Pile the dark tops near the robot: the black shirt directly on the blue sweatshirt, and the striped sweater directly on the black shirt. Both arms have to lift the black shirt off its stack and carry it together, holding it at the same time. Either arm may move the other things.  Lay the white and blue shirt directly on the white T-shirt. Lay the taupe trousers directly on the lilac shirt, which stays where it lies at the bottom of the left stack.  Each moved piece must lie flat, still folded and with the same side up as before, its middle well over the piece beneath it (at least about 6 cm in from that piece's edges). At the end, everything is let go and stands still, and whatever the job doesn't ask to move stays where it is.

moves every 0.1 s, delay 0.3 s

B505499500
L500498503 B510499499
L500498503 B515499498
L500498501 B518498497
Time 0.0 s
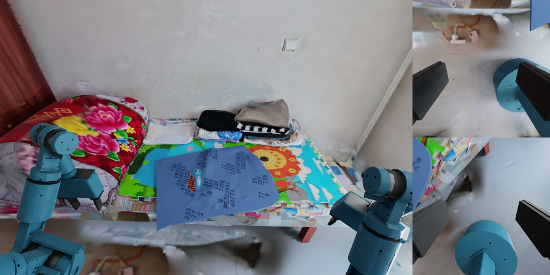C536 R611652335503596527573516434072e584645290 L403649354501600501600499497072e397632308 E500536

L500498501 B519498497
L500498502 B519497496
B519497496
B519497496
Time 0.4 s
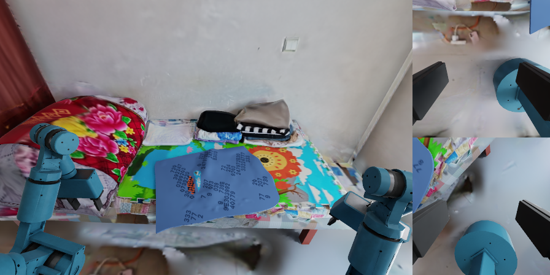C535 R607647335503596527572516433072e580640289 L399644356501600501600499495072e393627310 E500536

B519497496
B519497496
B519497496
B519497496
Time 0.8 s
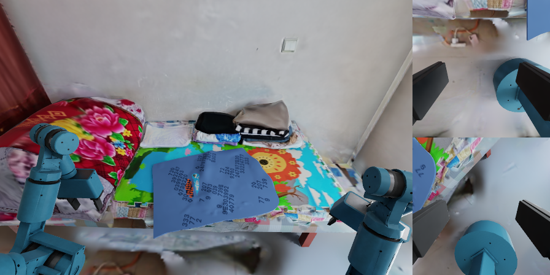C536 R609651330503596527573516433072e581643284 L400648351501600501600499495072e394630304 E500536

B519497496
B519497496
B519497496
B519497496
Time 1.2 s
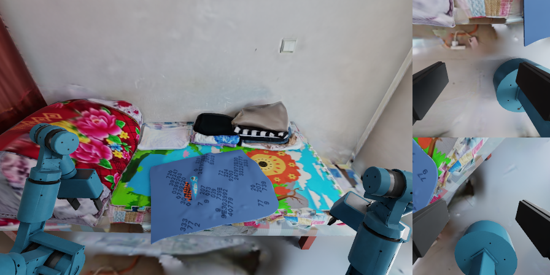C536 R607652335503596527573516434072e581644289 L399649354501600501600499496072e393631308 E500536

B519497496
B518498496
B518498496
B518498496
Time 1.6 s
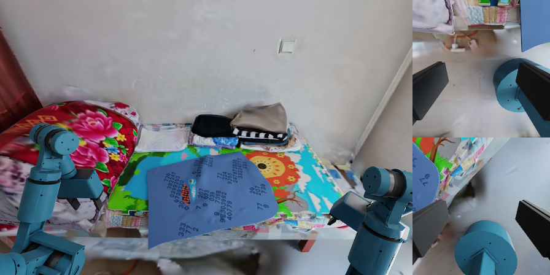C535 R610648334503596527573516433072e583640288 L402644354501600501600499496072e395627308 E500536

B519497496
B519497496
B519497496
B519497496
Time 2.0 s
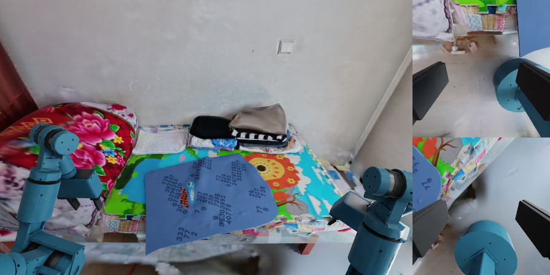C536 R608650336502596527574516435072e582642290 L399646352501600501600499498072e394629305 E500536

B519497496
B519497496
B519497496
B519497496
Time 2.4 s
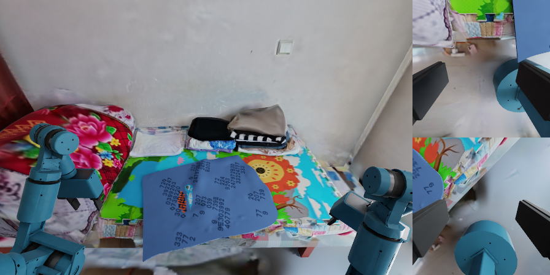C535 R608650333503596527573516433072e581642287 L400647353501600501600499496072e394629306 E500536

B519497497
B519497496
B519497496
B519497496
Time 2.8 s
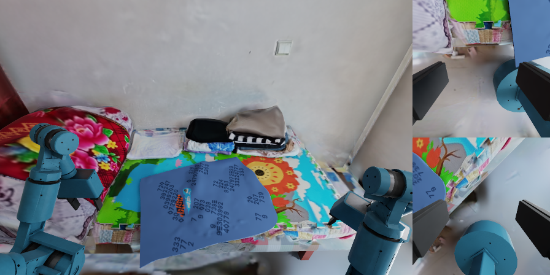C535 R606650334503596527573516433072e579642288 L398647355501600501600499496072e392629308 E500536

B519497496
B519497496
B519498496
B519498496
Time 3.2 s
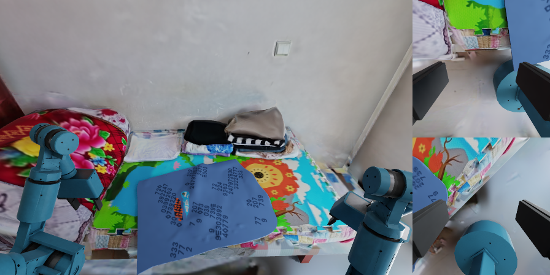C535 R607650333503596527573516434072e580643287 L399647353501600501600499496072e393630306 E500536

B519498496
B519497496
B519497496
B519497496
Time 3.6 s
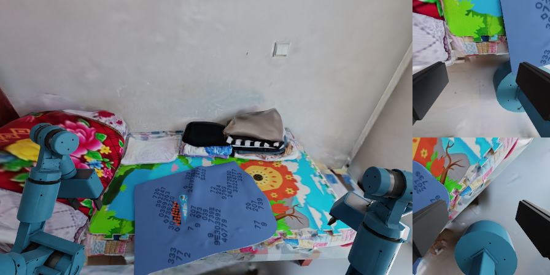C536 R606651334503596527573516434072e579643288 L397647353501600501600499496072e391630307 E500536

B519497496
B519497496
B519497496
B519497496
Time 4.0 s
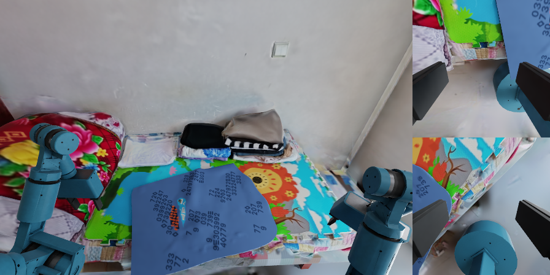C535 R607651331503596527572516433072e580643286 L399648352501600501600499495072e393630306 E500536

B519497497
B519497496
B519497496
B519497496
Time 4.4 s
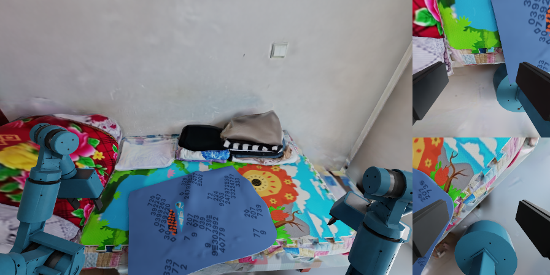C534 R605648336503596527573516433072e578640290 L397645357501600501600499495072e391627311 E500536

B519498496
B519498496
B519498496
B519497496
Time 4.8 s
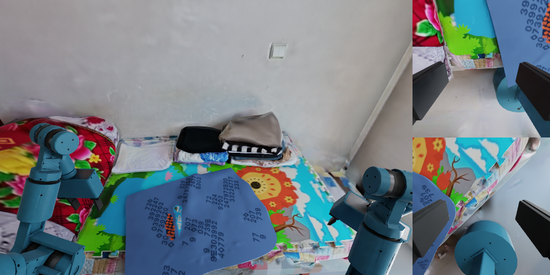C536 R606651332503596527573516433072e578643287 L398648353501600501600499496072e391630306 E500536

B519497496
B519497496
B519497496
B519497496
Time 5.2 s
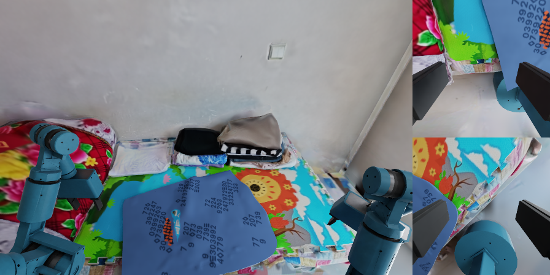C536 R607652332503596527572516433072e580644286 L399648354501600501600499495072e393631308 E500536

B519497496
B519497496
B519497496
B519497496
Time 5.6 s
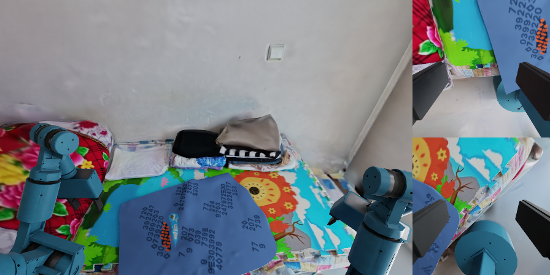C536 R606656334503596527573516433072e579648288 L398653354501600501600499496072e392635307 E500536

B519498496
B519498496
B519498496
B519497497
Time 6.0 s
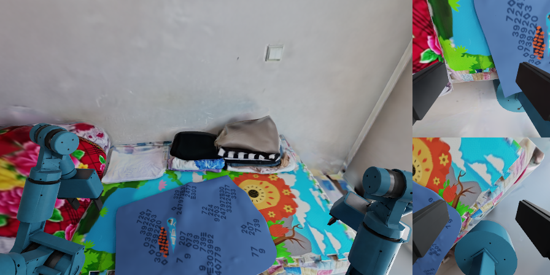C535 R602649331503596527573516433072e574641286 L393646352501600501600499496072e387628305 E500536

B519497497
B519497496
B519497496
B519497496
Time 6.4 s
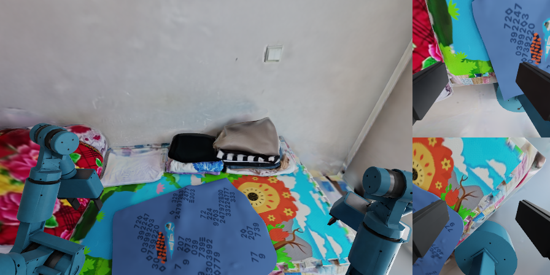C536 R609652338503596527573516433072e582644292 L400648358501600501600499496072e394631311 E500536

B519497496
B519497496
B519497496
B519497496
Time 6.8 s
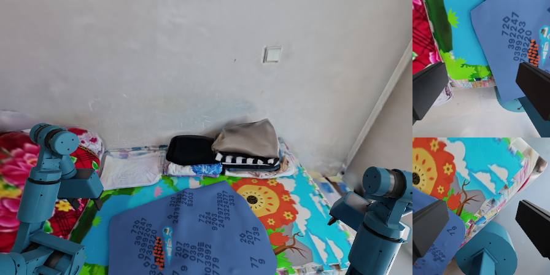C535 R607652332503596527573516434072e580645286 L399649352501600501600499496072e393632305 E500536

B519498496
B519498496
B519498496
B519497496
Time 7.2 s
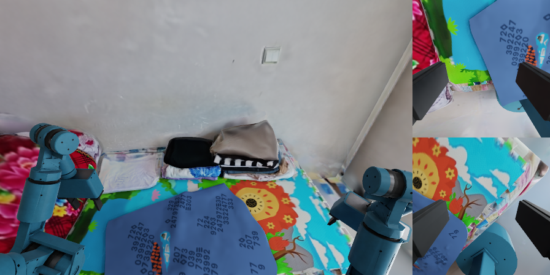C536 R605653337503596527573516434072e578645291 L397650357501600501600499496072e391632310 E500536

B519497496
B519497496
B519497496
B519497496
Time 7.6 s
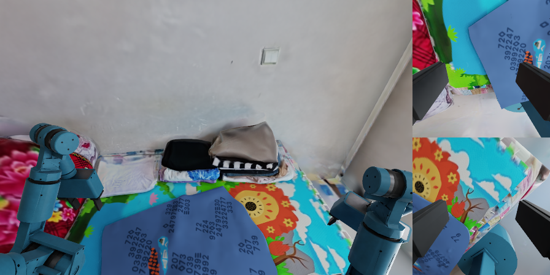C535 R605652336503596527573516433072e577644290 L397649357501600501600499496072e390631310 E500536

B519497496
B519497496
B519497496
B519498496
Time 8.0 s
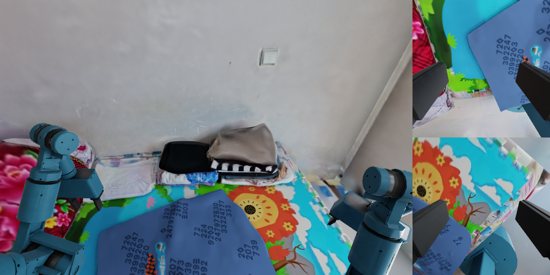C535 R609652334503596527573516433072e582644288 L401649354501600501600499496072e395631308 E500536

B519498496
B519498496
B519497496
B519497496
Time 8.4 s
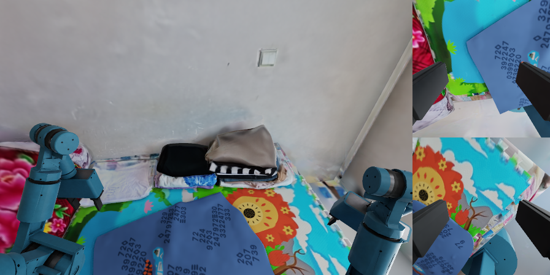C535 R612649336503596527572516433072e584641291 L404646357501600501600499495072e397628311 E500536

B519497496
B519497496
B519497496
B519497496
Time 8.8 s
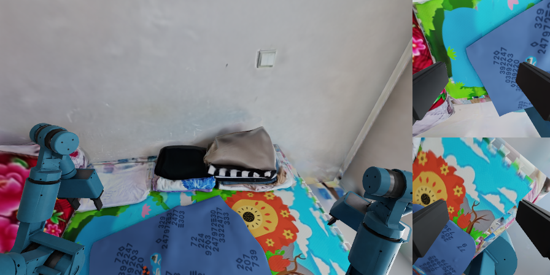C535 R605649335503596527573516433072e578642290 L397646355501600501600499496072e391629309 E500536

B519497496
B519497496
B514498497
B509499498
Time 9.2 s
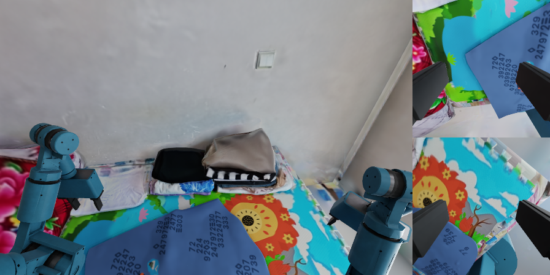C535 R604649333503596527572516433072e576641287 L396646355501600501600499495072e389628308 E500536

hold
hold
hold
hold
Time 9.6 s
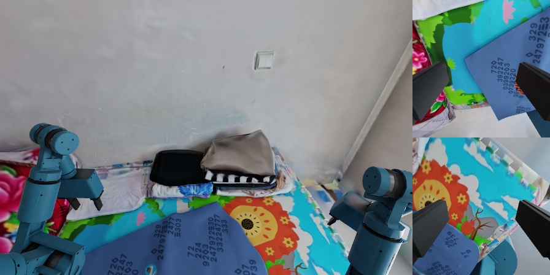C535 R606648331503596527573516433072e578640285 L397645351501600501600499496072e391627305 E500536

R477502513506495501495 L509508524509497496495
R455503527511491502495 L518515548517494493495
R447505528511489503494e482509473 L520517550518494492492
R447505528512489503495e492512471 L521516550519494492493
R450505527512489502494 L520517550518494492491
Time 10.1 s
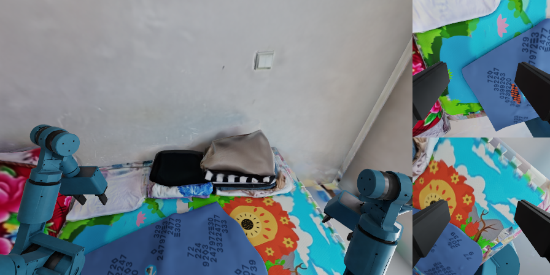C535 R597648337500593536576523440068e574641280 L401647363506599516600494499068e392629303 E500536

R449505526511489502495 L520518550518494492493
R449505527511490503494e502510477 L520517551519493492491
R448505527512490503495e512511480 L521518550518494491493
R451506526512489501493 L521519549518494491491
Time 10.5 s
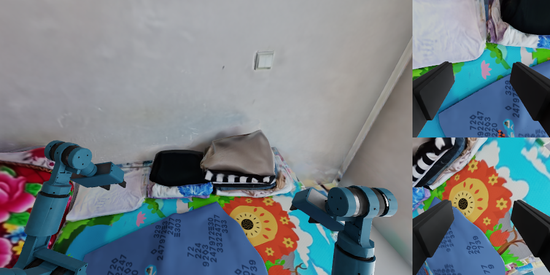C535 R574649350489584552584536459061e568645269 L411654387515588546598481504057e395636296 E500536

R450505527511489502495 L519519548518493492493
R450505528511490502494e515506494 L517519540512496495495
R450505528512490502495e523506499 L514519533506498497500
R452507527512489501493 L511518531502499498500e499490514
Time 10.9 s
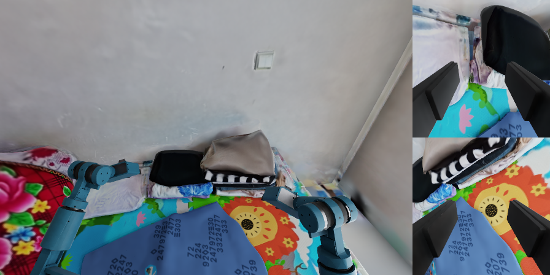C535 R551650364476572565587546481052e570648262 L420661410520567571594466506046e401640290 E500536

R451507527512490502495 L511518528e496486520
R459506522506495501500e509497514 L509517529
R468507517e508494523 L510519528
R471505518 L506511518
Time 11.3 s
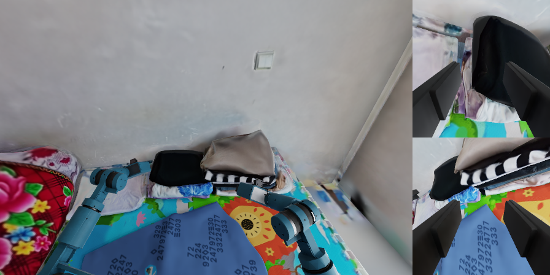C535 R528652377463557573586550505044e574649262 L426670424520563575592463506044e405638293 E500536

R470505518 L502504508
R469505517e498489523 L501502503
R469506517e503488526 Le491500501
R472506518 Le489500501
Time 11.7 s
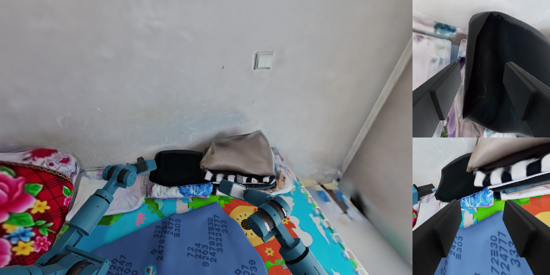C535 R515655384462558572586550505044e574646269 L428675432520563575593463506044e405633299 E500536

R471505518
R469505518e492483524
R469505518e495481527
R485502511
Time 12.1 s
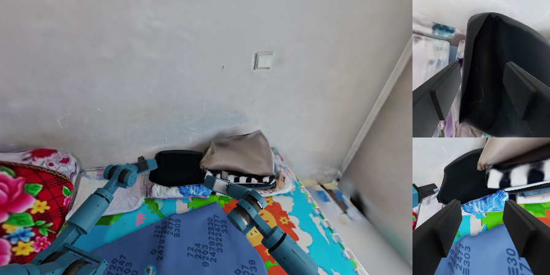C535 R501658392462558572586550505044e571640279 L429675432520563575593463506044e403632300 E500536

R497499502
hold
hold
hold
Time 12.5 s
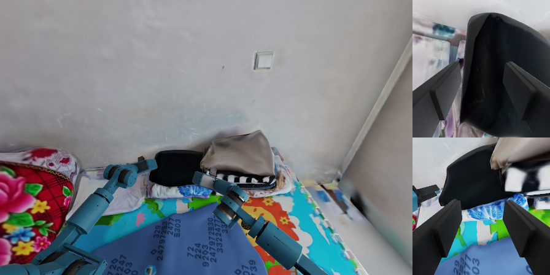C535 R494659397462558572586550505044e568635285 L429675432520563575593463506044e403632301 E500536

L498505506501501500500
L496510512
L497510508
L499508502
L500505500500501501460
L500501500500501501460
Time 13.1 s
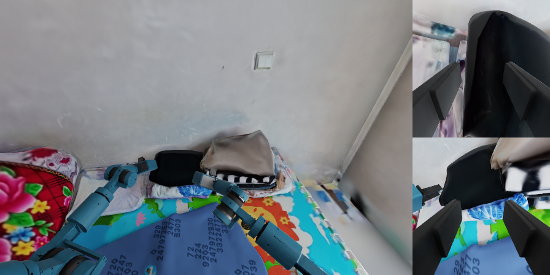C535 R494659397462558572586550505044e568635285 L428678435521563575592462505044e402631302 E500536

L500500500500500500470
L500500500500500500485
L500500500500500500492e494499501
L500500500500500500492e493499501
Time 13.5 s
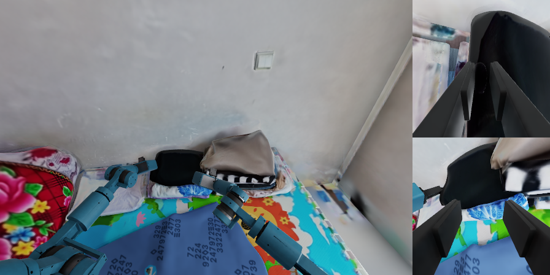C535 R494659397462558572586550505044e568635285 L428678436521562575593463504009e402630303 E500536

L499500500500500501492
hold
hold
hold
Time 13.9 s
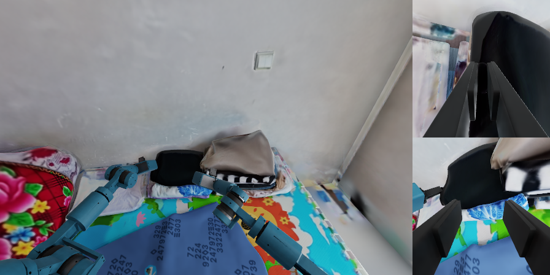C535 R494659397462558572586550505044e568635285 L428678436521562575593463504009e401630303 E500536

hold
hold
hold
R484510504500501500500 L493500488
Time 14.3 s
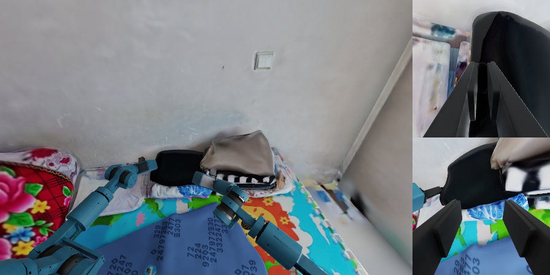C535 R494659397462558572586550505044e567635285 L428678435521562575593463505009e401630302 E500536

R467519506500503501500 L485498476
R474521512 L482499472
R488520520e497479524 L481500472
R498517521 L482500472
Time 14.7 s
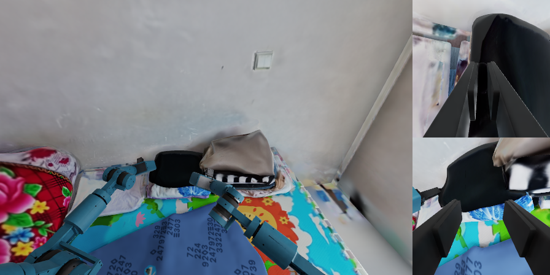C535 R486663398463557573586551503044e565632287 L425678431521562575593463505009e398634298 E500536

R504514520 L482499471
R502508510 L481499472
R501501503 L481499472
Re506496507 L490500484
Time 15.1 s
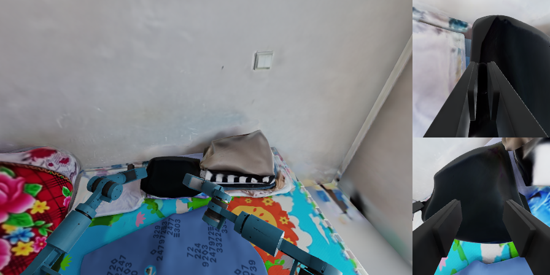C535 R484671406463557573586551503044e562626293 L417677418521562575593463504009e391641287 E500536

Re506496507 L498501497
R502500501
hold
hold
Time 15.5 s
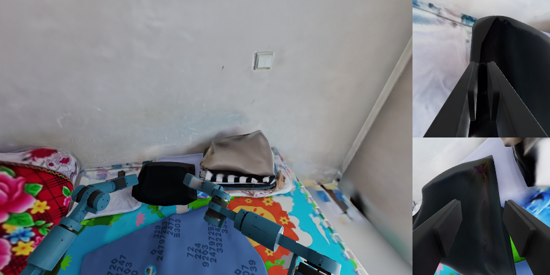C535 R484672407464558573586551503044e562624295 L412677411521563575593464505009e386645280 E500536

hold
hold
hold
hold
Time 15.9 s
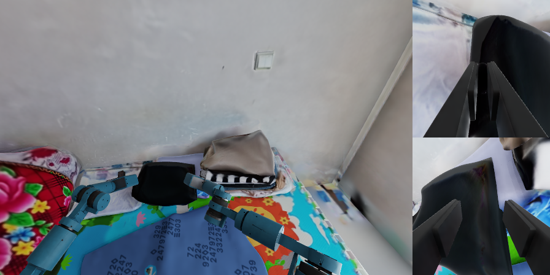C535 R484672407464558573586550503044e563624296 L412677411521563575593464505009e386645280 E500536

hold
R502509508500501499500
R504518516
R503518511
R502513506
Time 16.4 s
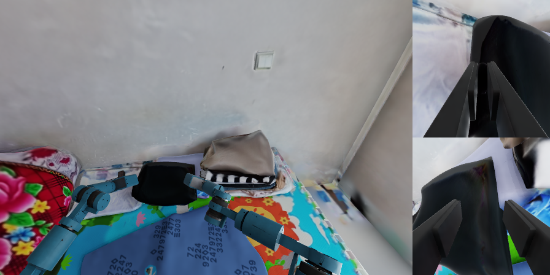C535 R484674408464558573586551502044e562622296 L412677411521563575593464505009e386645280 E500536

R500507502500500499460
R501501501500500499460
R500500500500500500469
R500500500500500500485
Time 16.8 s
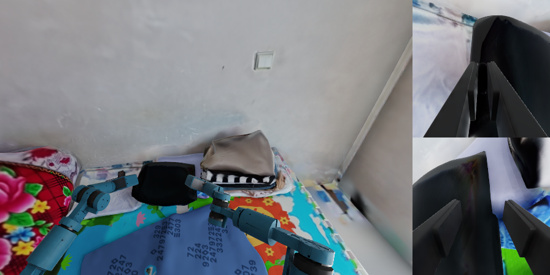C535 R485680412465558573587550502030e559618298 L412677411521563575593464505009e386645280 E500536

R500500500500500500492e506497506
R500499500500500500492e507496507
R502499501501500499492
hold
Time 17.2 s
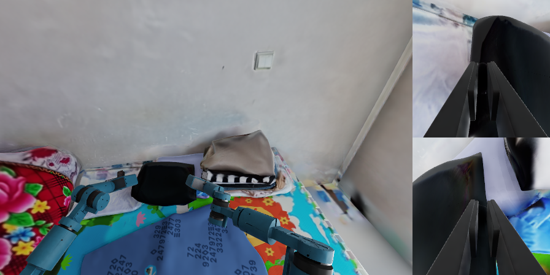C535 R485680411465559573586550501009e559618299 L411677411520563575593464505009e386645280 E500536

hold
hold
hold
hold
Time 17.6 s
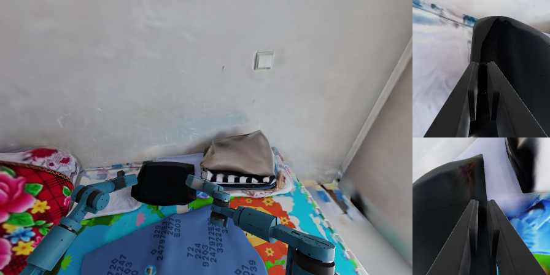C535 R485679412466558574587549501009e560617300 L411677411520563575593464505009e386645280 E500536

hold
hold
hold
R499490493500500491492 L500493492499500509492
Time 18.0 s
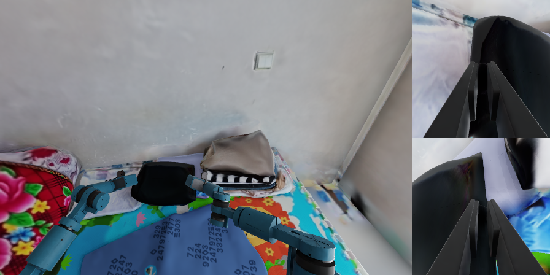C535 R485680412466558574587550501009e560617300 L411677411520563575593464505009e386645280 E500536

R498480485500500481492 L501486484499500518492
R493471480500499485492 L506476481500501514492
R491466478500499491492 L507469478500501509492
R494463472500499498492 L505464471501500502492
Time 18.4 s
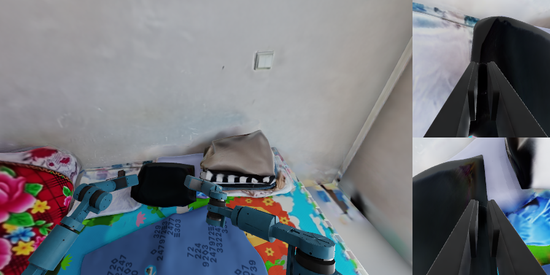C535 R485675408474563574593536501009e561616302 L412674408512566575597477505009e388645280 E500536

R495460465500500505492e529505510 L504461465501500496492
R498472454500500505492e528513502 L502472454501501495492
R499484445500499504492 L501483445500500495492
R505499442500499504492 L510505446497499498492
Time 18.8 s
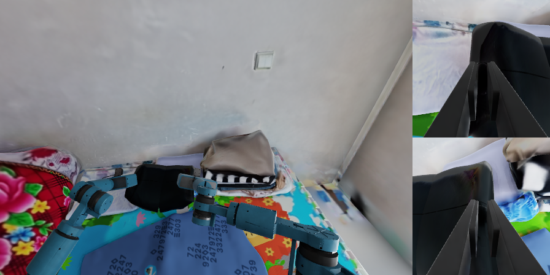C535 R482660395477564573595533501009e566616303 L413658395509566575598481505009e391648274 E500536

R507506468 L508507470499500499492
R503504491 L503497486502501497492e657463477
R507504474500500501492 L506506477499500499492e647462470
R507504475e513492487 L513515470498499496492e593463465
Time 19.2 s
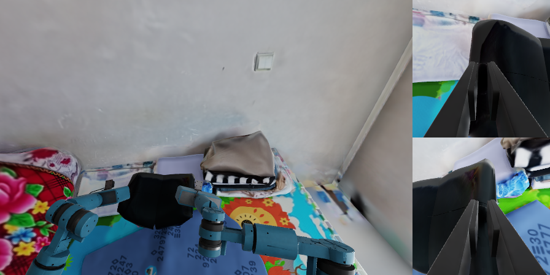C535 R483659375474563573593537502009e575623299 L416659376512567573597477506009e404650261 E500536

R503503492e506481496 L506501481500499495492
R520509487 L517506479
R538521472 L536520470
R546529471 L544529468e494502448
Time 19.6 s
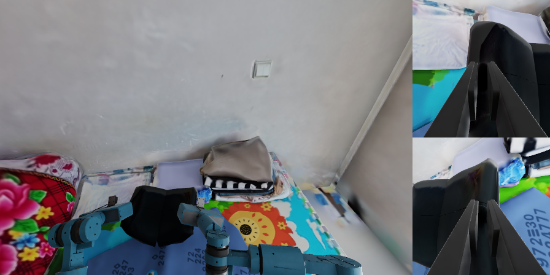C536 R489673369472562573592538503009e587636295 L422672370512565575597475506009e437653245 E500536

R547529473 L545529471499501499492e494500454
R547530474499500501492 L544530471
R546531474 L544530472
R537530480e532512469 L532528479e494497474
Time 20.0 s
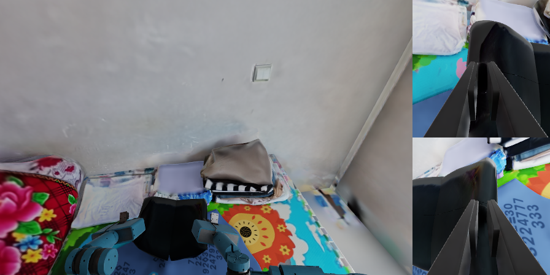C535 R503685360472562573593538503009e597641288 L435683361513565575596474506009e434653232 E500536

R526527486e520509473 L519527485e488500483
R517526491500501501492 L509526490500501499492
R512526495500501502492 L503526494
R508524497499501505492 L499524496500500496492e470507498
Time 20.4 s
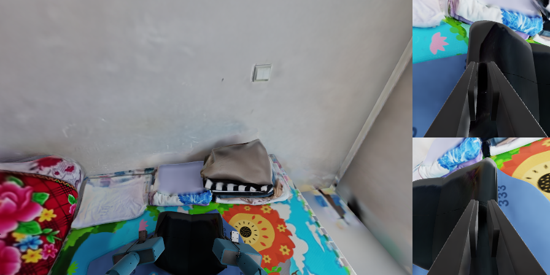C535 R518696352471562573592539503009e612646277 L449695352513565575596474506009e433653220 E500536

R505521499499500508492 L498521498500500492492e457510501
R504511499500500505492 L498512499500501496492
R503503500 L499502500
hold
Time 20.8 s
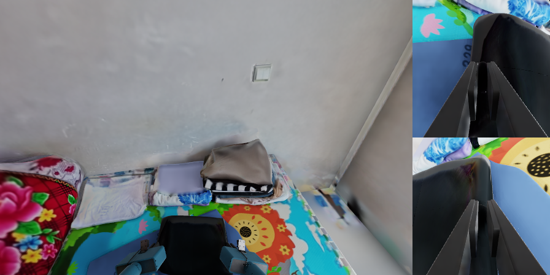C535 R522707351467560573589546502009e617648272 L448706350518564575594466506009e426654218 E500536

hold
hold
R500498499500500500524 L501498500500500500524
R500497499500500500524 L500497500500500500524
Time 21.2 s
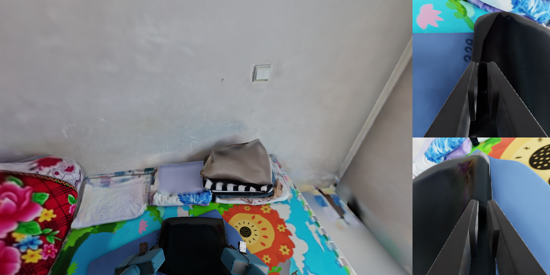C535 R522708351466559573588547502009e618648271 L448707349519564575594466506009e421655218 E500536

R500498500500500500515 L500498500500500500515e487502502
Le488502502
hold
hold
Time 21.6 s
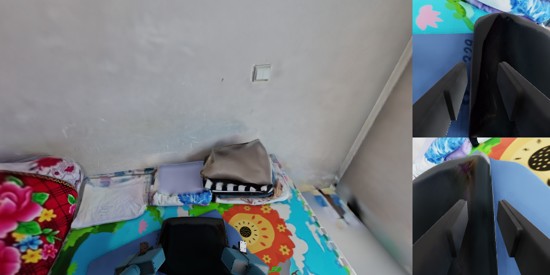C535 R522707351467559573588547502032e618648271 L449706350519564575593465506032e420655218 E500536

hold
hold
hold
hold
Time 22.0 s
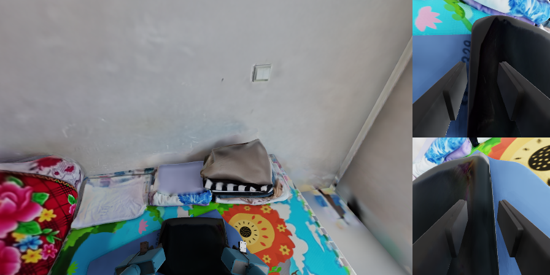C535 R522707351467559573588547502032e618648271 L449706350519563575594466505032e418656219 E500536

hold
hold
R502481501 L497482501
R504463503 L495463502
R512460509501501499500 L492462516500501501500e475507527
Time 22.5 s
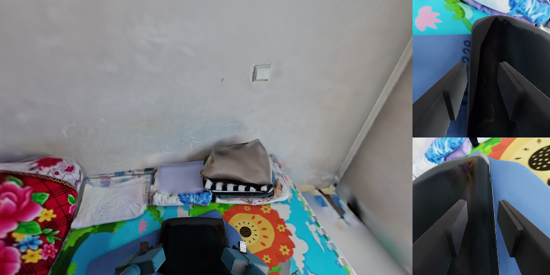C535 R522707351467559573588547502032e619648272 L449706350519563575594466505032e417656220 E500536

R520462514 L488469529498501502500e468509546
R530468522503501497500 L484481544497501504500
R539475528505502494500e522489506 L482492555497501505500
R542479529505502494505e522489504 L480496558496502505506e476494571
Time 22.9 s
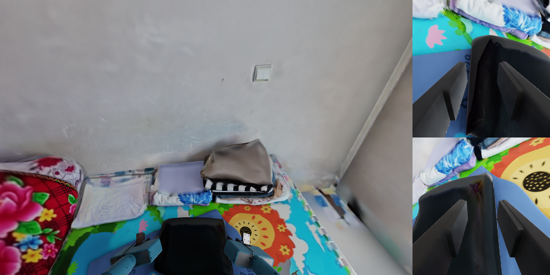C535 R527691353468560573589546502032e624645275 L445693355518566573594468506032e411658231 E500536

R542479530504503495505 L480496559496501505506e476489571
R543478530504503494500 L479495559497501505505
R542478530505502494500 L480496557496501505500
R543478530505502495505 L480497558496501506500
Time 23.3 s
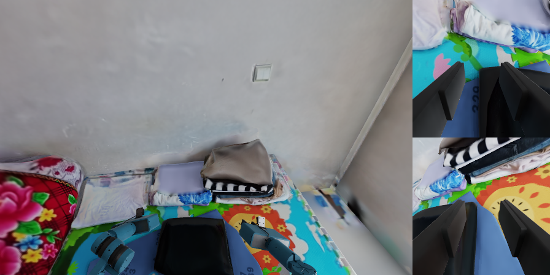C535 R545682366475557578593538502036e634639278 L438691379515572568597475506037e403656259 E500536

R543478529504502495505 L483499559496501505500
R536482525504502495500e515490501 L487503549497500503500
R529485521503502496500e510494499 L492504540
R515493510 L496510534
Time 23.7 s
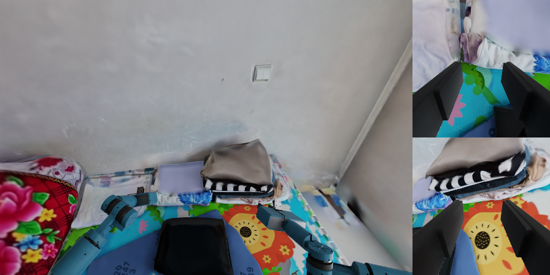C535 R565671380483553583596529501041e643632281 L430692406510578562598483506040e399646286 E500536

R504497502 L497513533
L499513532
L499513532
L500507518
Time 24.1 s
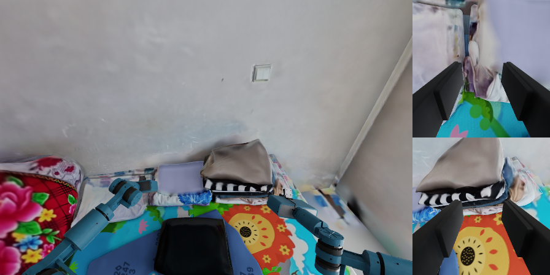C535 R570668384485551584596526501041e647630282 L427697419510578561598483506040e400637300 E500536

L499499504
hold
hold
hold
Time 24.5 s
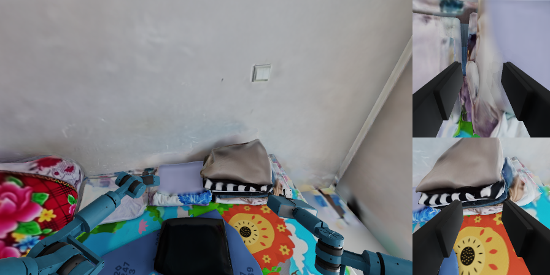C535 R570668384485551584596526501041e647630282 L427700428510578562598483506040e403629309 E500536

L499508508500502500500
L497515515
L496512511500501500500
L499510504
L499506501500500501460
L500500501500500501460
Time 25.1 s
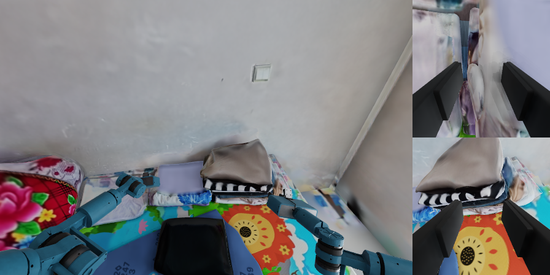C535 R570668384485552584596526501041e647630282 L426705431511578561598483504040e405625313 E500536

L500499500500500500473
L500499500500500500489
L500500500500500500492
L500500500500500500492
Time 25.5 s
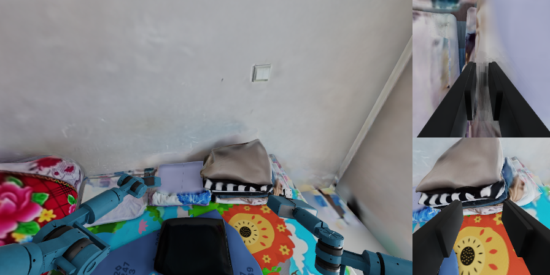C535 R570668384485552584596526501041e647630282 L427706432511578562599483503009e406622315 E500536

L500500500500500500492
hold
hold
hold
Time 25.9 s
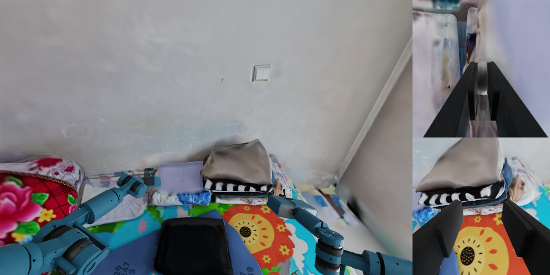C535 R570668384485552584596526501041e647630282 L427706432511578562599483503009e405623314 E500536

L496483499
L492468498
L485467494
L479470489501498500492
L465480480500493500492
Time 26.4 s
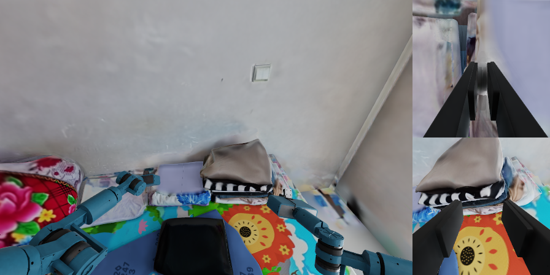C535 R570668384485552584596526501041e647630282 L426699432511578561599484503009e402626311 E500536

L455487472500489499492
L453492467500488500492
L455495465500489500492
L461498465500484500492
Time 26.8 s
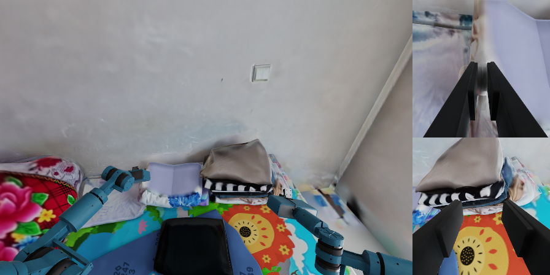C535 R570668384485552584596526501041e647630282 L411689424506578562598483513009e393634302 E500536

L467499466500479500492
L473501465500478500492
L476501464500477500492
L479502467500477499492
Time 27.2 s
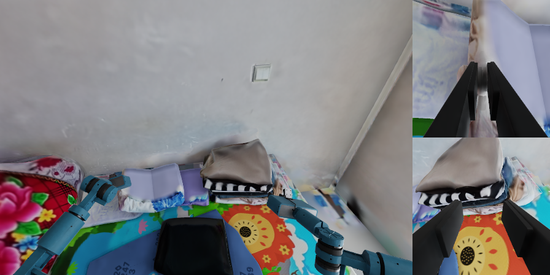C535 R570668384485552584596526501041e647630282 L391687407486578561590484541009e392644288 E500536

L481502471500477499492
L484501476500477500492
L486501480500477500492
L488501485500478500492
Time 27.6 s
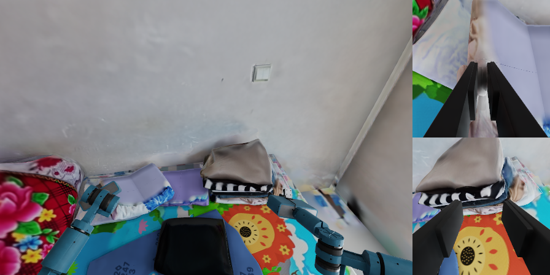C535 R570668384485552584596526501041e647630282 L382687394467578553572484568009e400648282 E500536

L490501489500478500492e510491515
L491502493500477499492e505487522
L489501498500477500492
L490503505500477500492
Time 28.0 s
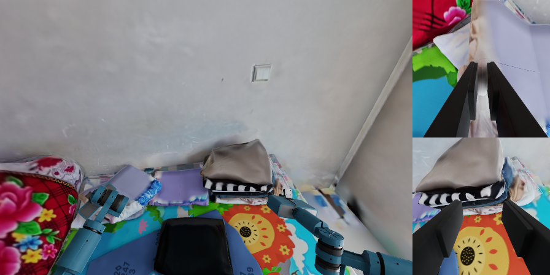C535 R570668384485552584596526501041e647630282 L376689386451578538543484589009e409646285 E500536

L492505509500478500492
L494512508500484500492e496475531
L496519505500489500492e492481523
L497524500499495501492
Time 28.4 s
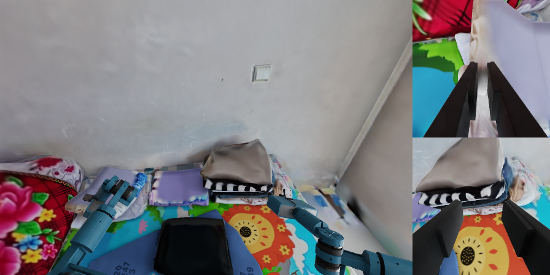C535 R570668384485552584596526501041e647630282 L371691387440578518509484598009e411639296 E500536

L500526498
L500525498
L500524498
L500513499
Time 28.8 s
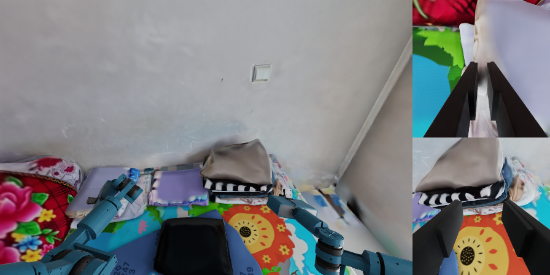C535 R570668384485552584596526501041e647630282 L371702387439578512499484599009e411633304 E500536

Le495500500
Le495501500
hold
hold
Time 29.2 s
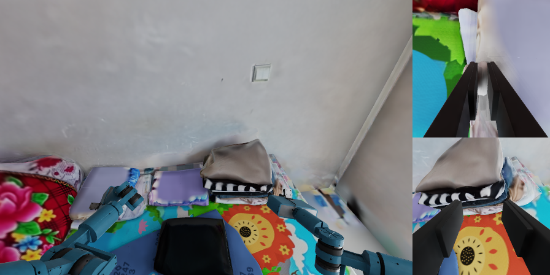C535 R570668384485552584596526501041e647630282 L371707387438578512499485599009e410632305 E500536

L500498500501499500535
L500496500501499500535
L500498500500500500525
L500501499500500500509
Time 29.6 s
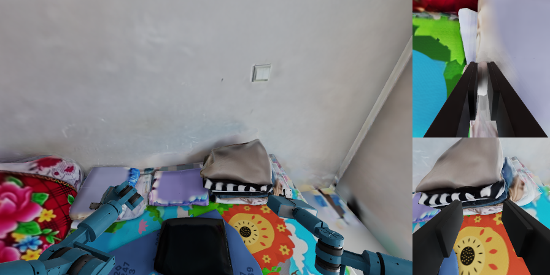C535 R570668384485552584596526501041e647630282 L371707387438578512499484599018e409632305 E500536

hold
L500499502
L500498502
L500498501
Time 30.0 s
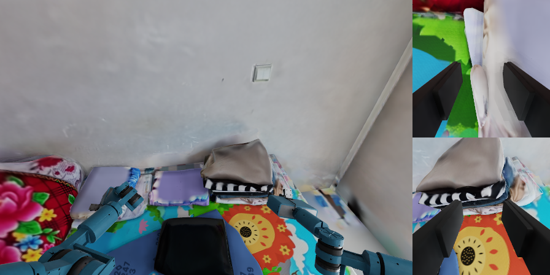C535 R570668384485552584596526501041e647630282 L371708385438578511498485599042e409633304 E500536

hold
hold
hold
R506495525 L500481499
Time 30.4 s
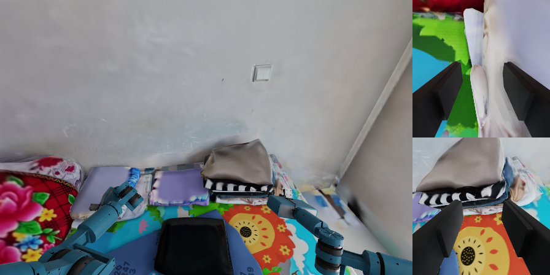C535 R570668384485552584596526501041e647630282 L371708385438578511498485599042e409633304 E500536

R513490550 L501462497
R517485558 L510461500501503499500
R516485557 L518465502502505500500
R513487556e486487525 L532476509504512500500e500512487
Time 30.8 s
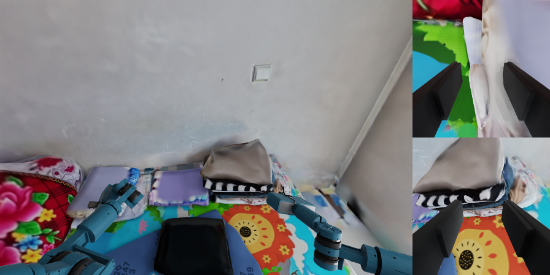C535 R573667394485552584597526501041e646627287 L371698386438577512499484599042e410634302 E500536

R511489555501501499500e481490525 L545485516506520500500e496516482
R505496546 L549490517507522501500
R502500539 L552492518507522500500
R499504535 L553492518506522500500
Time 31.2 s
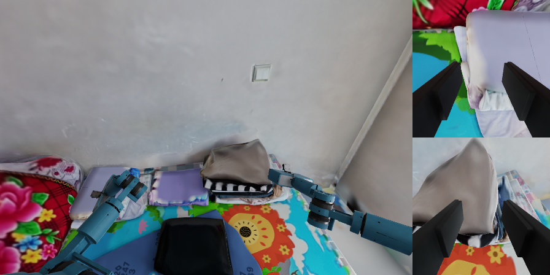C535 R579662418486552584597526500041e641620298 L385686390442577527517478596042e411638297 E500536

R497506534 L552492517506521500500e492506493
R497503519 L551492517506521500500e487504497
R498499504e494504499 L551491518506522501500
Re497506497 L551491518507522501500
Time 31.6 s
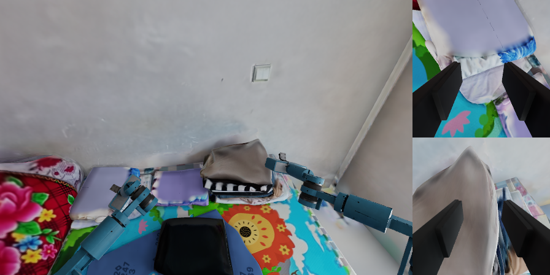C535 R579664435486552585597526500041e633617306 L408682399456572553548469582042e410643292 E500536

L551491518507521501500
L551491517506521500500
L552491518506522500500e489494509
L551491518507521501500e489492512
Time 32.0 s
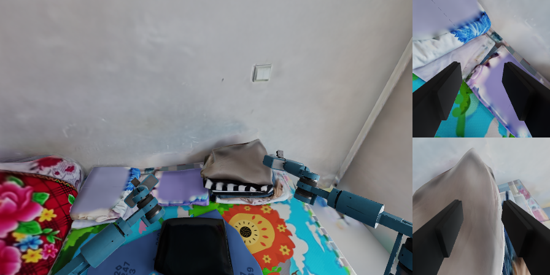C535 R578664436486551585597525501041e630617308 L431678407477565572572462558042e407643291 E500536

L550490518507521501500
L551490518506522501500
L550490518506521501500
L548491520507521500500
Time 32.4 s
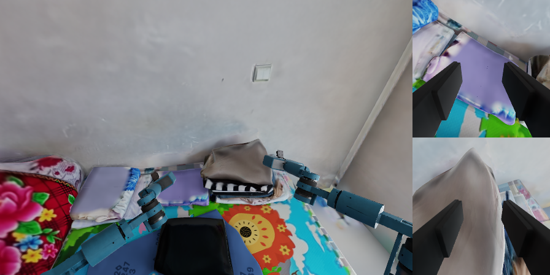C535 R578664436486551585597525501041e630617308 L457674416507557582588457522042e404640297 E500536

L545494521507521500500
L536498522504514501500
Re498505497 L529500524502506501500
Re498505497 L526502527e540480515
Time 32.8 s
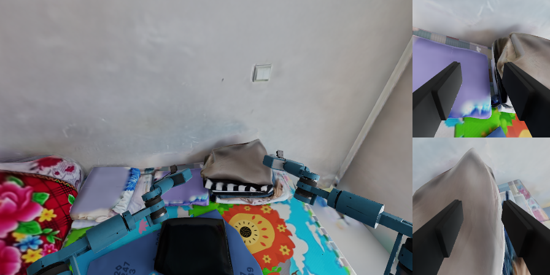C535 R578664436486551585597525501041e629617308 L477672423531549581590457492042e406634303 E500536

L522506528
L520508528
L513507527
L515504514
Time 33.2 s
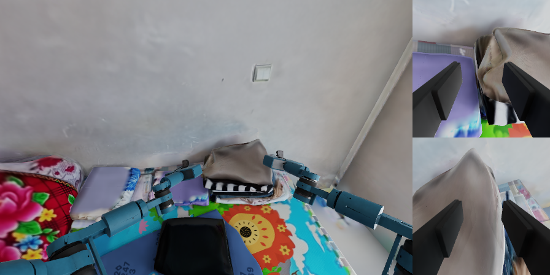C535 R578664436486551585597526501041e629619307 L487675434535548580590458486042e418625311 E500535

L509500506
L502502501e500498503
R501496500
R500495500
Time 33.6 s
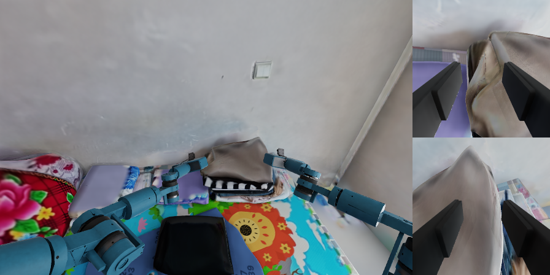C536 R578662433486552585597526500041e629618305 L492673439536548580589458485042e431614314 E500536

R500496499
R501498500
hold
hold
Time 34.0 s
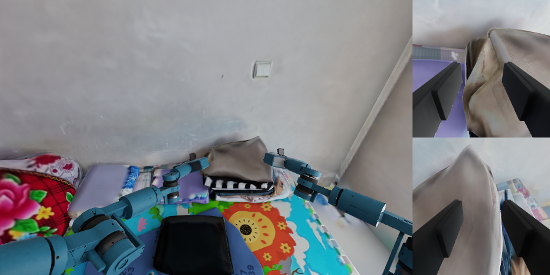C536 R581663434486552585597525501041e632620307 L495674440535548580590458486042e434615315 E500536

hold
R503510503 L501508504499500500500
R503510503 L502509506
R505514505501501501500 L500512507499500501500e499502513
R504511504 L501511507500500500500
R502510501 L500510506
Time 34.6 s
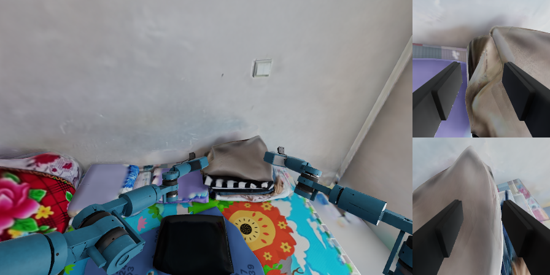C536 R582663435486552584597525500041e633620307 L494675441535549580590458487042e435614317 E500536

R501512502 L501513503
R501509501500500500460e497515499 L501508502500500500460
R500503500500500500460e496510498 L500503501500500500460
R499500500500500500472 L500500500500500500471
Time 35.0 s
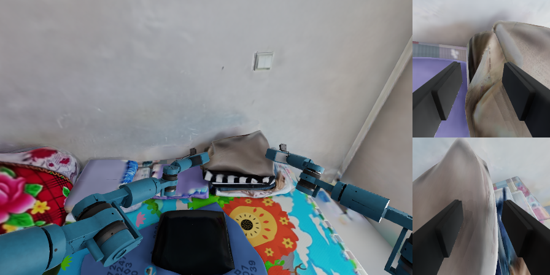C535 R580655434487551585596526499041e630614305 L493667441536549580590458486042e431604318 E500536

R500500500500500500488 L500500500500500500487
R500500500500500500491 L500500500500500500490
R500501500500500500491 L500500500500500500490
R500500500500500500491 L500500500500500500490
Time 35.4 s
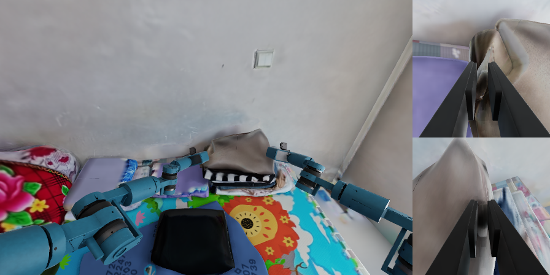C536 R583654434487550585596527500010e633615305 L495666442535549580590458486011e434604318 E500536

Le495501502
Le495501502
Le495501502
hold
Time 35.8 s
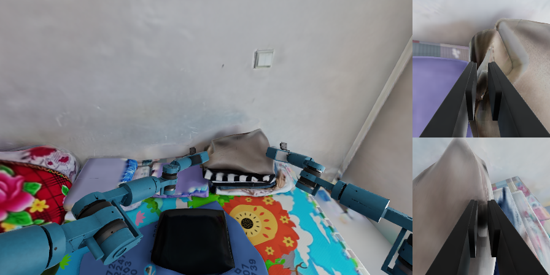C536 R583654434487550585596527499010e633615305 L495666442535549580590458486011e434604319 E500536

hold
hold
hold
hold
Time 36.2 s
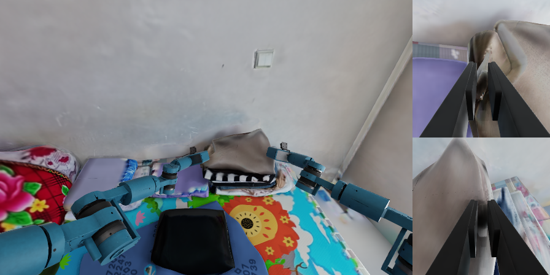C536 R583654435487550585596526499010e633615305 L496666442536549580590458486011e434603319 E500536

hold
R499490500498500490491 L501490500501501510490
R498478500497500479491 L502478500503501520490
R488466500499499483491 L499465498502500516490
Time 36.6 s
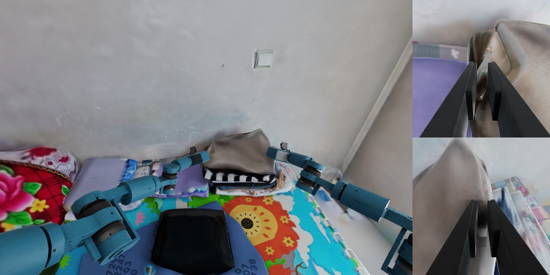C536 R584654435487551585596526499009e632613306 L496666442536549580590458486011e435601319 E500536

R480462499500498490491 L496461496501500510490
R469463496500499497491e479497509 L477465488497500502491e456549489
R458463493501499503491e472505506 L463463484496501496490e438544493
R447473491500499506491 L451472482497501495490e433535494
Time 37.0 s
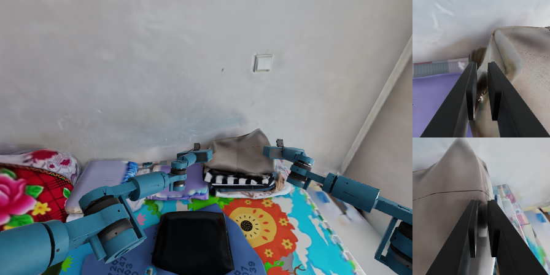C536 R576650435500555584600504498010e622613311 L493663443525551582597481483010e430606319 E500536

R444480491500499505491 L445481486500499496490
R440490491501498503491 L442493486500498498490
R439498491500497502491e452510499 L439501485500498499490
R438501490500497502491e448511496 L438503484500497500490
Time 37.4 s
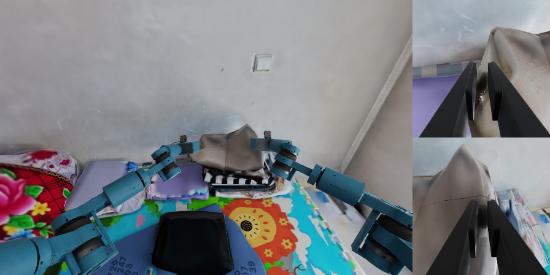C536 R555638431496555584600509499009e609613314 L473649438527552581595474484011e409621315 E500536

R437502489500497503491 L438505484
R437502490500497502491 L439504484500498499490
R439502490500498501492 L438503484500497499490
R441508490500498502492 L441511485500497500490
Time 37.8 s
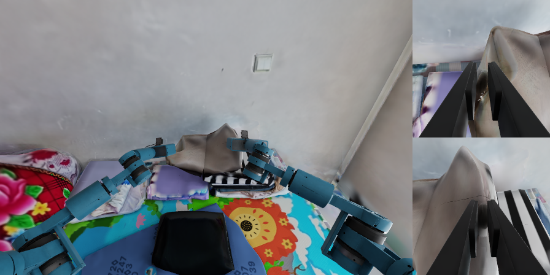C536 R528638427490554584599512504009e591614315 L447650431525553581596474487011e387628308 E500536

R443514491500497502492e454498489 L444517485500497500490e466510473
R453526492 L453529487
R461536493500498502492 L462538490499498500490
R474541495 L472544492
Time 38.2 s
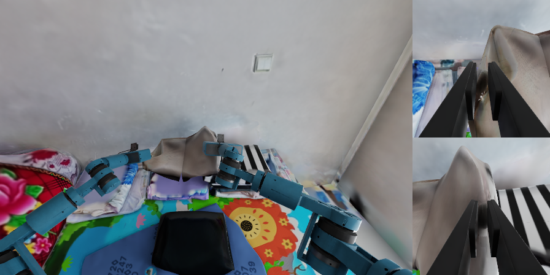C536 R503641424486553584599514507009e572613313 L421653425522552583596473491011e369632299 E500536

R483544496 L481547493
R492545497 L490547496
R499543499 L496546498e518516489
R503537501 L498540498e519513492
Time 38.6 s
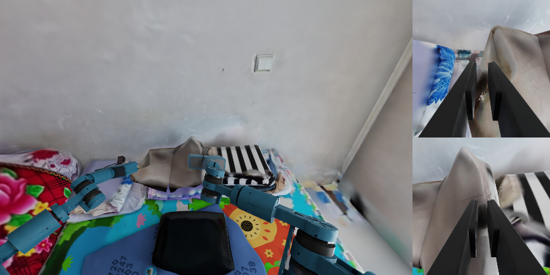C536 R491659422484553583598517509009e558613307 L409671422521552583596473492011e364638290 E500536

R504530502501499498492 L498534499
R503525501501499499492 L498529499
R503526500500500501492 L498528499
R503522500e500512500 L498523500e504513499
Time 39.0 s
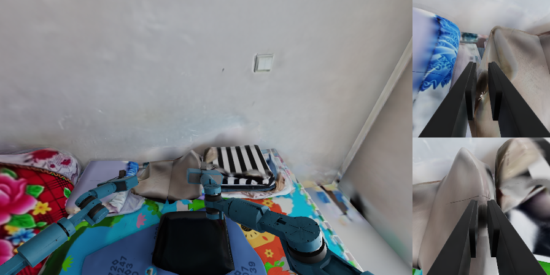C536 R491676422484554583598517508009e551613304 L407688421521552583596473493011e369644286 E500535

R503520500500499501492e497502501 L498521500e507506499
R502509501 L500511499
R502502501 L500503499
hold
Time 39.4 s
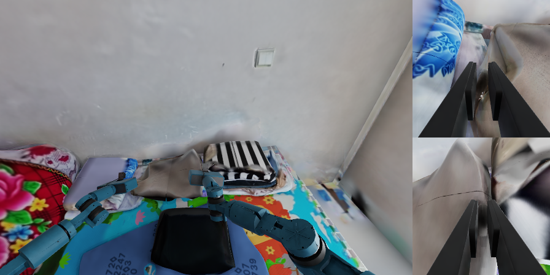C536 R495676421482553583597521508009e555609303 L409689420520553583596473494011e374640284 E500535

hold
hold
hold
R500499500500500500520 L501499500500499500518
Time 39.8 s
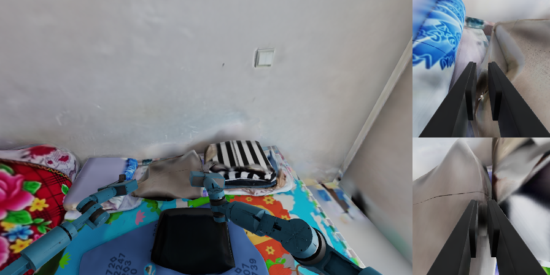C536 R496676422482553583598520508009e555609304 L409690420520553582596473494011e375640284 E500535

R500497500500500500520 L501498500500499500518
R500499500500501501511 L501499500500500499510
hold
hold
hold
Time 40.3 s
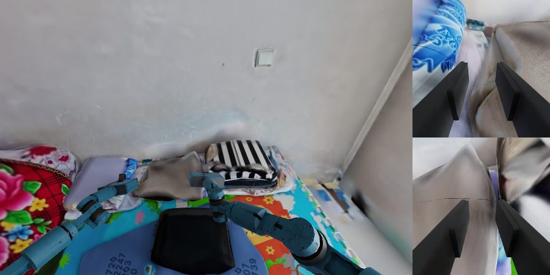C536 R495676421482553583598519510028e555609304 L409689420520553583596473495028e375641284 E500535

hold
hold
hold
hold
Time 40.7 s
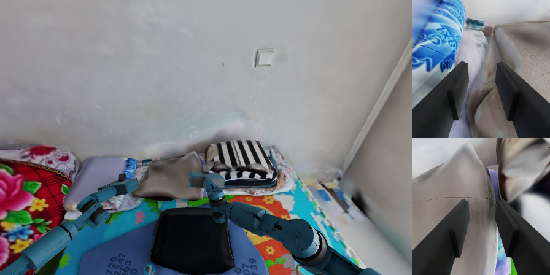C536 R495676421482553583598519510028e555609304 L409689420520553583596472495028e375641284 E500535

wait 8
R500482498 L499482499
R501463496 L499463498
R503454497 L501457498
R504456496 L503457498
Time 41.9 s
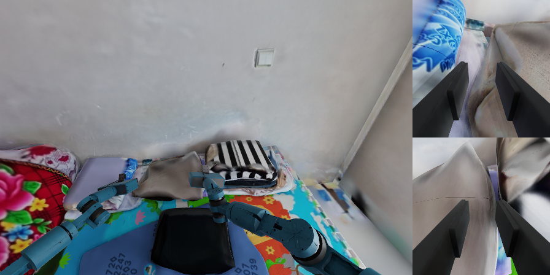C536 R495674420483553583598517509028e559607307 L409686420520553583596472495028e374640285 E500535

R512469494497504506500e528499510 L518467495497497494500
R519481491494509511500e528512502 L533476492493494488500
R526494488492513515500 L546486490490493485500
R530499488492514516500 L553492490489492483500
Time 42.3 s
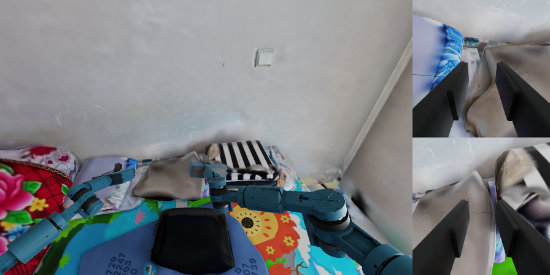C535 R497653418482553583597522507028e575599317 L410666418519554582595469499028e372635286 E500536

R533502488491513515505 L556494489489492482505e552511507
R533502488491513516505e527526489 L556494488489492482505e555509504
R533502488492514516500e523531485 L556494489489491482500
R532506485491514517500 L557495489489491482500
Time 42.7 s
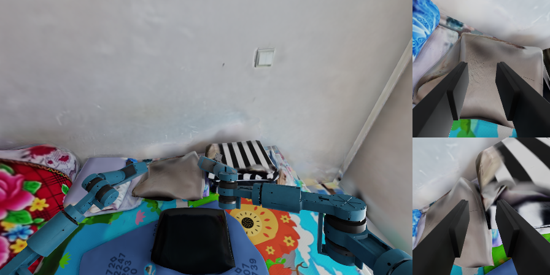C535 R510652412486560579589543483031e587605316 L432663413524562575584448517031e387637289 E500536

R532504486491513516500 L556495488489492482500
R533502488491513515500 L556495488489492482500
R532502488492514516505e517522484 L555494489489491482505
R532502488492514516505e516524481 L555494488489491482505e529494503
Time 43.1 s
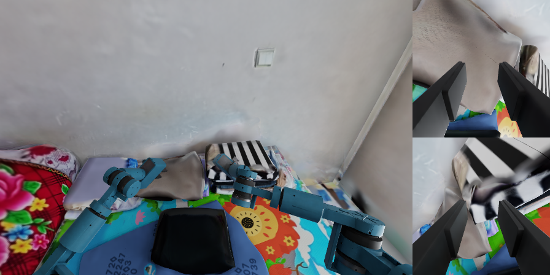C535 R524653407486567573569559459032e598614312 L457660407532567567563432538033e408639291 E500536

R531504486491514516500 L556495488489492483500e523493504
R532502487491514516500 L554496488489492484500
R531502488492513516500 L554495488489491482500
R530502490492513516500 L555495488489492482500e525493498
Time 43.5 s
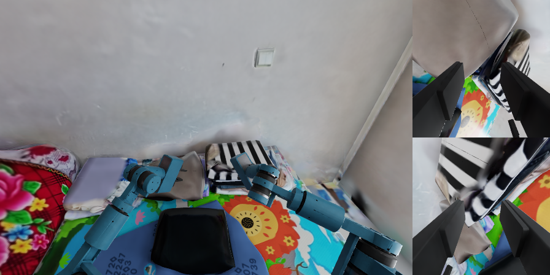C535 R539653400483573566538567436037e608622305 L483658402542568560532427560037e426636291 E500536

R527504493491513515506 L550498492489492483506e515492504
R524504496492513514506e505512488 L544501496489492484506
R523506502496507508500e506509490 L538503504494496492500
R523508507 L533506511e498483522
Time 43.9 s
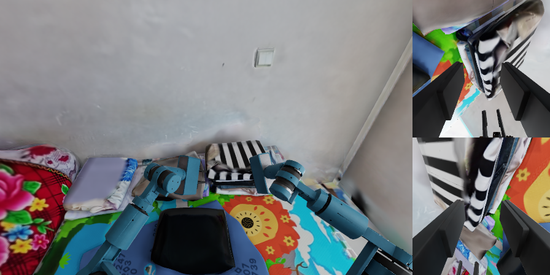C535 R550654397479577561511564424041e614626301 L503657398551566555507433574041e436632292 E500536

R520510513 L529508518e497478527
R516511519 L525511523
R509507511 L513505513
R503501502 L503500502
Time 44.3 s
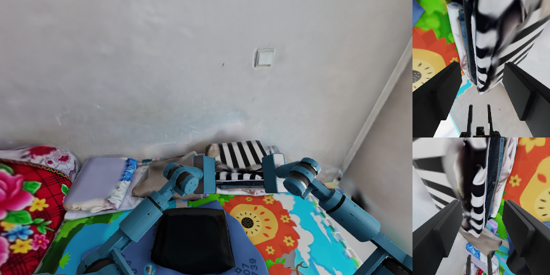C535 R560657399477577559502561421043e617628298 L519659402554565554499437577043e438626297 E500536

hold
hold
hold
R502510507500501500500 L500508509500501499500
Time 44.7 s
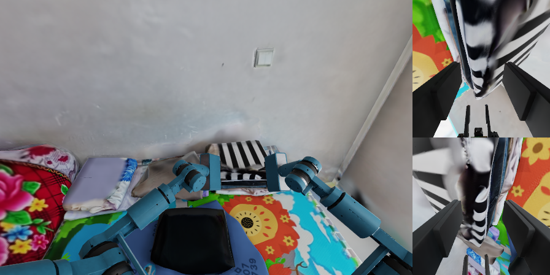C535 R562659402477577559502561421043e618627298 L522660406554565554499436577043e439620303 E500536

R504520514501501499500 L500516518
R502519510 L499516513
R501516504 L499513506e490491512
R500507502500501500460 L500507503500500500460e487493512
R500501501500501500460 L497501503501501501460
R499499502500500500471 L499498503500501500470
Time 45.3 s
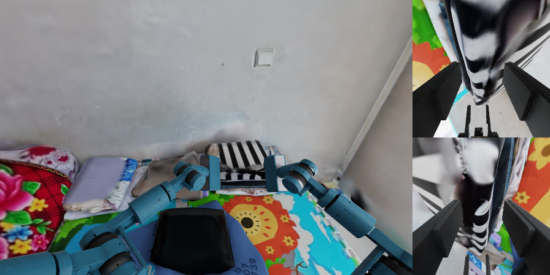C535 R563666407478577561501562422043e617628298 L523667410555564553499437577043e438616307 E500536

R500499502500499500485 L501499502500500500486
R500498502500500500490 L500499502500500500492e491494508
R500498502500500500491 L500499501500500500492e488493510
R499499501500500500491 L498500502501500501492
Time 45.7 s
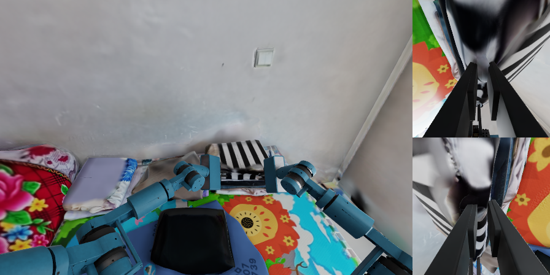C535 R563666407479577560500562421010e617628298 L523666412556564553500436577009e435614310 E500536

hold
hold
hold
R500490495 L500490494
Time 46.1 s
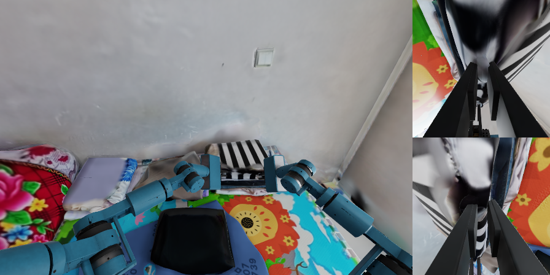C535 R564666408479577560500562421010e617627299 L523666412556564553499436577009e433613312 E500536

R500479490499499500491 L500479489
R501484474 L500485473
R501491459 L501492458e480529484
R501498451 L501499450e482531479
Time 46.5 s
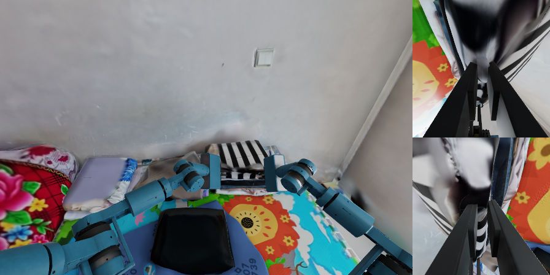C535 R563662405479578559500561421010e618628297 L523661410555564553500436577009e430616310 E500536

R501500448e503526465 L500501449
R500502447e499526463 L501502447
R497502447 L499502447
R488502451 L490502449499500500492e500533458
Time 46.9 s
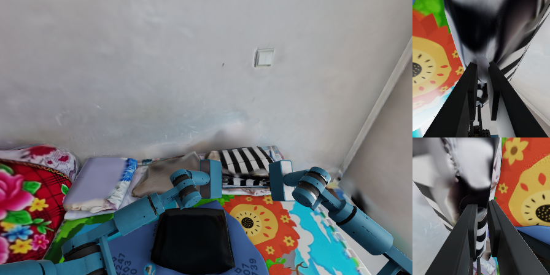C535 R564659382478577560501561421010e622635286 L523658387555564554499436577009e424629300 E500536

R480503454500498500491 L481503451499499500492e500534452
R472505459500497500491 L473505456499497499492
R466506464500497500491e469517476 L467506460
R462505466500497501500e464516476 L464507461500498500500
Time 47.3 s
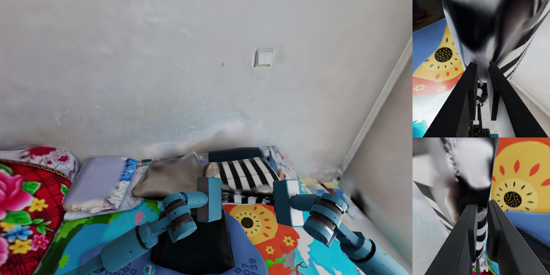C535 R559659364478577560502561421010e619643275 L519658368555564554499436577009e420641287 E500536

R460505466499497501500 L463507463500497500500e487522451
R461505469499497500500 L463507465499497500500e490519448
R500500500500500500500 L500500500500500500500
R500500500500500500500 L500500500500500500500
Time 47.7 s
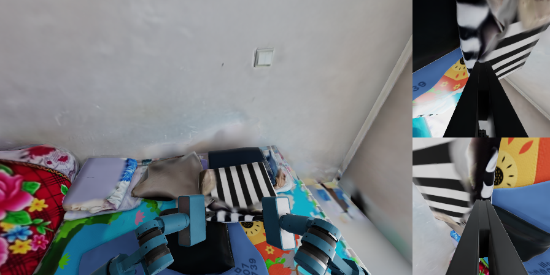C535 R544661349476577559506561421000e610648267 L502661352552564557496435576000e413650271 E500536

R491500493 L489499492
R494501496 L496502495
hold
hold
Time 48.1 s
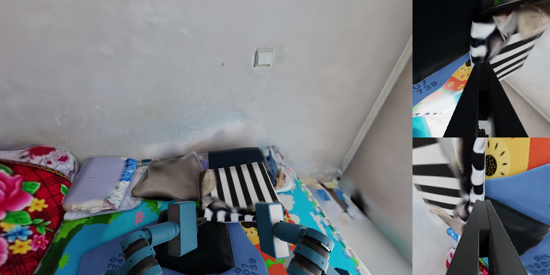C535 R539662345475578558507561421000e606649265 L497662348551565557495436577000e412653263 E500536

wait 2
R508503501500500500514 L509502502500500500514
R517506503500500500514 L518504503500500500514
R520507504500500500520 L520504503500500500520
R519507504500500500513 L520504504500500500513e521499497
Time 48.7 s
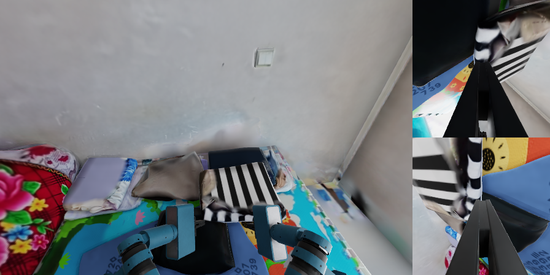C535 R541662346475577558506561421007e607649264 L499662348551565557494436577007e413653262 E500536

R518507504500500500518e506503489 L519505504500500500518e520498497
R517507503500500500514e504504488 L518505503500500500514
R518510504504501501506 L520508505505500501506
R521513507509501502500 L523509507509500502500
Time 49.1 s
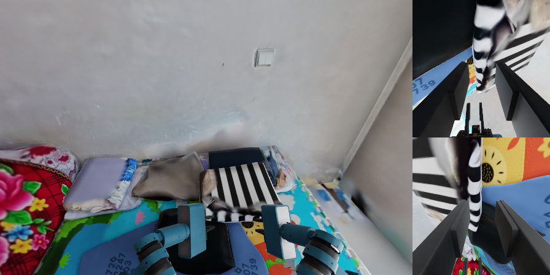C535 R549665348475577558507562421037e614650260 L508663350551564557495436577037e420652262 E500536

R523516506512500503500 L522513506511501503500
R523518506513500503500 L522514507513501504500
R515513502506501501500e508501471 L512510503507500503500
R505506498e497502491 L503504499e506500494
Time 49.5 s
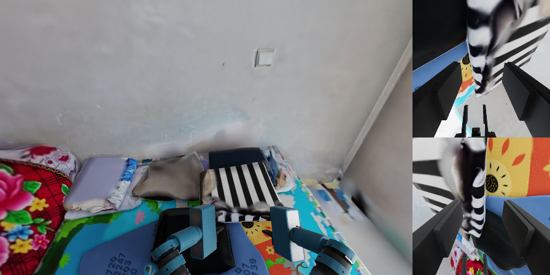C535 R556668351471567568503572431042e620651250 L517667354550557565497426568042e425652260 E500536

hold
hold
hold
hold
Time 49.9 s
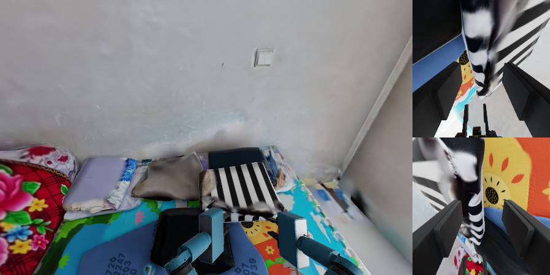C535 R561672351472564572502575434042e624651241 L521670354549555568499423563042e427652257 E500536

R498503507500500498500 L498506508500501498500
R497506514500500496500 L496513516500501496500
R496505516500501495500 L495516519500501495500
R496505515501501495500 L495515519500501495500
R496507511 L496513513
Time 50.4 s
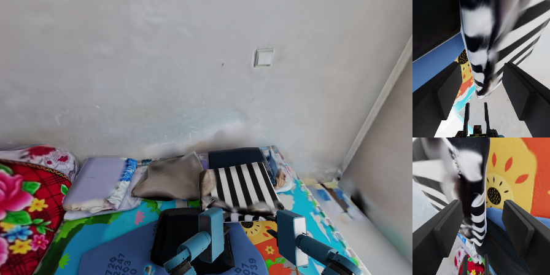C535 R560673355473564572504575435042e623651243 L520672357551553568497423563042e426652258 E500536

R498510505 L498512506
R500505502499500500460 L499506503500500500460
R500500502499500500460 L500500501500500500460
R500498503500500500471e495501500 L500498501500500500471e504500498
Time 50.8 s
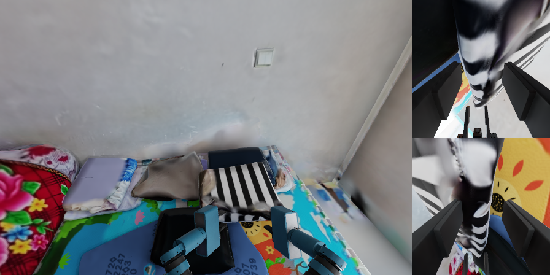C535 R559676359477564573507576435042e620652247 L519678362554551567494423563042e423652261 E500536

R500498502500500500485e495502499 L500499501500500500486
R499498501500500500485 L499499502499500500492
R499498501501500500486 L499499502499500500492
L500500501500499500492
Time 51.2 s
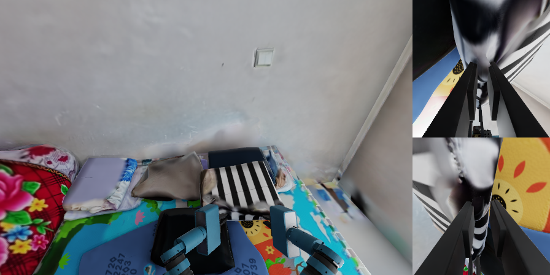C535 R559676360477565572507575434015e619652248 L520676363555550567494422562009e423652261 E500536

hold
hold
R500500500500500500488
R500500500500500500488
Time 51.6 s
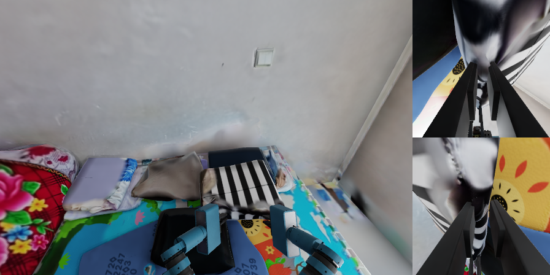C535 R559675361477565573506576435013e618652248 L520676363554550567494422563009e424652261 E500536

R500500500500500500491
R500500500500500500492
R500491497492500500492 L499488497493501501492
R499482494485500501492 L499477494486501501492
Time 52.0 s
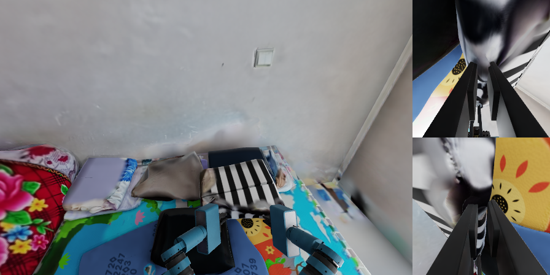C535 R559675361477565573506576435009e618652250 L520676364554550567494422563009e424651263 E500536

R497472495489500502492 L500470493489501501492
R498470493492501501492 L500466492492501501492
R487476486496500501492 L489473484496500501492
R476480481e473504498 L478479478
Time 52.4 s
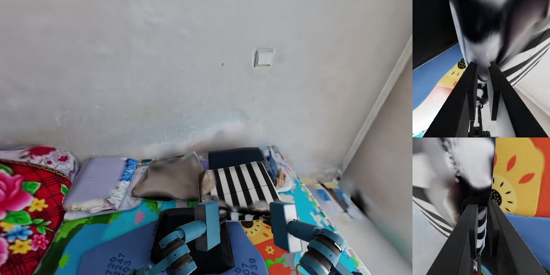C535 R558669357476575561505564423009e615650258 L519670360554562558495434575009e424650268 E500536

R466492477500497500492e466507489 L467494473500498500492
R457501476500496501492 L458502473500497500492
R457505477 L458506473
R459506478500498500492 L460506476500498500492
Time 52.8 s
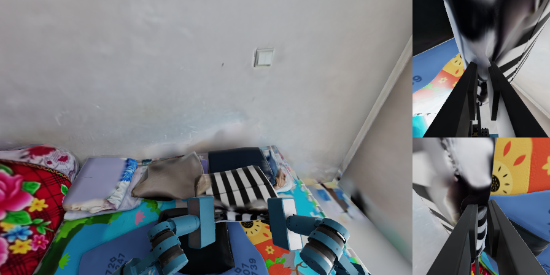C535 R549661350475577558506561421009e606650261 L510660352552564557495436577009e420651266 E500536

R461505479 L461507478e481510461
R462506481499498500492 L462508478e406482539
R463508480 L464511480500498499492
R479503488 L469508487501500503492e434469517
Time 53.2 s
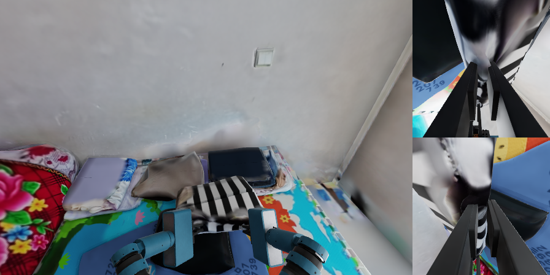C535 R531663340473577558508562422009e595651255 L492662341551563558493436576009e403653258 E500536

R479504487500498500492 L474504484e462474491
R475508483 L473506482
R477510480 L474511479
R483512481e502493493 L481514482e485493467
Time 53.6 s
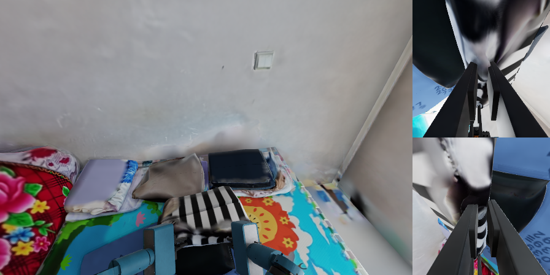C535 R515670333472577558508562422009e586651248 L476670334551563559490436576009e373649259 E500536

R487516482e505498496 L485518483e495502460
R494519490 L492519489
R498519496 L497520495
R500511499 L499510499e509504481
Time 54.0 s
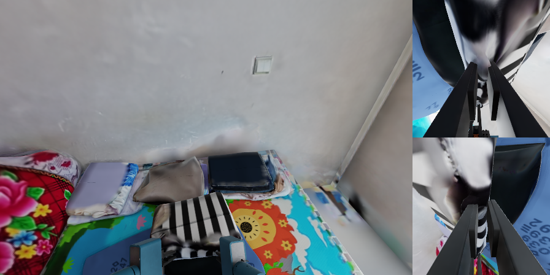C535 R505681325471577557508562422009e584652242 L466681326551564558491437577009e363649249 E500536

R501502500 Le510504485
hold
hold
hold
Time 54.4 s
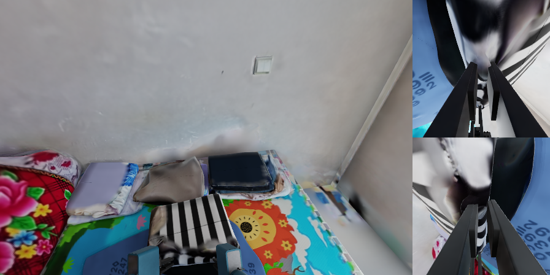C535 R504684325471577557509562422009e585653241 L465685325550564558492436577009e363650242 E500536

hold
hold
R500499500500500500536 L500498500500500500536
R500497500500500500536 L500497500500499500536
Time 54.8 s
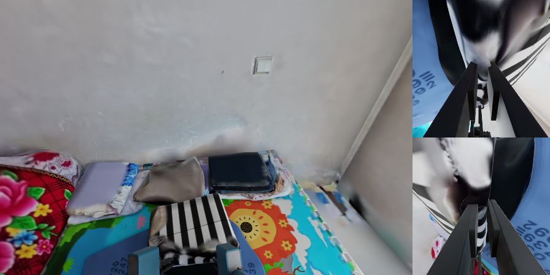C535 R505684325471577557509562422009e585653241 L465685325550564558492437577009e364650241 E500536

R500498500500500500525 L500498500500500500525e511504487
R500499500500500500509 L500499499500500500510e509503489
hold
hold
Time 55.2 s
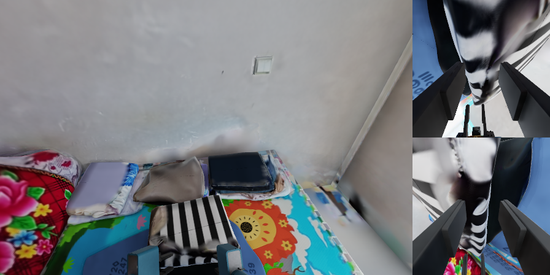C535 R505684324472577557510561422044e585653241 L465684326550564559492436577044e365651240 E500536

R505485495 L495485496
R510471491 L489471491
R512466490 L489471492504501501500
R507480495 L492480494500501501500
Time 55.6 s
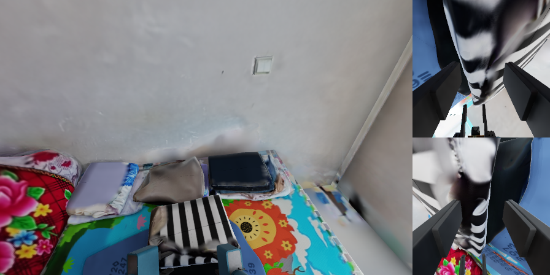C535 R506682324472577557510561422044e585651241 L464682325550564559490437577044e364648239 E500536

R507481495 L493481493500500499500
R507485495 L494482495499500500500
R501494498 L497494496497500501500
Re504496505 L500496500
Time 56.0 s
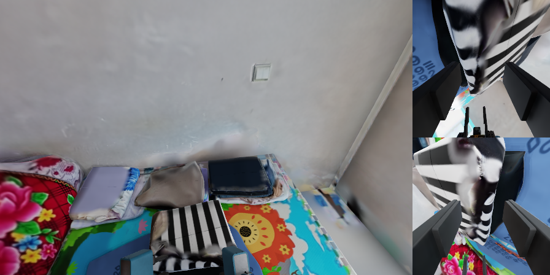C535 R514684325472577557510561422044e592655243 L464684326550562561490435575044e361648245 E500536

Re503500505
hold
hold
hold
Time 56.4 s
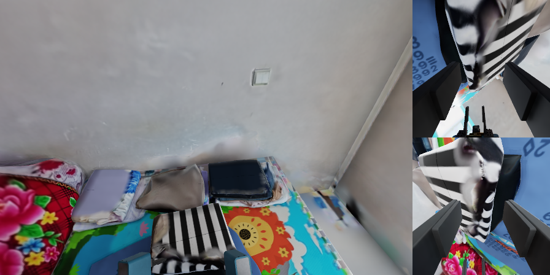C535 R515688321471577557511562422044e595657239 L464689321549564559490437577044e361650239 E500536

hold
hold
hold
hold
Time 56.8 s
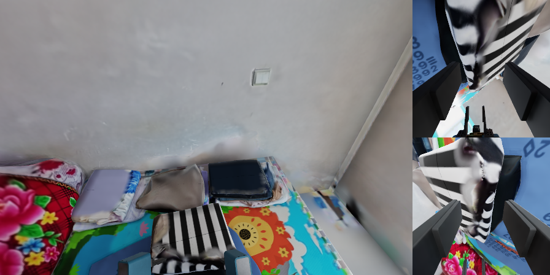C535 R515688321471577557511562422044e596657239 L464689321549564559490437577044e360650239 E500536

hold
hold
hold
hold
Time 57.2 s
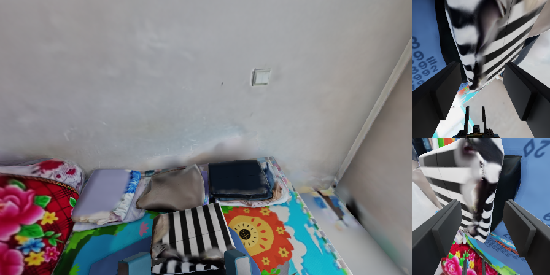C535 R515688321471577557511562422044e596657239 L464689321549564559490437577044e360650239 E500536

hold
hold
hold
hold
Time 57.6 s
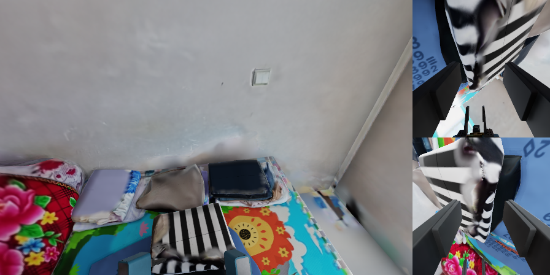C535 R515688321471577557511562422044e596657239 L464689321549564559490437577044e360650239 E500536

done
